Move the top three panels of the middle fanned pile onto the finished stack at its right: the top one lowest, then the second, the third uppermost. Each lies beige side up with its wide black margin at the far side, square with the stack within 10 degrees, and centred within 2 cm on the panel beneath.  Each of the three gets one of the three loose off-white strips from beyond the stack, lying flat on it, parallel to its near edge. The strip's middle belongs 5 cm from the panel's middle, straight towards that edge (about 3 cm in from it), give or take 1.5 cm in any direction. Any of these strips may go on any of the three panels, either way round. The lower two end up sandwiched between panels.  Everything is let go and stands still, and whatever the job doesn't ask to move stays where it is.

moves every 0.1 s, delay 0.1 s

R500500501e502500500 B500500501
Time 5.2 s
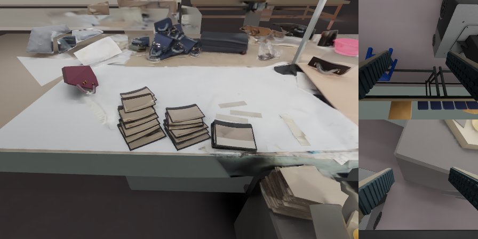C540 R615659220501583556595482525076e610550127 L388672238502583445600499502077e363618225 E500540

R499500502501498501500e507501501
R498500505501497502500e515502501
R499500507501496503500e523503503
R497499509502494504500e530503504
R497499510502492505500e536504507
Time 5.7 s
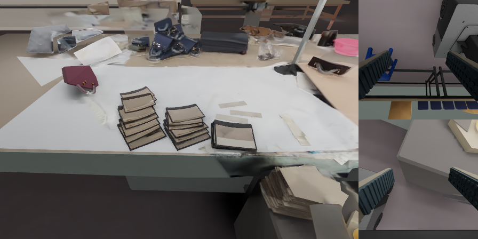C540 R614659222495581558594485530076e618551129 L388672238502583445600499502077e363618225 E500540

R497499512502491506500e541504510
R497498513502490506500e545504514
R497498513501489506500e548503519
R498498514500488506500e550502525
R499496515500487506500e550500530
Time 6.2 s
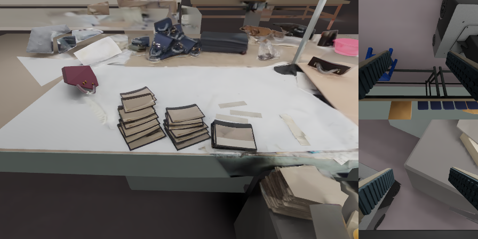C540 R612658229474578557589496546076e641552137 L388672238502583445600499502077e363618225 E500540

R500495515499487505500e549497535
R500495516498487505500e548494542
R499494517498486505500e546491548
R501492517497487504500e541488551
R501491517495487503500e536485555
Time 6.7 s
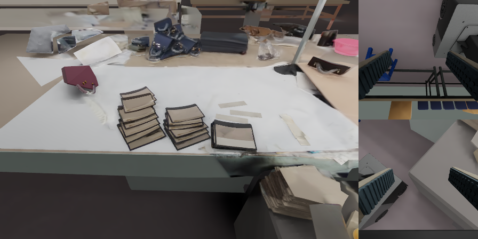C540 R611655237454576546575506566076e667549159 L388672238502583445600499502077e363618225 E500540

R501490519495487502500e530483558
R502489520495487500500e523480559
R501488519495488499500e517477559
R501487520495489498500e510475559
R499487519494490498500e504474557
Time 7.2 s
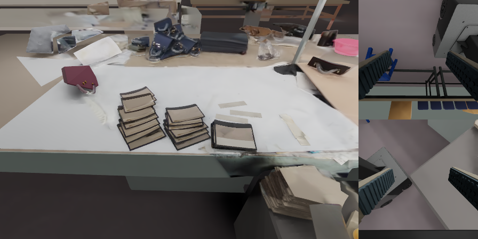C540 R612649247444579526559515580076e680538189 L388672238502583445600499502077e363618225 E500540

R499487518494490497500e498474554
R498486517495491497500e493473549
R496487515495492497500e489475544
R497487516496493496500e486476539
R496488514496494496500e485478534
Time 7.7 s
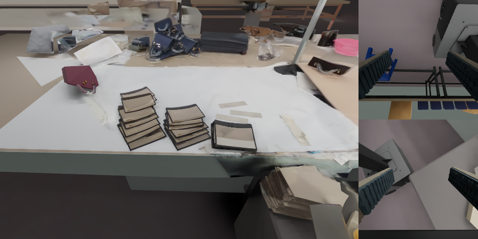C540 R610642256445583508546521586076e677525216 L388672238502583445600499502077e363618225 E500540

R496490512497495496500e485481529
R496491509498496496500e486484523
R496493507498497497500e488487517
R497495505499498498500e491491513
R498497503e495495507
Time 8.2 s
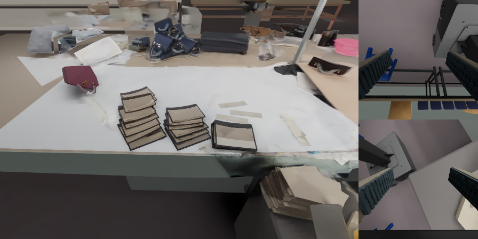C540 R608637261450587500541523588076e670516229 L388672238502583445600499502077e363618225 E500540

Re498498503
hold
hold
hold
hold
R488489513500498494460 L512489513503499497460
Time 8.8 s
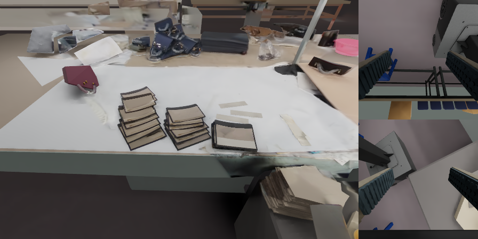C540 R608637262451587500541523589076e664511233 L388672238502583445600499502077e363618227 E500540

R477479526500495488460 L525478527505497495460
R473475530501494487460 L529475532507496494460e501490528
R473475531502494487473 L529474532507497494472e495486528
R473474531502494486488 L526474531506497495487
R473474530502495486495 L528474532507497494495
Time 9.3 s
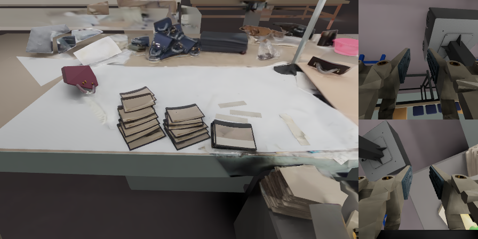C540 R596626275470596498537514592025e642497246 L401660251513588453599489507025e365614236 E500540

R473475530502494486500 L529474532507497493500e499484527
R473475531502494486500 L529474532507497494500e494480528
R472475532502495486500 L526474531506497495500
R472474532501495487500 L528474531506497494500
R484486518501497493500 L516485518504498496500e500489514
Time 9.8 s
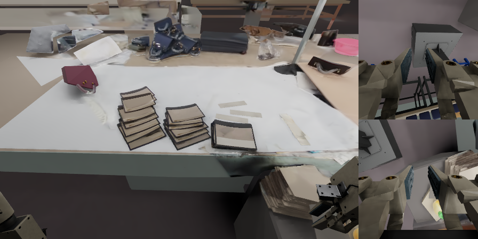C540 R582612292496600499531502595022e605487250 L417646268525590465597477511022e367608249 E500540

R496497504 L504496505e494493504
hold
hold
hold
L508499509502499499500e506500503
L529496532506496493500e520502508
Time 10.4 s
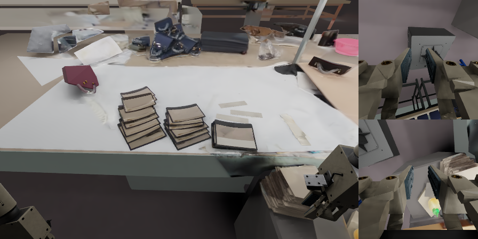C540 R579609295500600500529500596022e598487250 L420644272528591468596474512022e370605253 E500540

L552491559511492487500e538502514
L567483577515490484500e552499518
L573476582516491484500e561493519
L571472576515493486500e563488517
L564472562513495488500e558484513
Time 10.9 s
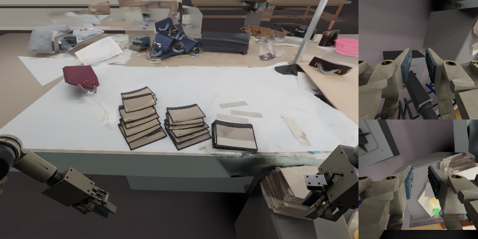C540 R579609294500600500529501596022e598487250 L450636308553585496584449516022e391604260 E500540

L551477544510497492500e546485507
L531485524506499496500e529490504
L512494508503500498500e511496501
L502499501
hold
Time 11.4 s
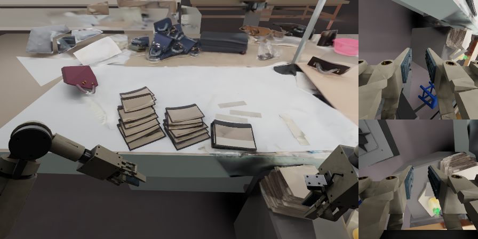C540 R579609295500600500529501596022e598487250 L468628324561579509578438512022e409599264 E500541

hold
hold
E470648
E470648
E487606
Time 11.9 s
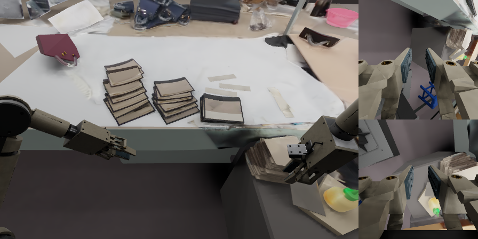C549 R577610299500600500525501597022e598487255 L465629324561579512577438515022e408599261 E496551

E499536
hold
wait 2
B505500501
B510499501
B515498501
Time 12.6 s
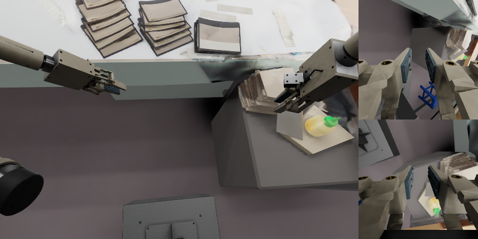C569 R575603302500600500521501598022e597481259 L461622321560579515576438518022e408592256 E494570

B518497501
B519497501
B519496501
B519496501
B520496501
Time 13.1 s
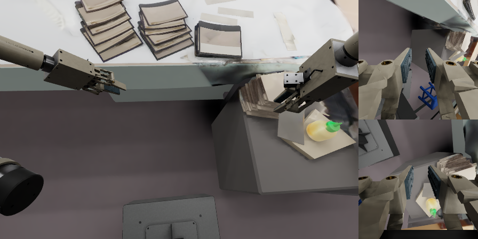C570 R576600302500600500521501598022e599478259 L463619322560579515577438518022e409589257 E494570

B520496501
B520496501
B520496501
B520496501
B520497501
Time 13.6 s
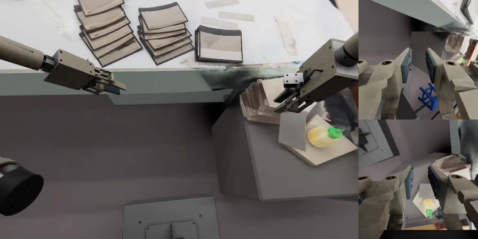C569 R574603302500600500521501598022e597481259 L461622322560579515577438518022e407592257 E494570

B520497501
B520497501
B520496501
B519496501
B519496501
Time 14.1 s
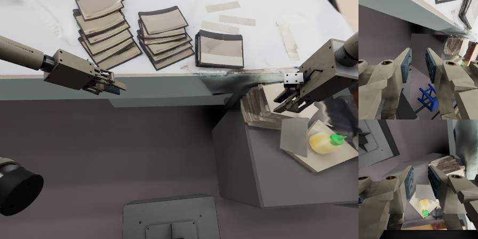C570 R575604297500600500522501598022e597482254 L462623318560579514577438517022e407594253 E494570

B519496501
B520496501
B520496501
B520496501
B520496501
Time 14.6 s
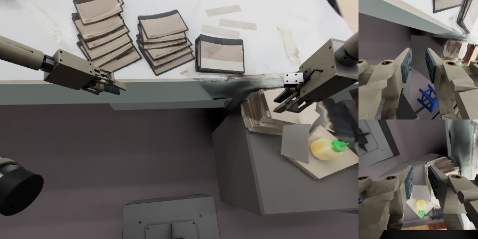C570 R575607299500600500521501598022e598485256 L462626319560579515576438518022e408597253 E494570

B520496501
B520496501
B520496501
B520496501
B520496501
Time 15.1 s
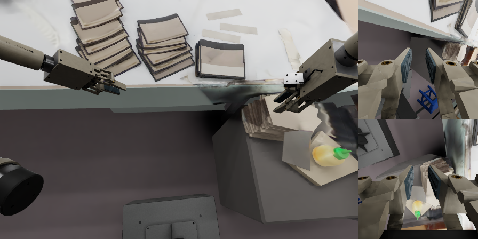C570 R575604298500600500521501598022e597481255 L462622318560579515576438518022e408593252 E494570

B520496501
B520496501
B519497501
B519497501
B519497501
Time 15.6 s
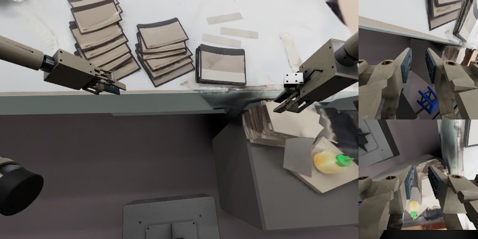C569 R573605299500600500521501598022e595482256 L459623320560579515576438518022e406594254 E494570

B520496501
B520496501
B520496501
B520496501
B520496501
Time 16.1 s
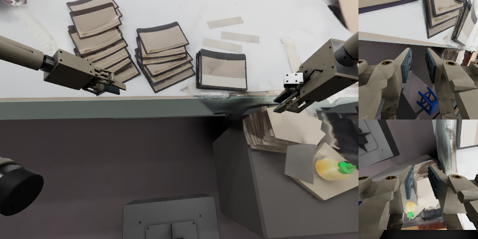C569 R572605303500600500520501598022e595482260 L459623322560579515576438519022e406594256 E494570

B520496501
B520496501
B520496501
B519496501
B519496501
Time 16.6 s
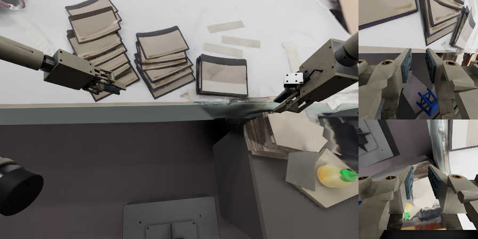C569 R574604306500600500520501598022e597482263 L461623325560579515576438519022e408594258 E494570

B519496501
B520496501
B520496501
B520496501
B520496501
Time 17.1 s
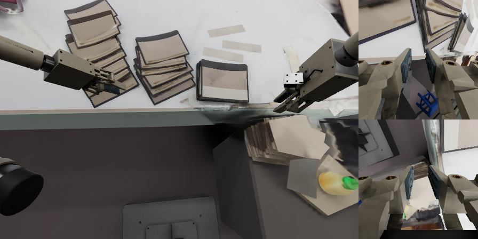C569 R574602303500600500521501598022e596479260 L460621323560579515576438518022e407591257 E494570

B520496501
B520496501
B520497501
B520497501
B519497501
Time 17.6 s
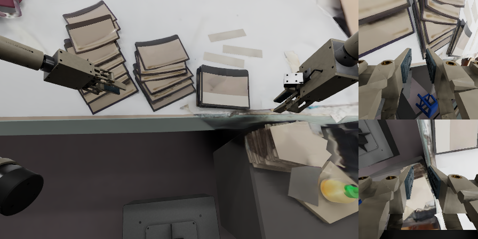C570 R574605301500600500521501598022e596482257 L461624321560579515577438518022e407594256 E494570

B519496501
B519496501
B520496501
B520496501
B520496501
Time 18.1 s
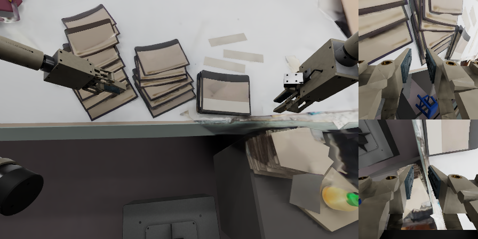C569 R574599299500600500520501598022e597476257 L460618319560579515576438519022e407588253 E494570

B520496501
B520496501
B520496501
B520496501
B520496501
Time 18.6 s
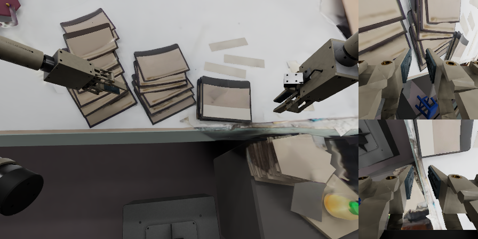C569 R573605300500600500521501598022e596483257 L460624321560579514577438518022e406595255 E494570

B519496501
B519496501
B519496501
B520496501
B520496501
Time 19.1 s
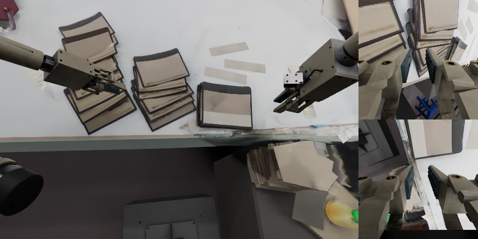C570 R572602299500600500522501598022e594480255 L459621320560579514577438517022e405592255 E494570

B520496501
B520496501
B520497501
B520497501
B520497501
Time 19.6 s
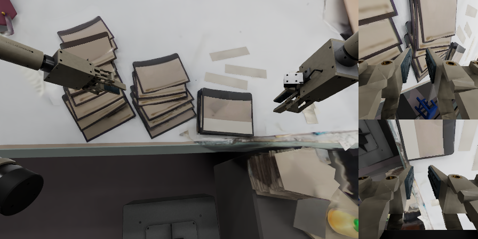C570 R570602303500600500522501598022e592479260 L457620324560579514577438517022e403591259 E494570

B520496501
B520496501
B519496501
B519496501
B519496501
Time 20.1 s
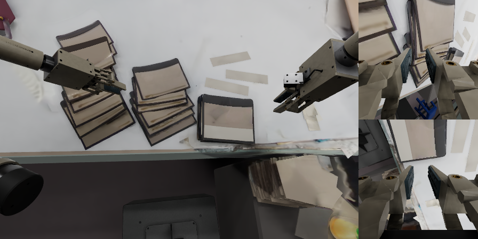C569 R576602298500600500521501598022e598480255 L463621319560579514577438518022e409592254 E494570

B520496501
B520496501
B520496501
B520496501
B520496501
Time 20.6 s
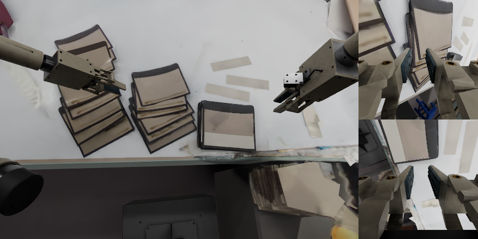C570 R572607299500600500521501598022e594485256 L458626319560579515576438518022e405597253 E494570

B520496501
B520496501
B520496501
B519496501
B519496501
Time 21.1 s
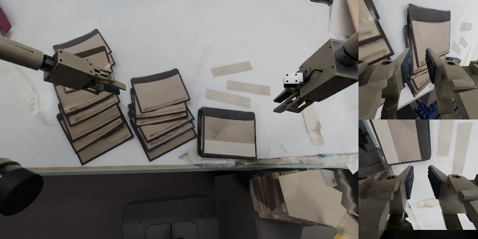C570 R575605300500600500521501598022e598482257 L462623319560579515576438518022e408594254 E494570

B519496501
B520496501
B520497501
B520497501
B520497501
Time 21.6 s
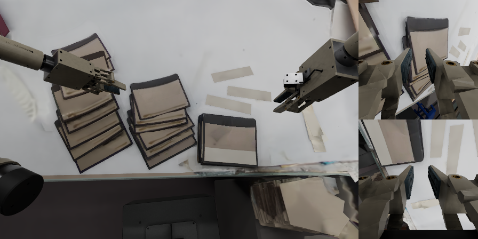C570 R574604300500600500521501598022e596482256 L460623320560579514577438518022e406594255 E494570

B520496501
B520496501
B520496501
B519496501
B519496501
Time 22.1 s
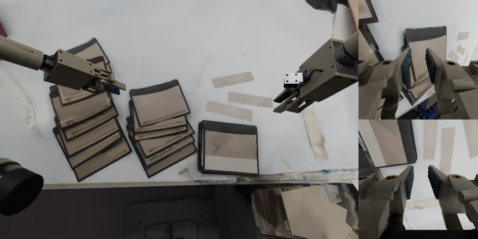C569 R579604303500600500520501598022e602482261 L465623323560579515576438519022e412594257 E494570

B519496501
B520496501
B520496501
B520496501
B515497501
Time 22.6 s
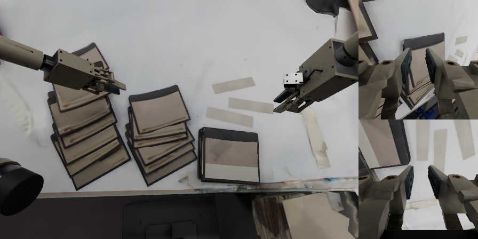C570 R576605299500600500522501598022e598482255 L463624320560579514577438517022e408594255 E494570

B510498500
B505498500
hold
hold
hold
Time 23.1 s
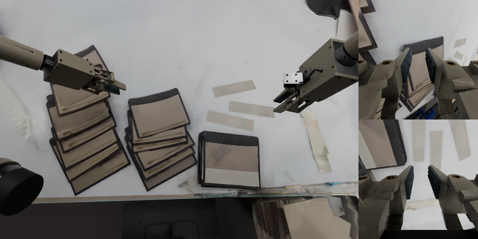C570 R573603299500600500521501598022e595482257 L460622319560579515577438518022e406593254 E494570

R491505502500497501500e495504504
R467516506500491504500e485513514
R437530507499483508500e473526524
R411540501499478512500e464538530
R395545489498476515500e461545529
R390543476498477517500e461549524
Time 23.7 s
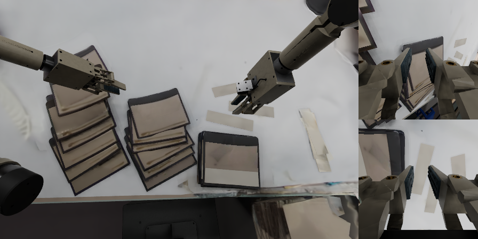C570 R542617301485599497494502600022e584493265 L460622319560579515577438518022e406593254 E494570

R397536468498481518500e465546516
R418524467497486515500e473538509
R450513477498492509500e484524505
R481505491499497503500e494510502
R497501498
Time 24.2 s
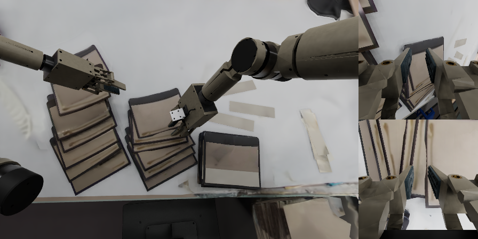C570 R501630288464592488467500595022e570512272 L460622319560579515577438518022e406593254 E494570

hold
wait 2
R500506500e501504502
R501516500e501511506
R502517500e501512506
R501509500e500506503
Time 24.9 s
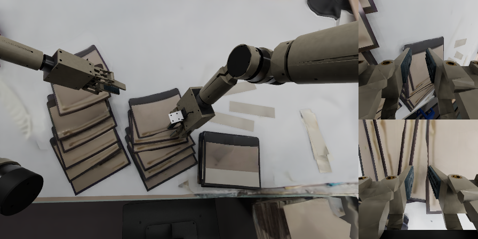C570 R501634288463592487467500594022e569515274 L460622319560579515577438518022e406593254 E494570

R500502500
hold
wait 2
R501501500
R502502500500501501500
R501502500
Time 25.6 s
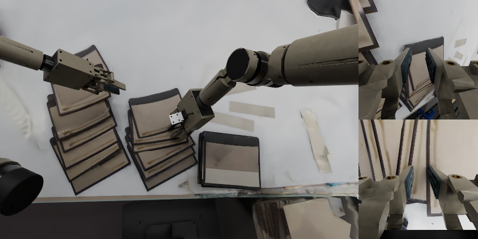C570 R501636288463592487467500595022e570516274 L460622319560579515577438518022e406593254 E494570

R500502500
hold
R500502500
R500503500
R500503500
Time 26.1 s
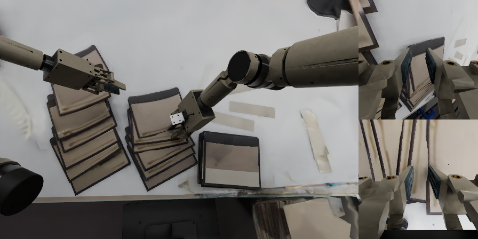C570 R501637288463592487468500595022e570517275 L460622319560579515577438518022e406593254 E494570

R500500500
R500500500
hold
R501500500
R501499500
R500498500
hold
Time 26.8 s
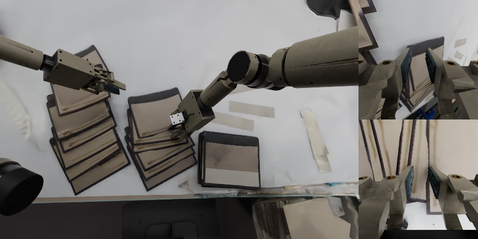C570 R501637288463592488468500595022e570517275 L460622319560579515577438518022e406593254 E494570

hold
hold
hold
L501518501499497502500e500507495
L503550501498491506500e501520483
L504556498498491506500e501523480
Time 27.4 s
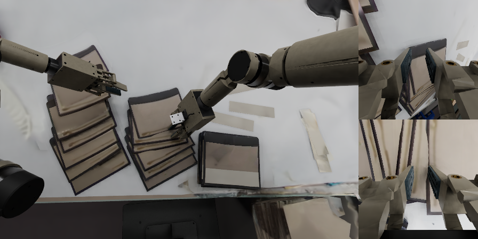C570 R501636288463592488468500595022e570517275 L460628320557580517577440522022e406594252 E494570

L503529496499497502500e500512489
L500506497
L500500500
hold
hold
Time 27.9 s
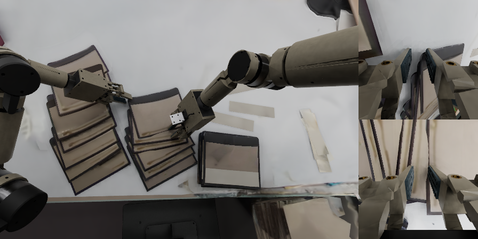C570 R501636288463592488468500595022e570517275 L461639319554582519578443526022e406600248 E494570

hold
L503500501e502498501
L508500503e505496503
L509500503e505496503
L505500501e503498502
hold
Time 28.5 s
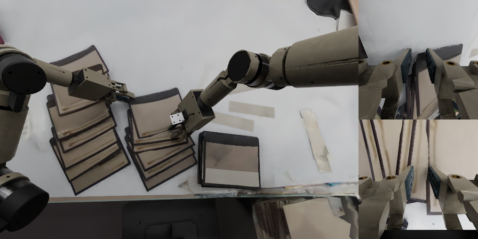C570 R501636288463592488468500595022e570517275 L464639320554582519578443526022e408599248 E494570

hold
hold
hold
L500500500499500500479
L500500500500500500479
L500500500500500500487
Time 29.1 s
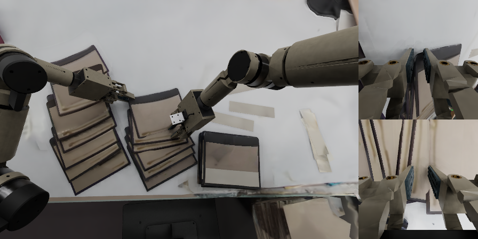C570 R501636288463592488468500595022e570517275 L464638320554582518578443527014e408598249 E494570

L500501500500500500488
L500500500500500500488
R500496500 L500499500
R500492500
R519482508501506495500 L501486500503498493490
R539473516501512489500 L502473501505496486490
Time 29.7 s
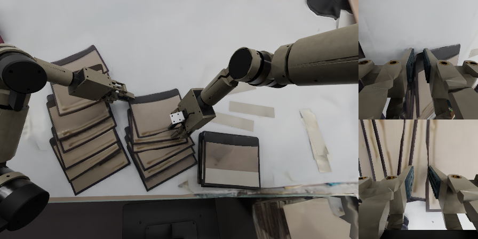C570 R503634289464592488470500595022e570514273 L464637320555581520576441527013e408599248 E494570

R546470520502514487500 L504468502505496484490e486513488
R546470520502514487500 L507466503506496483492e486512488
R545470520502514487500 L510466503506498484495
R545470520502514487500 L514466504506499484500
R546469520502514487500e504483487 L515467506506504484500
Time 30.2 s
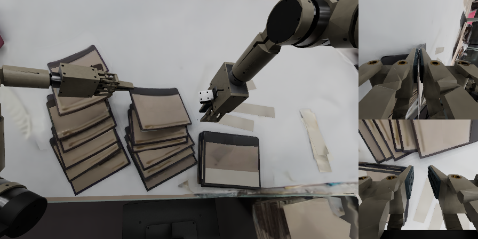C570 R529616299487599497499503600022e570497262 L469617322577555532551417521002e403604243 E494570

R545469520502514487500e506487491 L515470505505510486500e486490512
R524482512501508494500 L507483504502506493500e488492511
R506496504 L500496502
hold
hold
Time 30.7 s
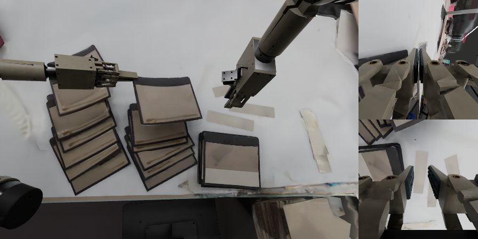C570 R541609304498600500512501599022e572493259 L473610323586544527542410513002e401602245 E494570

hold
R520500512e510500506
R567502535501501499500e536499520
R604507542501502498500e555499527
R588509526499502498500e547501520
R539505508e521502509
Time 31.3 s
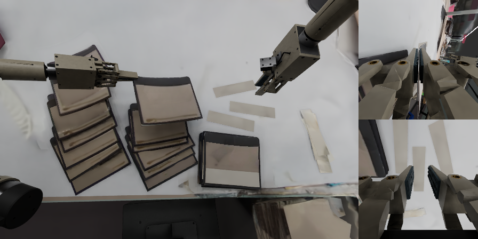C570 R570610316500600501513500599022e585493265 L473610323586544527542410513002e401602245 E494570

R507501501
hold
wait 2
L506502498500501499499e501501499
L524507490500504499499e505503497
L547513480501507499499e511505495
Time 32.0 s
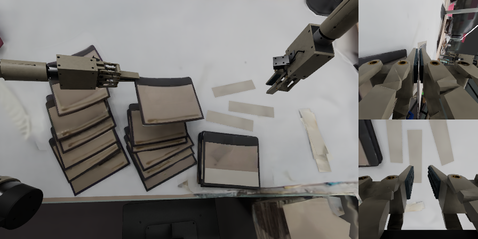C570 R576611318500600500513500599022e590493267 L476610322587543525541410513002e402603244 E494570

L565516469502510499499e516506493
L575517458502512498499e519506492
L578515451502512497499e521506490
L573512447503512497499e520505490
L563508449503510497499e518504491
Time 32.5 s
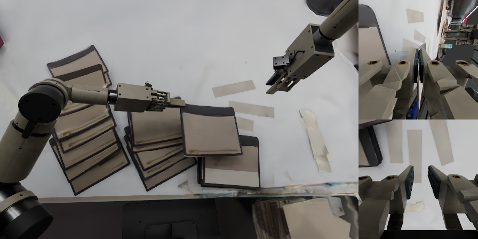C570 R576611318500600500513500599022e590493267 L513618303592539510539408501002e411605241 E494570

L548505458502508497499e514503492
L528503473501505498499e509501495
L510501489e503501498
L502500498
hold
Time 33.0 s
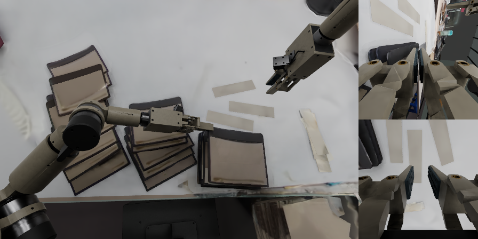C570 R576611318500600500513500599022e590493267 L530620288593536502536407495002e416607238 E494570

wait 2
L500505499e499501499
L499513498e499503497
L499515497e499503496
L499508499e500501499
L500502500
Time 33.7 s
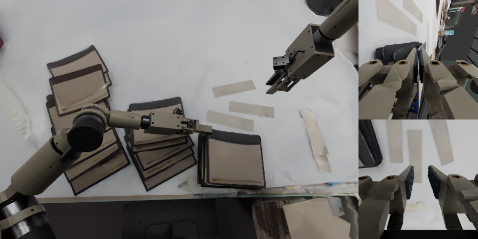C570 R576611318500600500513500599022e590493267 L530624287594535502535407495002e415607237 E494570

hold
hold
hold
L500500500500501500520
L500500500500501500520
L500500500500500500516
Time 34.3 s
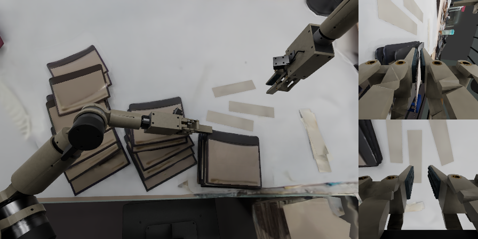C570 R576611318500600500513500599022e590493267 L530624287593535501535407495012e415607237 E494570

hold
hold
hold
hold
L500504500500500504500
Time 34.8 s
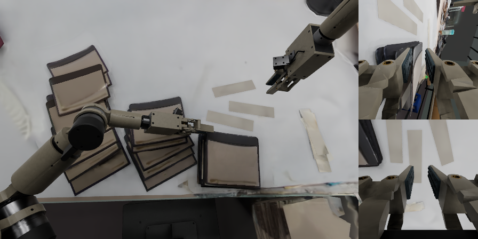C570 R576611318500600500513500599022e590493267 L530624287594535501535407495021e415607237 E494570

L501508500500499509500
L495504500500500506500
L489498500e483499507
L488499501e481500506
L481486501
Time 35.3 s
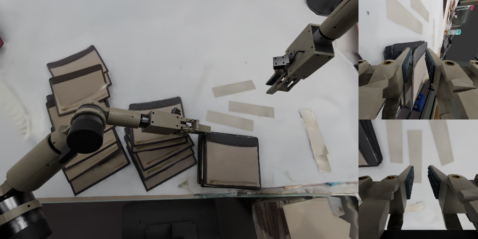C570 R576611318500600500513500599022e590493267 L527626287591543501543410495021e413606240 E494570

L474470501
L479465510
L488465517
L495479511
L499494503
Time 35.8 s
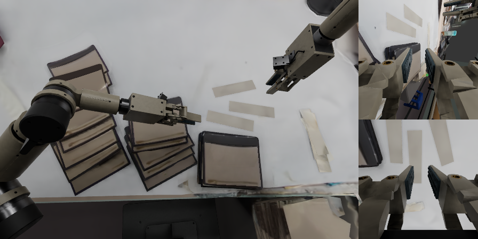C570 R576611318500600500513500599022e590493267 L518611291590543501543410495021e407602246 E494570

hold
hold
hold
L495503504500499501500e499501499
L480510516501497506500e497499501
L460518528501496511500e495496505
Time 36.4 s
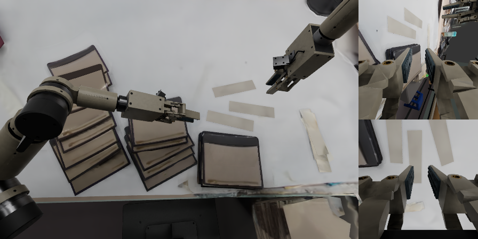C570 R576611318500600500513500599022e590493267 L516612293589545502545411495021e406601247 E494570

L443521536500494515500e493493507
L430522538499493517500e492492508
L423520534498492518500e491491508
L423517526496492517500e492492507
L431512517495493513500e494492506
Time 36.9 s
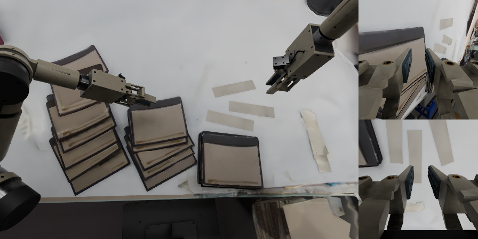C570 R576611318500600500513500599022e590493267 L481623310571570510570429504021e403598250 E494570

L446508509495494510500e495494505
L468504504497496506500e497496503
L489501502e499498501
hold
hold
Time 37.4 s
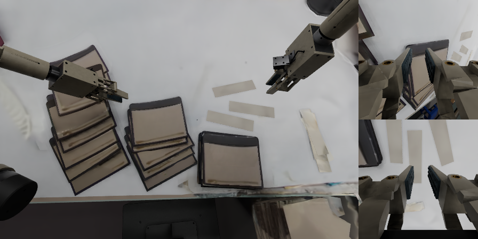C570 R576611318500600500513500599022e590494268 L461626314561579511578438514021e401596252 E494570

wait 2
R500519502e500510509
R500561504e499534526
R501591499e499553536
R502576492e499546527
R501533493e500520511
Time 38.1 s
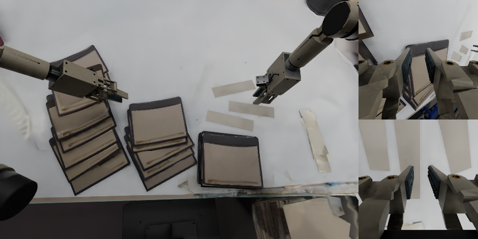C570 R576637319500600501513499599022e589507277 L461627314560579511578439514021e401596252 E494570

R500506498
hold
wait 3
R500501501501501501500
hold
R500501500
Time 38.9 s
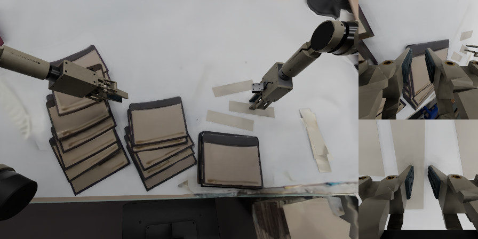C570 R576642318500600500514500599022e590511280 L461627314560579511578439514021e401596252 E494570

R500502500
R500502500
R500500500
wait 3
R500499501500500500478
R500499501500500500478
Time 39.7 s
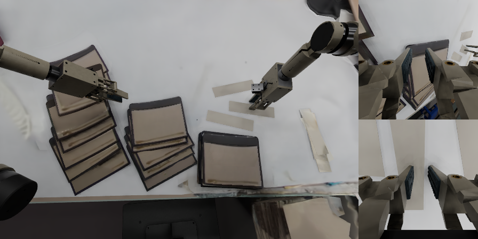C570 R576642317500600500514500599018e590511280 L461627314560579511578439514021e401596252 E494570

R500500501500500500487
R500501500500500500493
R500500500500500500493
R500500500500500500493
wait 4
R500490500
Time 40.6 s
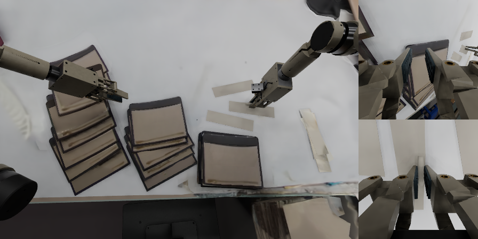C570 R576642318500600500514500599008e590510279 L461627314560579511578439514021e401596252 E494570

R500480500
R500464501
R500451501
R496452492
R492458483
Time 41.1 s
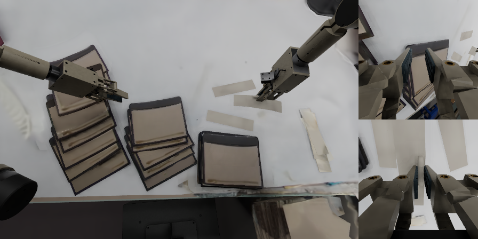C570 R576625317500600500514500599008e590501274 L461627314560579511578439514021e401596252 E494570

R495477489
R499494498
hold
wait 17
R495501496e498499499
R483504482e492495494
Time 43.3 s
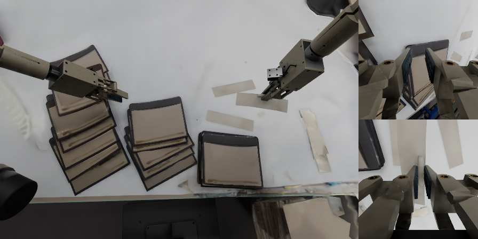C570 R574617313500600500514500599008e588493267 L461626314560579511578439514021e401596252 E494570

R470506464500499500493e485491487
R461508447500497500493e480488481
R459509433500496500493e477487476
R463509424500496500493e476487473
R471508422500495500493e477489473
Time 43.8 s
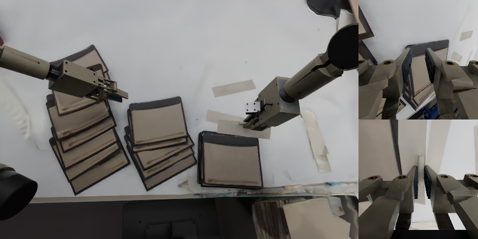C570 R556621287500600501511499599008e580488259 L461627314560579511578439514021e401596252 E494570

R481507427499494499493e480492476
R490505441499495499493e485495481
R495503464e491497488
R498501487e496499495
hold
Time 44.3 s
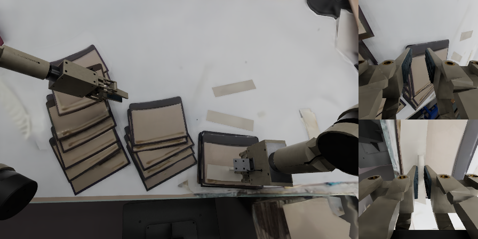C570 R548624258500600500504500600008e572485249 L461627314560579511578439514021e401596252 E494570

hold
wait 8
R500510500e496508508
R500530500500499500493e487522519
R501533499e484526520
R502516498e492513509
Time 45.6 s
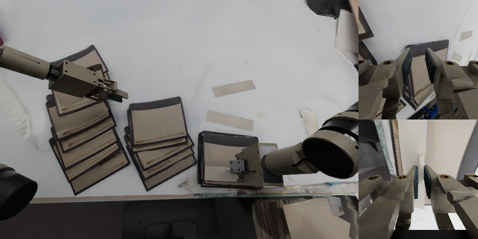C570 R548633258500600501503499600008e569489253 L461627314560579511578439514021e401596252 E494570

R501503499
R500500499
hold
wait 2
R500500500500500500515
R500500500500500500515
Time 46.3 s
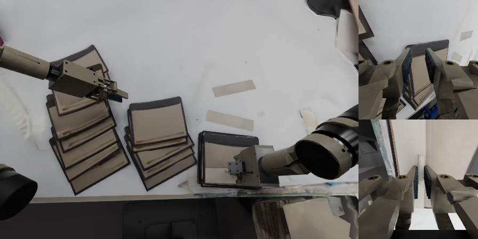C570 R549634258500600500503500600009e567492254 L461627314560579511578439514021e401596252 E494570

R500500500500500500512
hold
hold
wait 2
R500493500
R500485500
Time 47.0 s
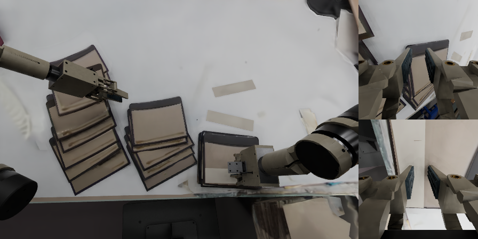C570 R549633257500600500503500600022e568491253 L461627314560579511578439514021e401596252 E494570

R500468501
R500453501
R499470502
R499492502
hold
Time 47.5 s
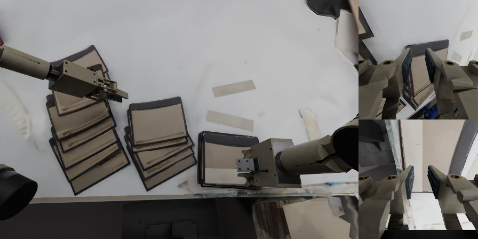C570 R549619258500600500503500600022e573481244 L461626314560579511578439514021e401596252 E494570

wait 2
R494501503499499501500e500503505
R478505510499496505500e499509515
R458510518498492509500e497517526
R444514523497490512500e495526535
R435516525497490514500e494533539
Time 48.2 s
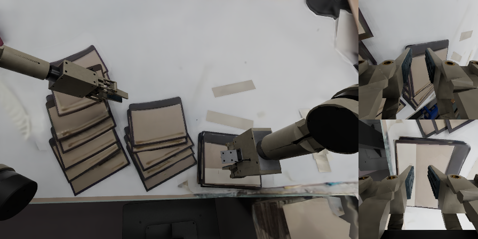C570 R535622264490600498494502600022e572486251 L461626314560579511578439514021e401596252 E494570

R431516526498491515500e494538538
R434516525498492515500e495540534
R444514522498494514500e496538528
R458511517499497511500e497531520
R475506510500498506500e498519511
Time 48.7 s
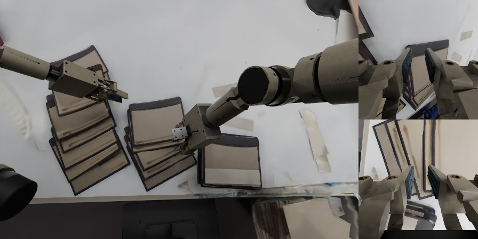C570 R502629277465593492479501598022e570504268 L461627314560579511578439514021e401596252 E494570

R491502503e499507504
hold
hold
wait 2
R500506500e499504502
R500516500e497512505
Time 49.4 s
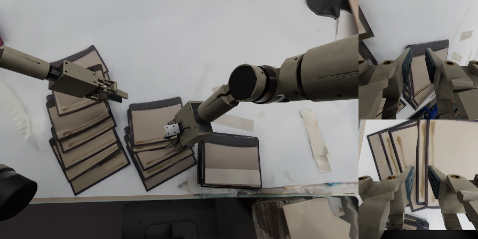C570 R498631279462592491477500597022e569509271 L461627314560579511578439514021e401596252 E494570

R500518499e496513505
R501510499e498507502
R501502500
hold
hold
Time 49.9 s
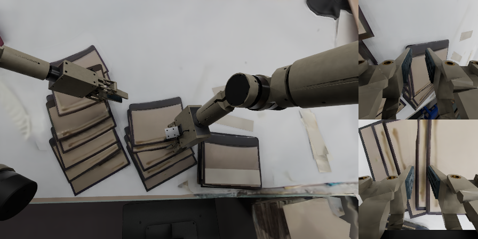C570 R498636279462592491477500597022e568513272 L461627314560579511578439514021e401596252 E494570

hold
R500501500
R500502500
R500502500
R500502500
R500503500
R500503500
R500502499
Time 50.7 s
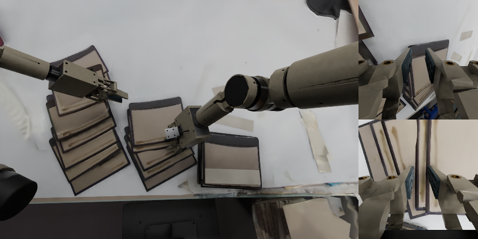C570 R498637279462592491477500597022e568513272 L461627314560579511578439514021e401596252 E494570

R500502500
R500503500
R500500500
R500500500
hold
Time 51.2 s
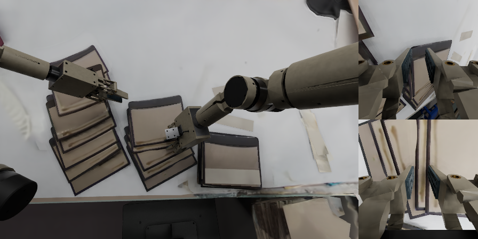C570 R498637279462592491477500597022e568514273 L461627314560579511578439514021e401596252 E494570

hold
hold
hold
L501510500500500501500e501503498
L505527499499498503500e504509492
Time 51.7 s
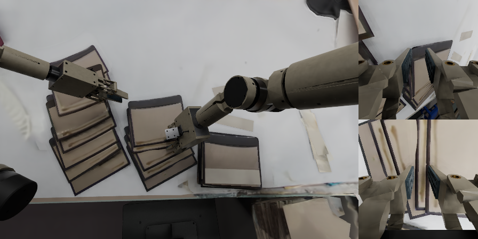C570 R498637279462592491477500597022e568514273 L461627314560579511578439514021e401596251 E494570

L506530498499498503500e505510490
L503516497e503506495
L501504498
hold
hold
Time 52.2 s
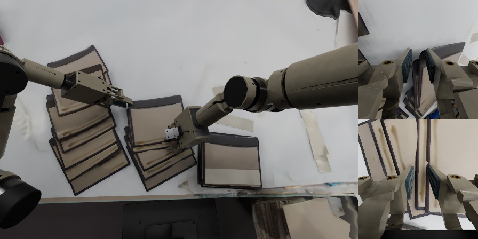C570 R498637279462592491477500597022e568514273 L463636314558581512579441516021e402599249 E494570

hold
L503500501e502499501
L509499502e505497502
L510499502e506497503
L505500501e503499501
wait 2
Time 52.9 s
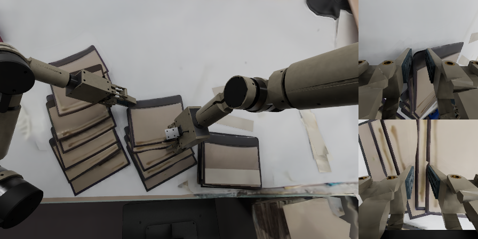C570 R498637279462592491477500597022e568514273 L466636314558581512579441515021e404598249 E494570

hold
hold
L500500500500500500480
L500500500500500500480
L500500500500500500487
L500500500500500500487
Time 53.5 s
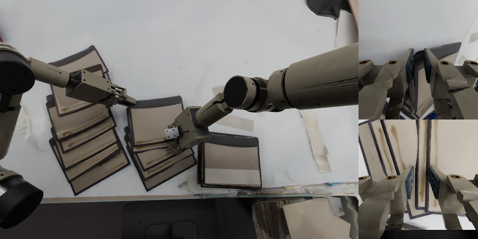C570 R498637279462592491477500597022e568514272 L466636314558581512579441516015e404598249 E494570

L500500500500500500487
R500496500 L500499500
R500492500
R519482509500506494500 L501487500501498493490
R538473519500513489500 L502474500503496486490
R544469524501514487500 L504469501504496484490
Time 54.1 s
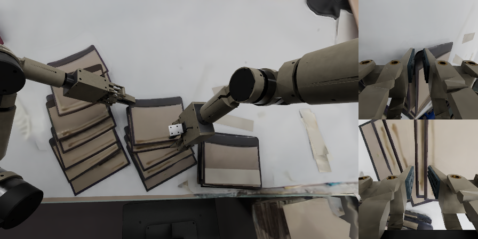C570 R504632281467594493484502599022e567508268 L467631314563576514574435516011e403599248 E494570

R544469523501514487500 L506468501504497484492
R543469524501514487500e501477478 L510467502504498484495e495507492
R544470523501514487500e503482484 L513466503504499484500e495504495
R543470523501514488500 L514468503504500485500
R543469523501514488500 L515470503504500486500
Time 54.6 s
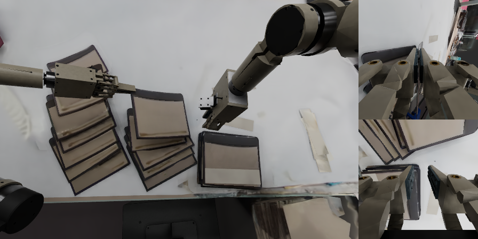C570 R528616292491600499512502599022e567494256 L472613315583552522550415513002e402604243 E494570

R525482514501508493500 L508484502502500492500
R505496504 L501497500
R500500500
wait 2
R518500510e510499507
R552503527500501499500e529497520
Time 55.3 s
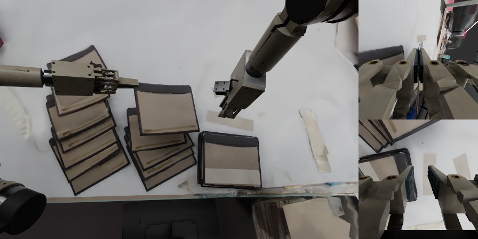C570 R538610298499600500521500598022e567492254 L475608316587543523542410511002e403604242 E494570

R559505528e533498522
R530503512e517499511
R506500502
hold
hold
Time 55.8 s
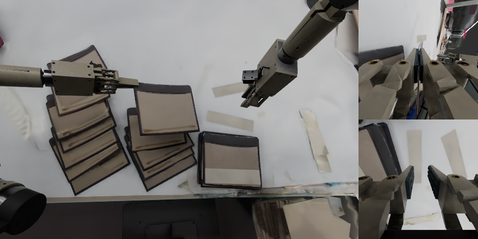C570 R554611306500600500522500598022e576491260 L475607316587543523542410511002e404605242 E494570

hold
L508502498500501499500e502500499
L530507491500504498500e507502497
L556514479500508496500e513505494
L574518468500510495500e518506491
L582520458500511494500e522506489
L581518452501511494500e522506488
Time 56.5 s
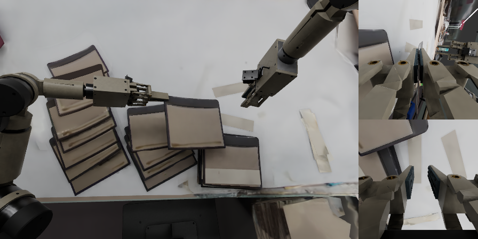C570 R554611306500600500522500598022e576491260 L506615303593536511535407505002e410607238 E494570

L572514452501510495500e521504489
L555510459501507496500e517503491
L533506473501504497500e510502493
L512503489e504501497
L502501498
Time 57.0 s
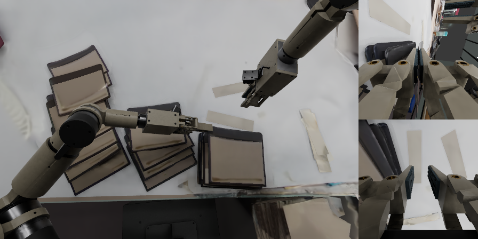C570 R554611306500600500522500598022e576491260 L530619287596530501530404500002e417608234 E494570

hold
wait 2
L501504499e498500500
L500512497e493502500
L499515497e492502500
L499508498e496501500
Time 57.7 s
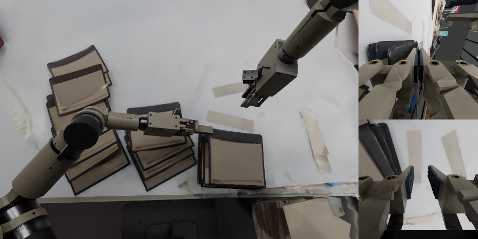C570 R554611306500600500522500598022e576491260 L530622286596529501529404500002e416609234 E494570

hold
hold
hold
hold
L500500500500500500521
L500500500500500500521
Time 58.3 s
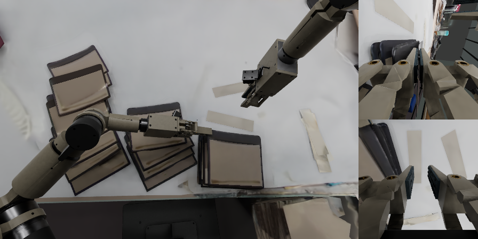C570 R554611306500600500522500598022e576491260 L530623285596529501529404499003e415609234 E494570

L500500500500500500516
hold
hold
hold
hold
L500507500500500504500
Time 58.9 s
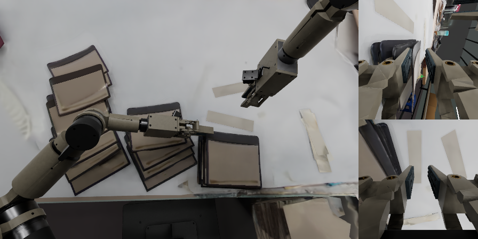C570 R554611306500600500522500598022e576491260 L530623285596529501529404499021e415609234 E494570

L500513500500500508500
L500514500500500509500
L500513500500500509500e494492515
L495506500500500505500e487495513
L487501501
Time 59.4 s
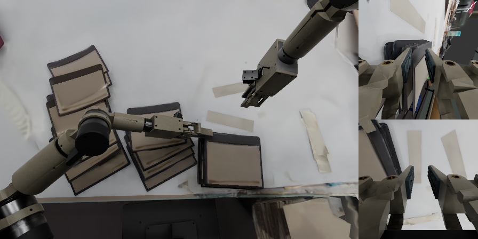C570 R554611306500600500522500598022e576491260 L529629285591542501542409500021e414607238 E494570

L488499501
L482484502
L474470502
L479466509
L488466516
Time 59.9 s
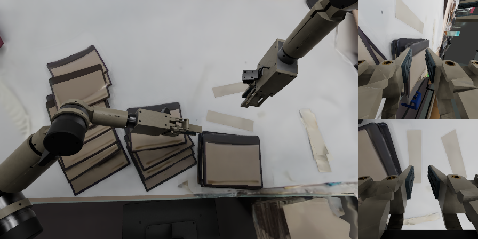C570 R554611306500600500522500598022e576491260 L520621286591542501542409500021e407607240 E494570

L495480511
L499494504
hold
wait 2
L496502501500501501500e499499501
L486506505501501504500e496498502
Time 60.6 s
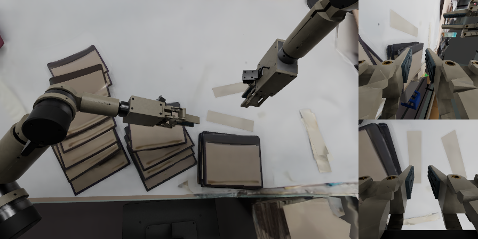C570 R554611306500600500522500598022e576491260 L517614290590543501543410500021e405603245 E494570

L472511511502500508500e493497504
L459515514502501511500e490496505
L449516515501501514500e489494507
L441515515501500515500e488493507
L437513514501501515500e487493507
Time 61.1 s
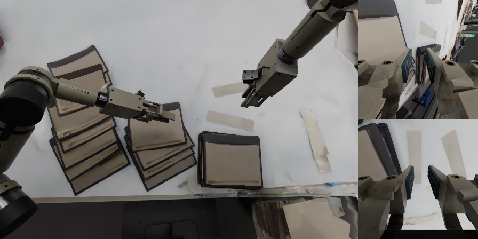C570 R554611306500600500522500598022e576491260 L497622296580560500560420497021e401601247 E494570

L437510511500501514500e488492507
L440506508499500513500e488493506
L448504505499500511500e490494505
L461501503500500508500e493496503
L477500501500500504500e496498501
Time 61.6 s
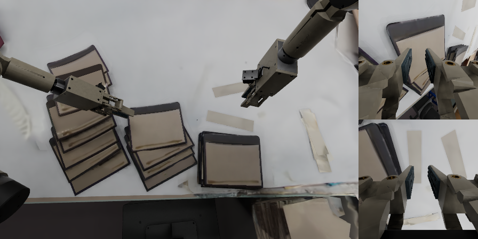C570 R554611306500600500522500598022e576491260 L466626300563577498577437497021e395598250 E494570

L491500500e498499501
hold
hold
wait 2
R500509501e498506505
R499532503e495518515
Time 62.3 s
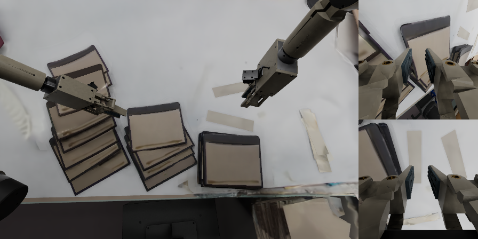C570 R554612306500600500522500598022e576493261 L462626300562579498579438497021e394597250 E494570

R500556503e493532525
R501567499e493540528
R502562494e493539524
R502541493e495527514
R502517496e498511506
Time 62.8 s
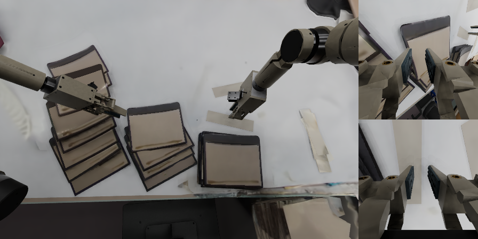C570 R554639306500600501522499598022e573507271 L462626300562579498579438497021e394597250 E494570

R501503499
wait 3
R500501500
R500501500499500499500
R500502500
R500502500
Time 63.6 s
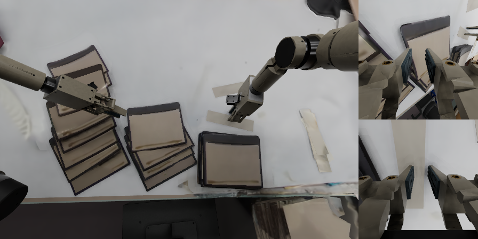C570 R555642306500600500522500598022e572510272 L462626300562579498579438497021e394597250 E494570

R500502500
hold
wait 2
R500499500
R500498500
hold
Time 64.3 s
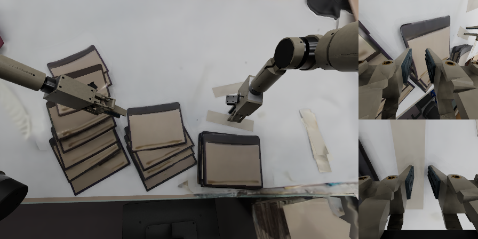C570 R555642306500600500522500598022e572510272 L462626300562579498579438497021e394597250 E494570

hold
hold
hold
R500500500500500500478
R500500500500500500478
R500500500500500500488
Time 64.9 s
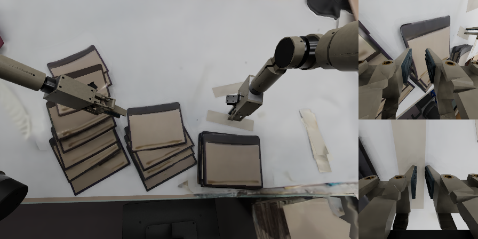C570 R555642306501600499522500598011e572510272 L462626300562579498579438497021e394597250 E494570

R500500500500500500493
R500500500500500500493
R500500500500500500493
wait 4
R500490500
R500480500
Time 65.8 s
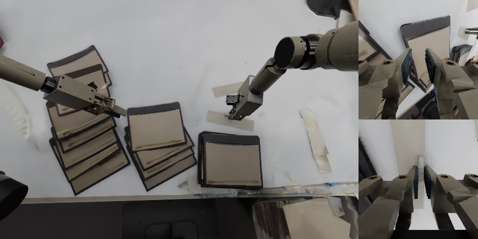C570 R555641306501600499522501598008e572509271 L462626300562579498579438497021e394597250 E494570

R500464500
R500450500
R498452492
R497459482
R498477488
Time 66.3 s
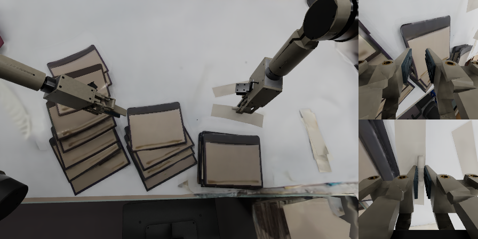C570 R554618301501600499522501598008e574496262 L462626300562579498579438497021e394597250 E494570

R499494498e505495498
Re505499503
hold
hold
hold
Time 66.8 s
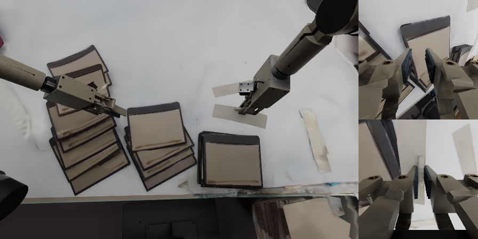C570 R554617301501600499522500598008e575492259 L462626300562579498579438497021e394597250 E494570

hold
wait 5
R500501495e500498498
R498504481500499499493e500494494
R495507463500497499493e499490488
R492508448500494499493e498486483
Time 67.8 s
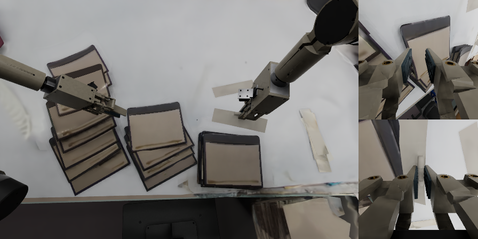C570 R553618295501600500521500598008e574490257 L462626300562579498579438497021e394597250 E494570

R491507438500492500493e497485481
R491505435500491501493e498485480
R493503438500491501493e498488481
R495501448500492501493e498491485
R498500468500495501493e499494491
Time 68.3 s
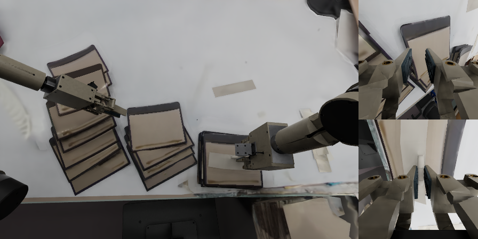C570 R549621263501600500506500600008e573483248 L462626300562579498579438497021e394597250 E494570

R499500488e500498496
R500500498
hold
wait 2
R499512500e494508508
R499533500e483524521
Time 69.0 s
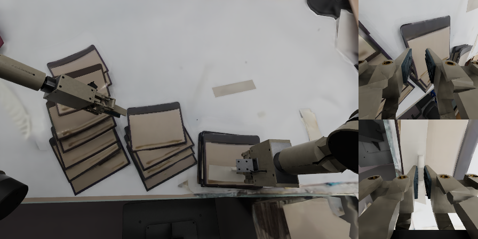C570 R549622258500600501503500600008e573483247 L462626300562579498579438497021e394597250 E494570

R502536498e482527522
R503518497e491514511
R501504498
hold
hold
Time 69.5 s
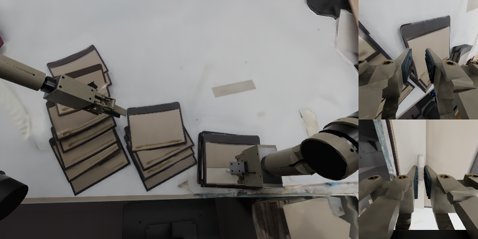C570 R549632257500600500502500600008e568490253 L462626300562579498579438497021e394597250 E494570

hold
R500500500500501500515
R500500500500501500515
R500500500500500500512
hold
hold
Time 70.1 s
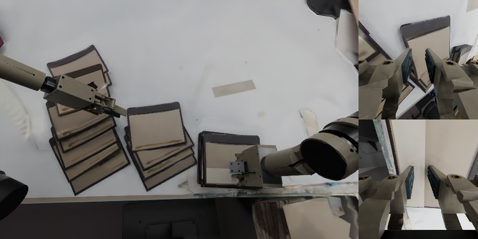C570 R549632257500600500503500600022e568490253 L462626300562579498579438497021e394597250 E494570

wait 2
R500493500
R500485500
R500467501
R500452501
R499470503
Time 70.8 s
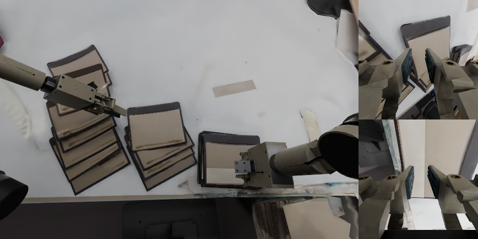C570 R549622257500600499503501600022e571484247 L462626300562579498579438497021e394597250 E494570

R499493503
hold
hold
R492502503499498501500e498503505
R473507510498495505500e496511518
R450514518498491510500e494521532
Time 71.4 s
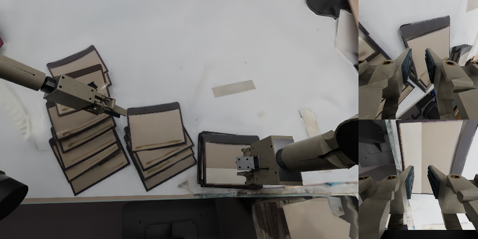C570 R546618259498600500501501600022e573482244 L462626300562579498579438497021e394597251 E494570

R431519522498488514500e492532541
R421521522497488517500e491541545
R421521520497490517500e491545542
R429519517498493516500e492545534
R445515512499495513500e494538525
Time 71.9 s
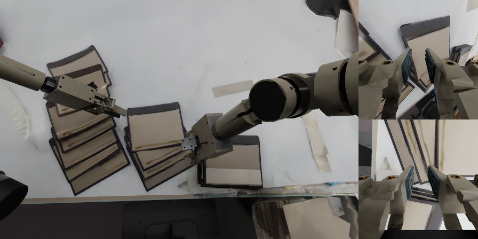C570 R508628271471595493481501598022e569499263 L462626300562579498579438497021e394597250 E494570

R467509507499498507500e496524514
R488503502e498509505
R498501500
hold
hold
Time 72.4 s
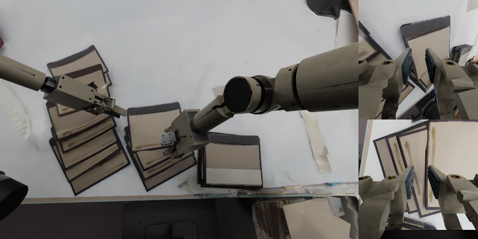C570 R496631274462592491478500598022e567509269 L462626300562579498579438497021e394597250 E494570

hold
R500506500e500505503
R500519500e498516507
R500522499e497518507
R501512499e498509503
R501503500
hold
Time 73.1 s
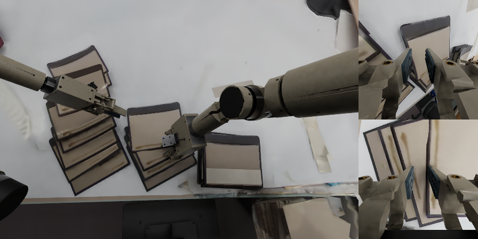C570 R496637274462592491478500598022e566514272 L462626300562579498579438497021e394597250 E494570

hold
hold
R500501499
R499502499500499501500
R499502500
R500502500
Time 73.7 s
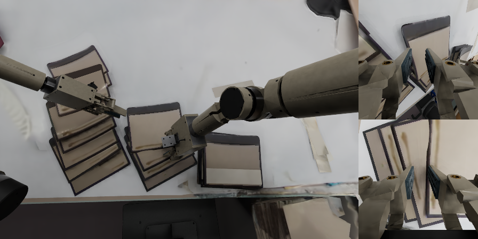C570 R496638274462592491477500597022e567514272 L462626300562579498579438497021e394597250 E494570

R500502500
R500502500
R500502500
R500500500
hold
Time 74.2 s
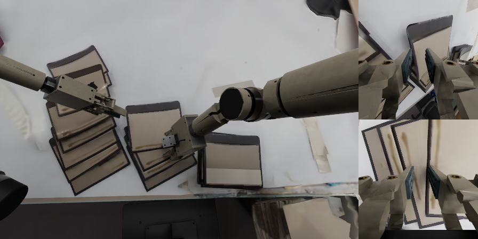C570 R496639273462592491477500597022e567515273 L462626300562579498579438497021e394597250 E494570

hold
hold
hold
L501507501500496501500e501505496
L502522503499488503500e502516485
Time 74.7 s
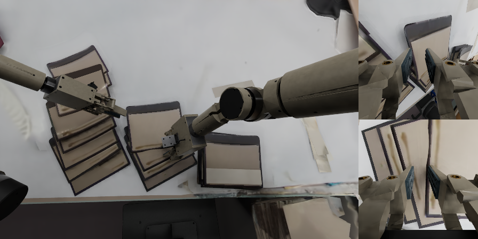C570 R496638274462592491477500597022e567515273 L462627300561579499579439498021e394598250 E494570

L504530502499483503500e502522477
L504523500500486502500e502519480
L502510498500494501500e501509490
L501502499
hold
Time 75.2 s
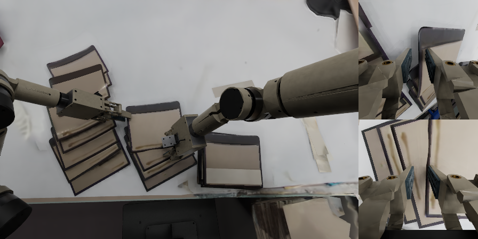C570 R496638274462592491477500597022e567515273 L463636301557581511580442514021e395605243 E494570

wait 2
L503500500e501499501
L509499501e505498502
L510499502e507498503
L505499501e504499501
hold
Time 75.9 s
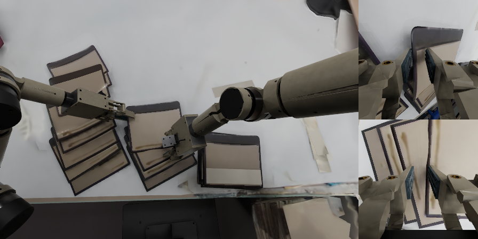C570 R496638274462592491477500597022e567515273 L466636301557581511580442514021e397604243 E494570

hold
hold
hold
L500500500500500500479
L500500500500500500479
L500500500500500500487
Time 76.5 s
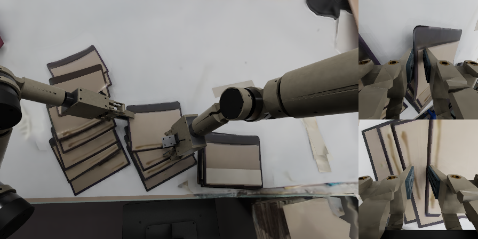C570 R496638274462592491477500597022e567515273 L466636301557581511580442515014e397604243 E494570

L500501500500501500488
L500501500500501500488
R500496499 L500500500
R500492499 L500499500
R516482514501500494500 L501486500501498492490
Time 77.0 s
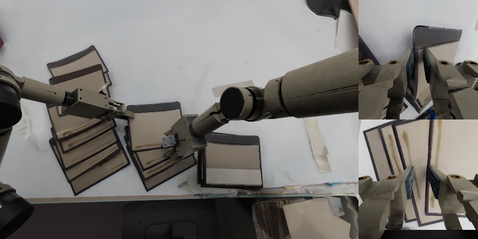C570 R496637273462592491477500597022e567513271 L466636302558581511580441514014e397605243 E494570

R532473528503500489500 L502474500503496485490
R536469535505499488500 L504470501503495484490
R536469535504499487500 L506468501503496484492
R536470535504500487500 L510466502503498483494
R536470534504499487500e504490494 L513466503504499483500
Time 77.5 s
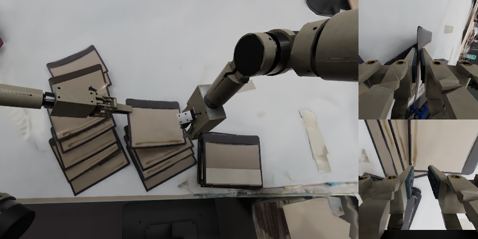C570 R513623287482598495476501597022e565501262 L469621302576562518560422514004e396609237 E494570

R536470533504499487500e506494499 L515468503504499485500
R535470534504500488500 L515470503503500486500
R520483520502500493500 L508483502501500492500
R504496505 L502496501
L500500500
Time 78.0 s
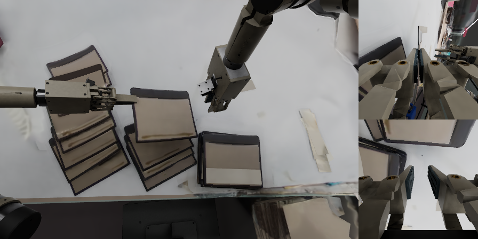C570 R528611301500600500474500597022e566499261 L475608303588543522542410510002e398610234 E494570

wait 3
R507498511e506501506
R527496537500500502500e520505519
R553496560e535511532
R573500566e544517536
R575505555500501499500e542518531
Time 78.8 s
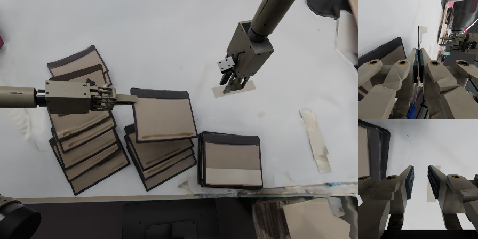C570 R544609319499600500474500597022e575502269 L475608303588543522542410510002e398610234 E494570

R555505534e529513519
R523503512e511505507
R505501502
hold
hold
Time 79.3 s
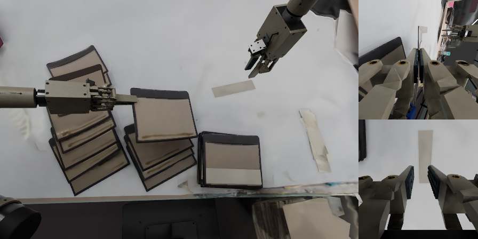C570 R562611331500600500475500597022e586507276 L475608303588543522542410510002e399611234 E494570

hold
L508502498500501499499e503501499
L529507492500504498499e509502497
L554513483499507496499e518504494
L572517473500509495499e524505491
L582516464501510495499e528504489
L582513458502510495499e529503489
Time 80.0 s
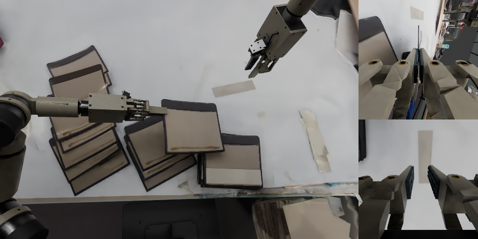C570 R562611331500600500475500597022e586507276 L500613295592537512537407506002e406612231 E494570

L573509457503510495499e527501490
L557505463503508496499e522500491
L534501476502504497499e513500494
L512500490e504500497
L502501498
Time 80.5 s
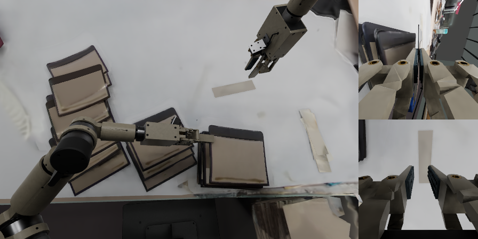C570 R562611331500600500475500597022e586507276 L529617278595530502530405498002e417613227 E494570

hold
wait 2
L500504499e497500501
L500513497499501500499e491501502
L499516497e490501502
L499508499e495501501
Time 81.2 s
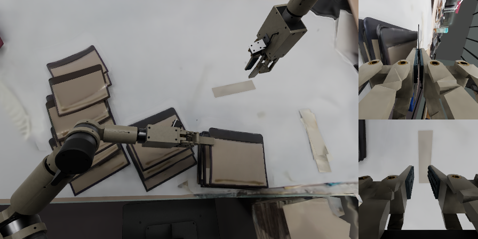C570 R562611331500600500475500597022e586507276 L530620277595530501530405498002e416613227 E494570

hold
hold
hold
hold
L500500500500500500520
L500500500500500500520
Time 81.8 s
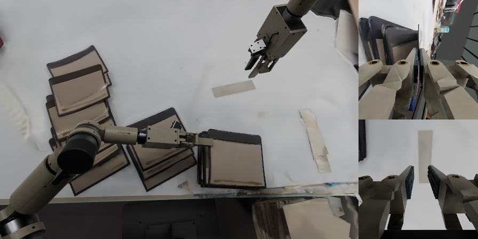C570 R562611331500600500475500597022e586507276 L530621277595530500530405498003e415613228 E494570

L500500500500500500516
hold
hold
hold
hold
L499507500500500504500
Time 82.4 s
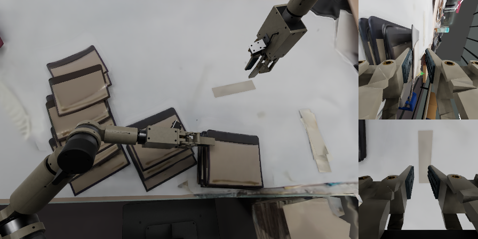C570 R562611331500600500475500597022e586507276 L530621277595530501530405498021e415613228 E494570

L499513500500500508500
L500514500500500509500
L500512500500500508500
L494505501500500504500e491498507
L488499501e485501505
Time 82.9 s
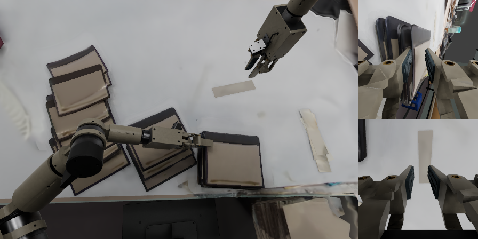C570 R562611331500600500475500597022e586507276 L529627277591542501542409499021e415612230 E494570

L488499501
L482485501
L473470501
L479465509
L488466517
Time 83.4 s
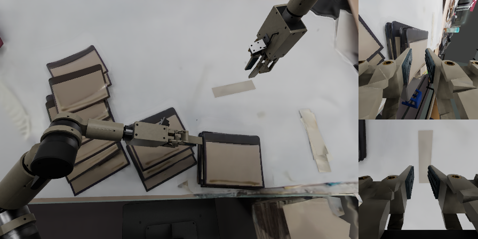C570 R562611331500600500475500597022e586507276 L519619278591542500542409499021e408611233 E494570

L495480511
L499494503
hold
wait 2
L484498505e491500502
L449489515499499500500e470497506
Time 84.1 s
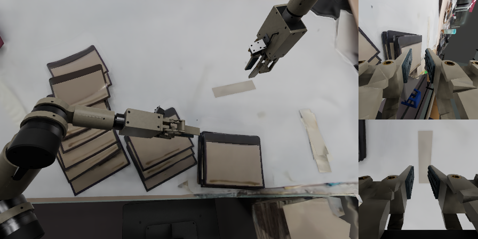C570 R562611331500600500475500597022e586507276 L516611281591542500542409499021e406608238 E494570

L425478520e456493510
L439479515502500500500e464492508
L474490507e485496504
L495498502
hold
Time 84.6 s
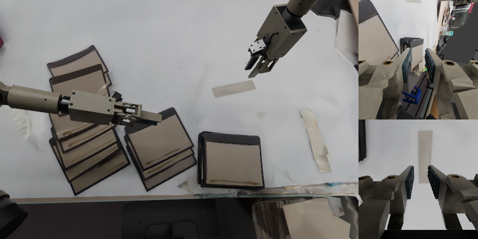C570 R562611331500600500475500597022e586508277 L492604287591542501542409499021e393606241 E494570

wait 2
R500519502e498511505
R500561504e495535515
R502591499e495552520
R503576494e496544514
R502533494e498520506
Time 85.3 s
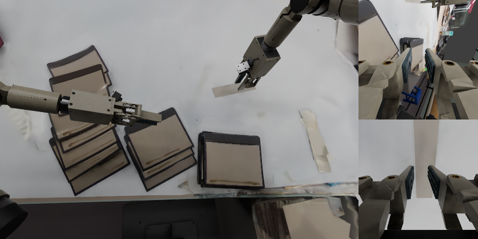C570 R562636332499600501475499597022e584520282 L492604287591542501542409498021e393606241 E494570

R501506498
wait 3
R499500500
R498501500500500499500
R498501499
R499501499
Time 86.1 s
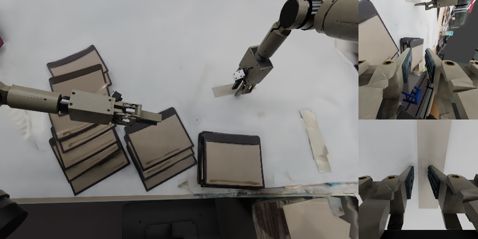C570 R562641331500600500475500597022e583525283 L492604287591542501542409498021e393606241 E494570

R500501500
R500501501
R500501501
R500502500
hold
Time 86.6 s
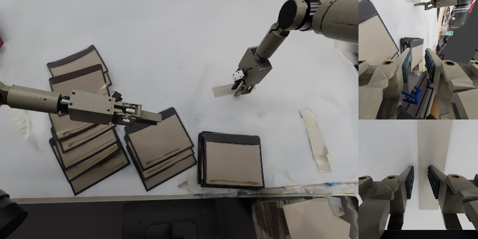C570 R562642331500600500474500597022e583525283 L492604287591542501542409498021e393606241 E494570

hold
hold
R500499500
R500498500
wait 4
R500500500500500500478
R500500500500500500478
R500500500500500500488
R500500500500500500493
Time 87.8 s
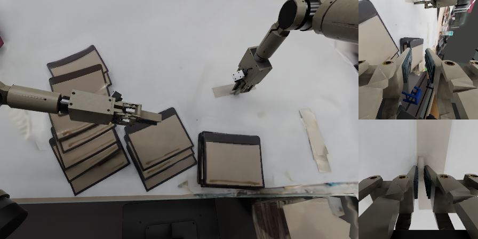C570 R562642331500600500475500597008e583525283 L492604287591542501542409498021e393606241 E494570

R500500500500500500493
R500500500500500500493
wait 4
R500490500
R500480500
R500464500
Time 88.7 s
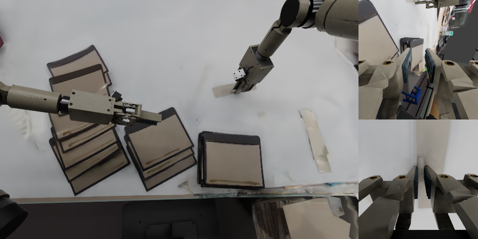C570 R562639331501600500475500597008e583522282 L492604287591542501542409498021e393606241 E494570

R500451500
R498452492
R496458482
R497476488
R499493498
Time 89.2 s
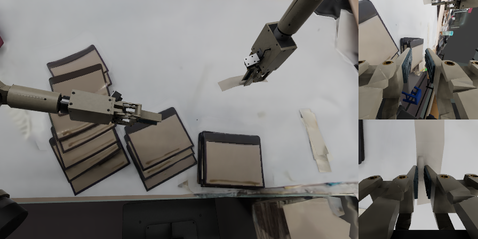C570 R561617326501600500475500597008e583507275 L492604287591542501542409498021e393606241 E494570

hold
hold
hold
hold
hold
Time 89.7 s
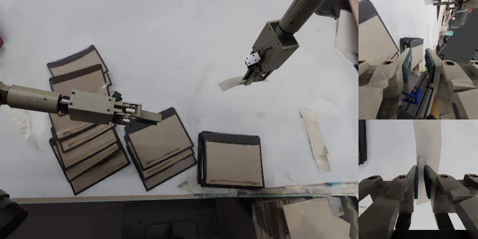C570 R561617326501600500475500597008e583506275 L492604287591542501542409498021e393606241 E494570

hold
hold
hold
hold
hold
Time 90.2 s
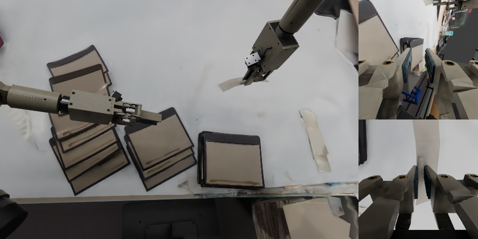C570 R561617326501600500475500597008e583505274 L492604287591542501542409498021e393606241 E494570

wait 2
R499501498e500499499
R497501492500502500493e499495497
R494502485500505500493e497491494
R491502478500506500493e496488491
R488502470500507499493e495484488
R486502463500508499493e494482485
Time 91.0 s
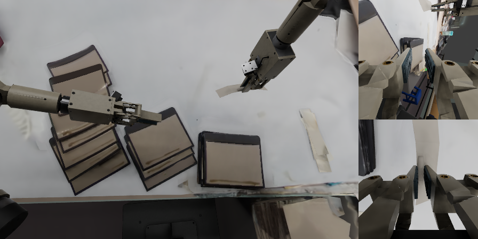C570 R558618319501600500482500598008e582501271 L492604287591542501542409498021e393606241 E494570

R484502456500507500493e493480482
R485502450500507500493e493479480
R486502445501507500493e493480478
R487502441501505500493e494480477
R489501438500504500493e494482477
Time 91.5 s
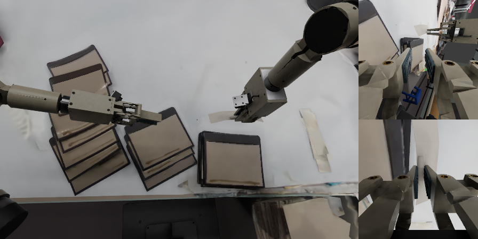C570 R550619292501600501497499600008e578491261 L492604287591542501542409498021e393606241 E494570

R492500438500504500493e494484477
R495500440500503500493e494485477
R498500444500502501493e495487478
R501500450499502501493e496489481
R503499459e497492484
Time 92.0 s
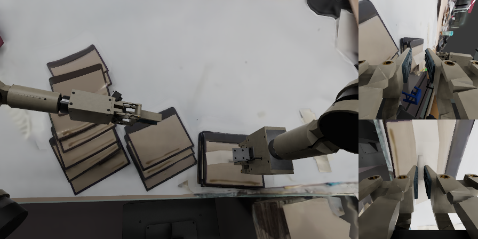C570 R547620261501600501503499600008e576483250 L492604287591542501542409498021e393606241 E494570

R503499470e498494488
R502500483500501500493e499497493
R501500494e500499498
hold
hold
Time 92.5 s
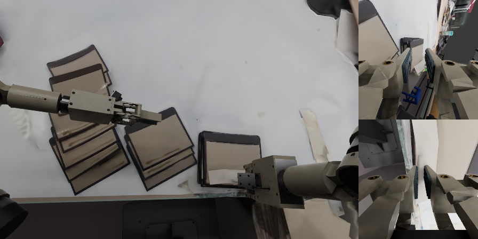C570 R548619250500600500505500600008e574481246 L492604287591542501542409498021e393606241 E494570

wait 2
R499513500e492509509
R499538499e476528522
R501543498e473532522
R503522498e487517510
R502505499
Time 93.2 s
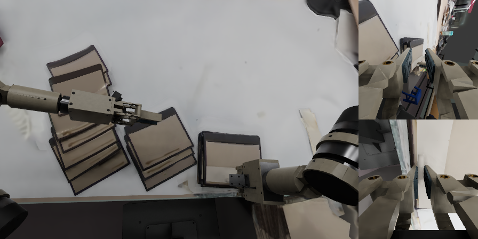C570 R548632250500600500505500600008e567489252 L492604287591542501542409498021e393606241 E494570

hold
hold
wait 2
R500500500500500500515
R500500500500500500515
R500500500500500500512
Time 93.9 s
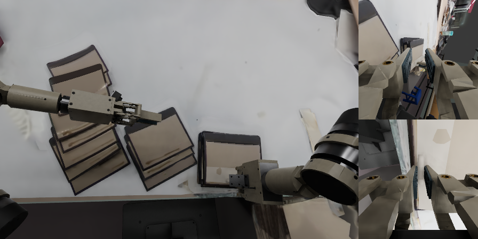C570 R548632250500600500505500600014e567490252 L492604287591542501542409498021e393606241 E494570

hold
hold
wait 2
R500492500
R500485500
R499467501
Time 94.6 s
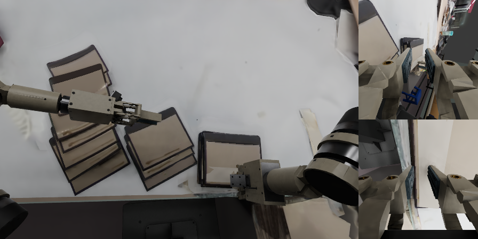C570 R548630250501600500505500600021e568488250 L492604287591542501542409498021e393606241 E494570

R500452501
R499470502
R498493501
hold
hold
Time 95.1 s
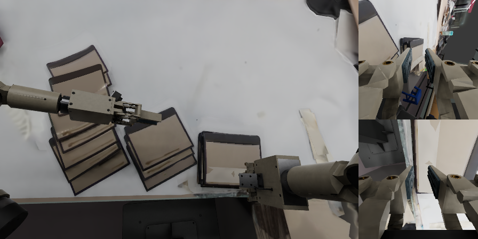C570 R548617250501600500505500600022e577479243 L492604287591542501542409498021e393606241 E494570

hold
R508494514e512497505
R530484541e536492512
R549478555e553490514
R543483541e545493509
R519493516e520498504
R503499503
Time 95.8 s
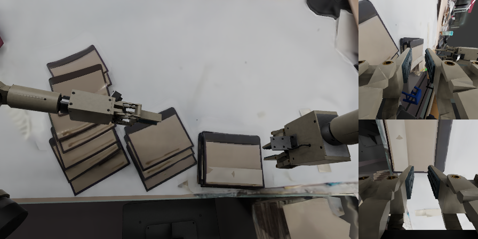C570 R565610268501600500505500600022e592476247 L492604287591542501542409498021e393606241 E494570

hold
hold
hold
hold
hold
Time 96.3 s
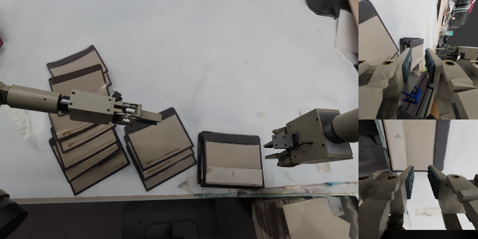C570 R565610268500600500505500600022e593476247 L492604287591542501542409498021e393606241 E494570

hold
hold
hold
hold
hold
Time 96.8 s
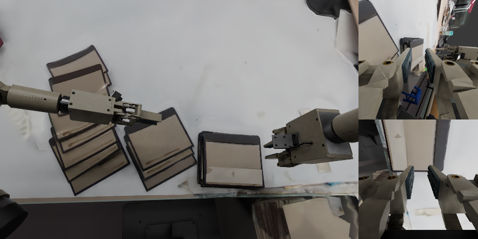C570 R565610268500600500505500600022e593476247 L492604287591542501542409498021e393606241 E494570

hold
hold
hold
hold
hold
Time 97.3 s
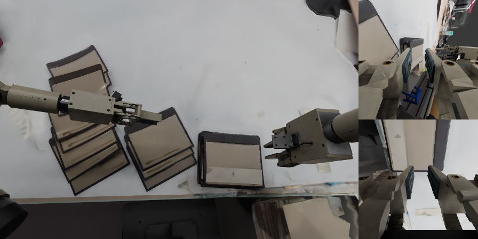C570 R565610268500600500505500600022e593476247 L492604287591542501542409498021e393606241 E494570

done
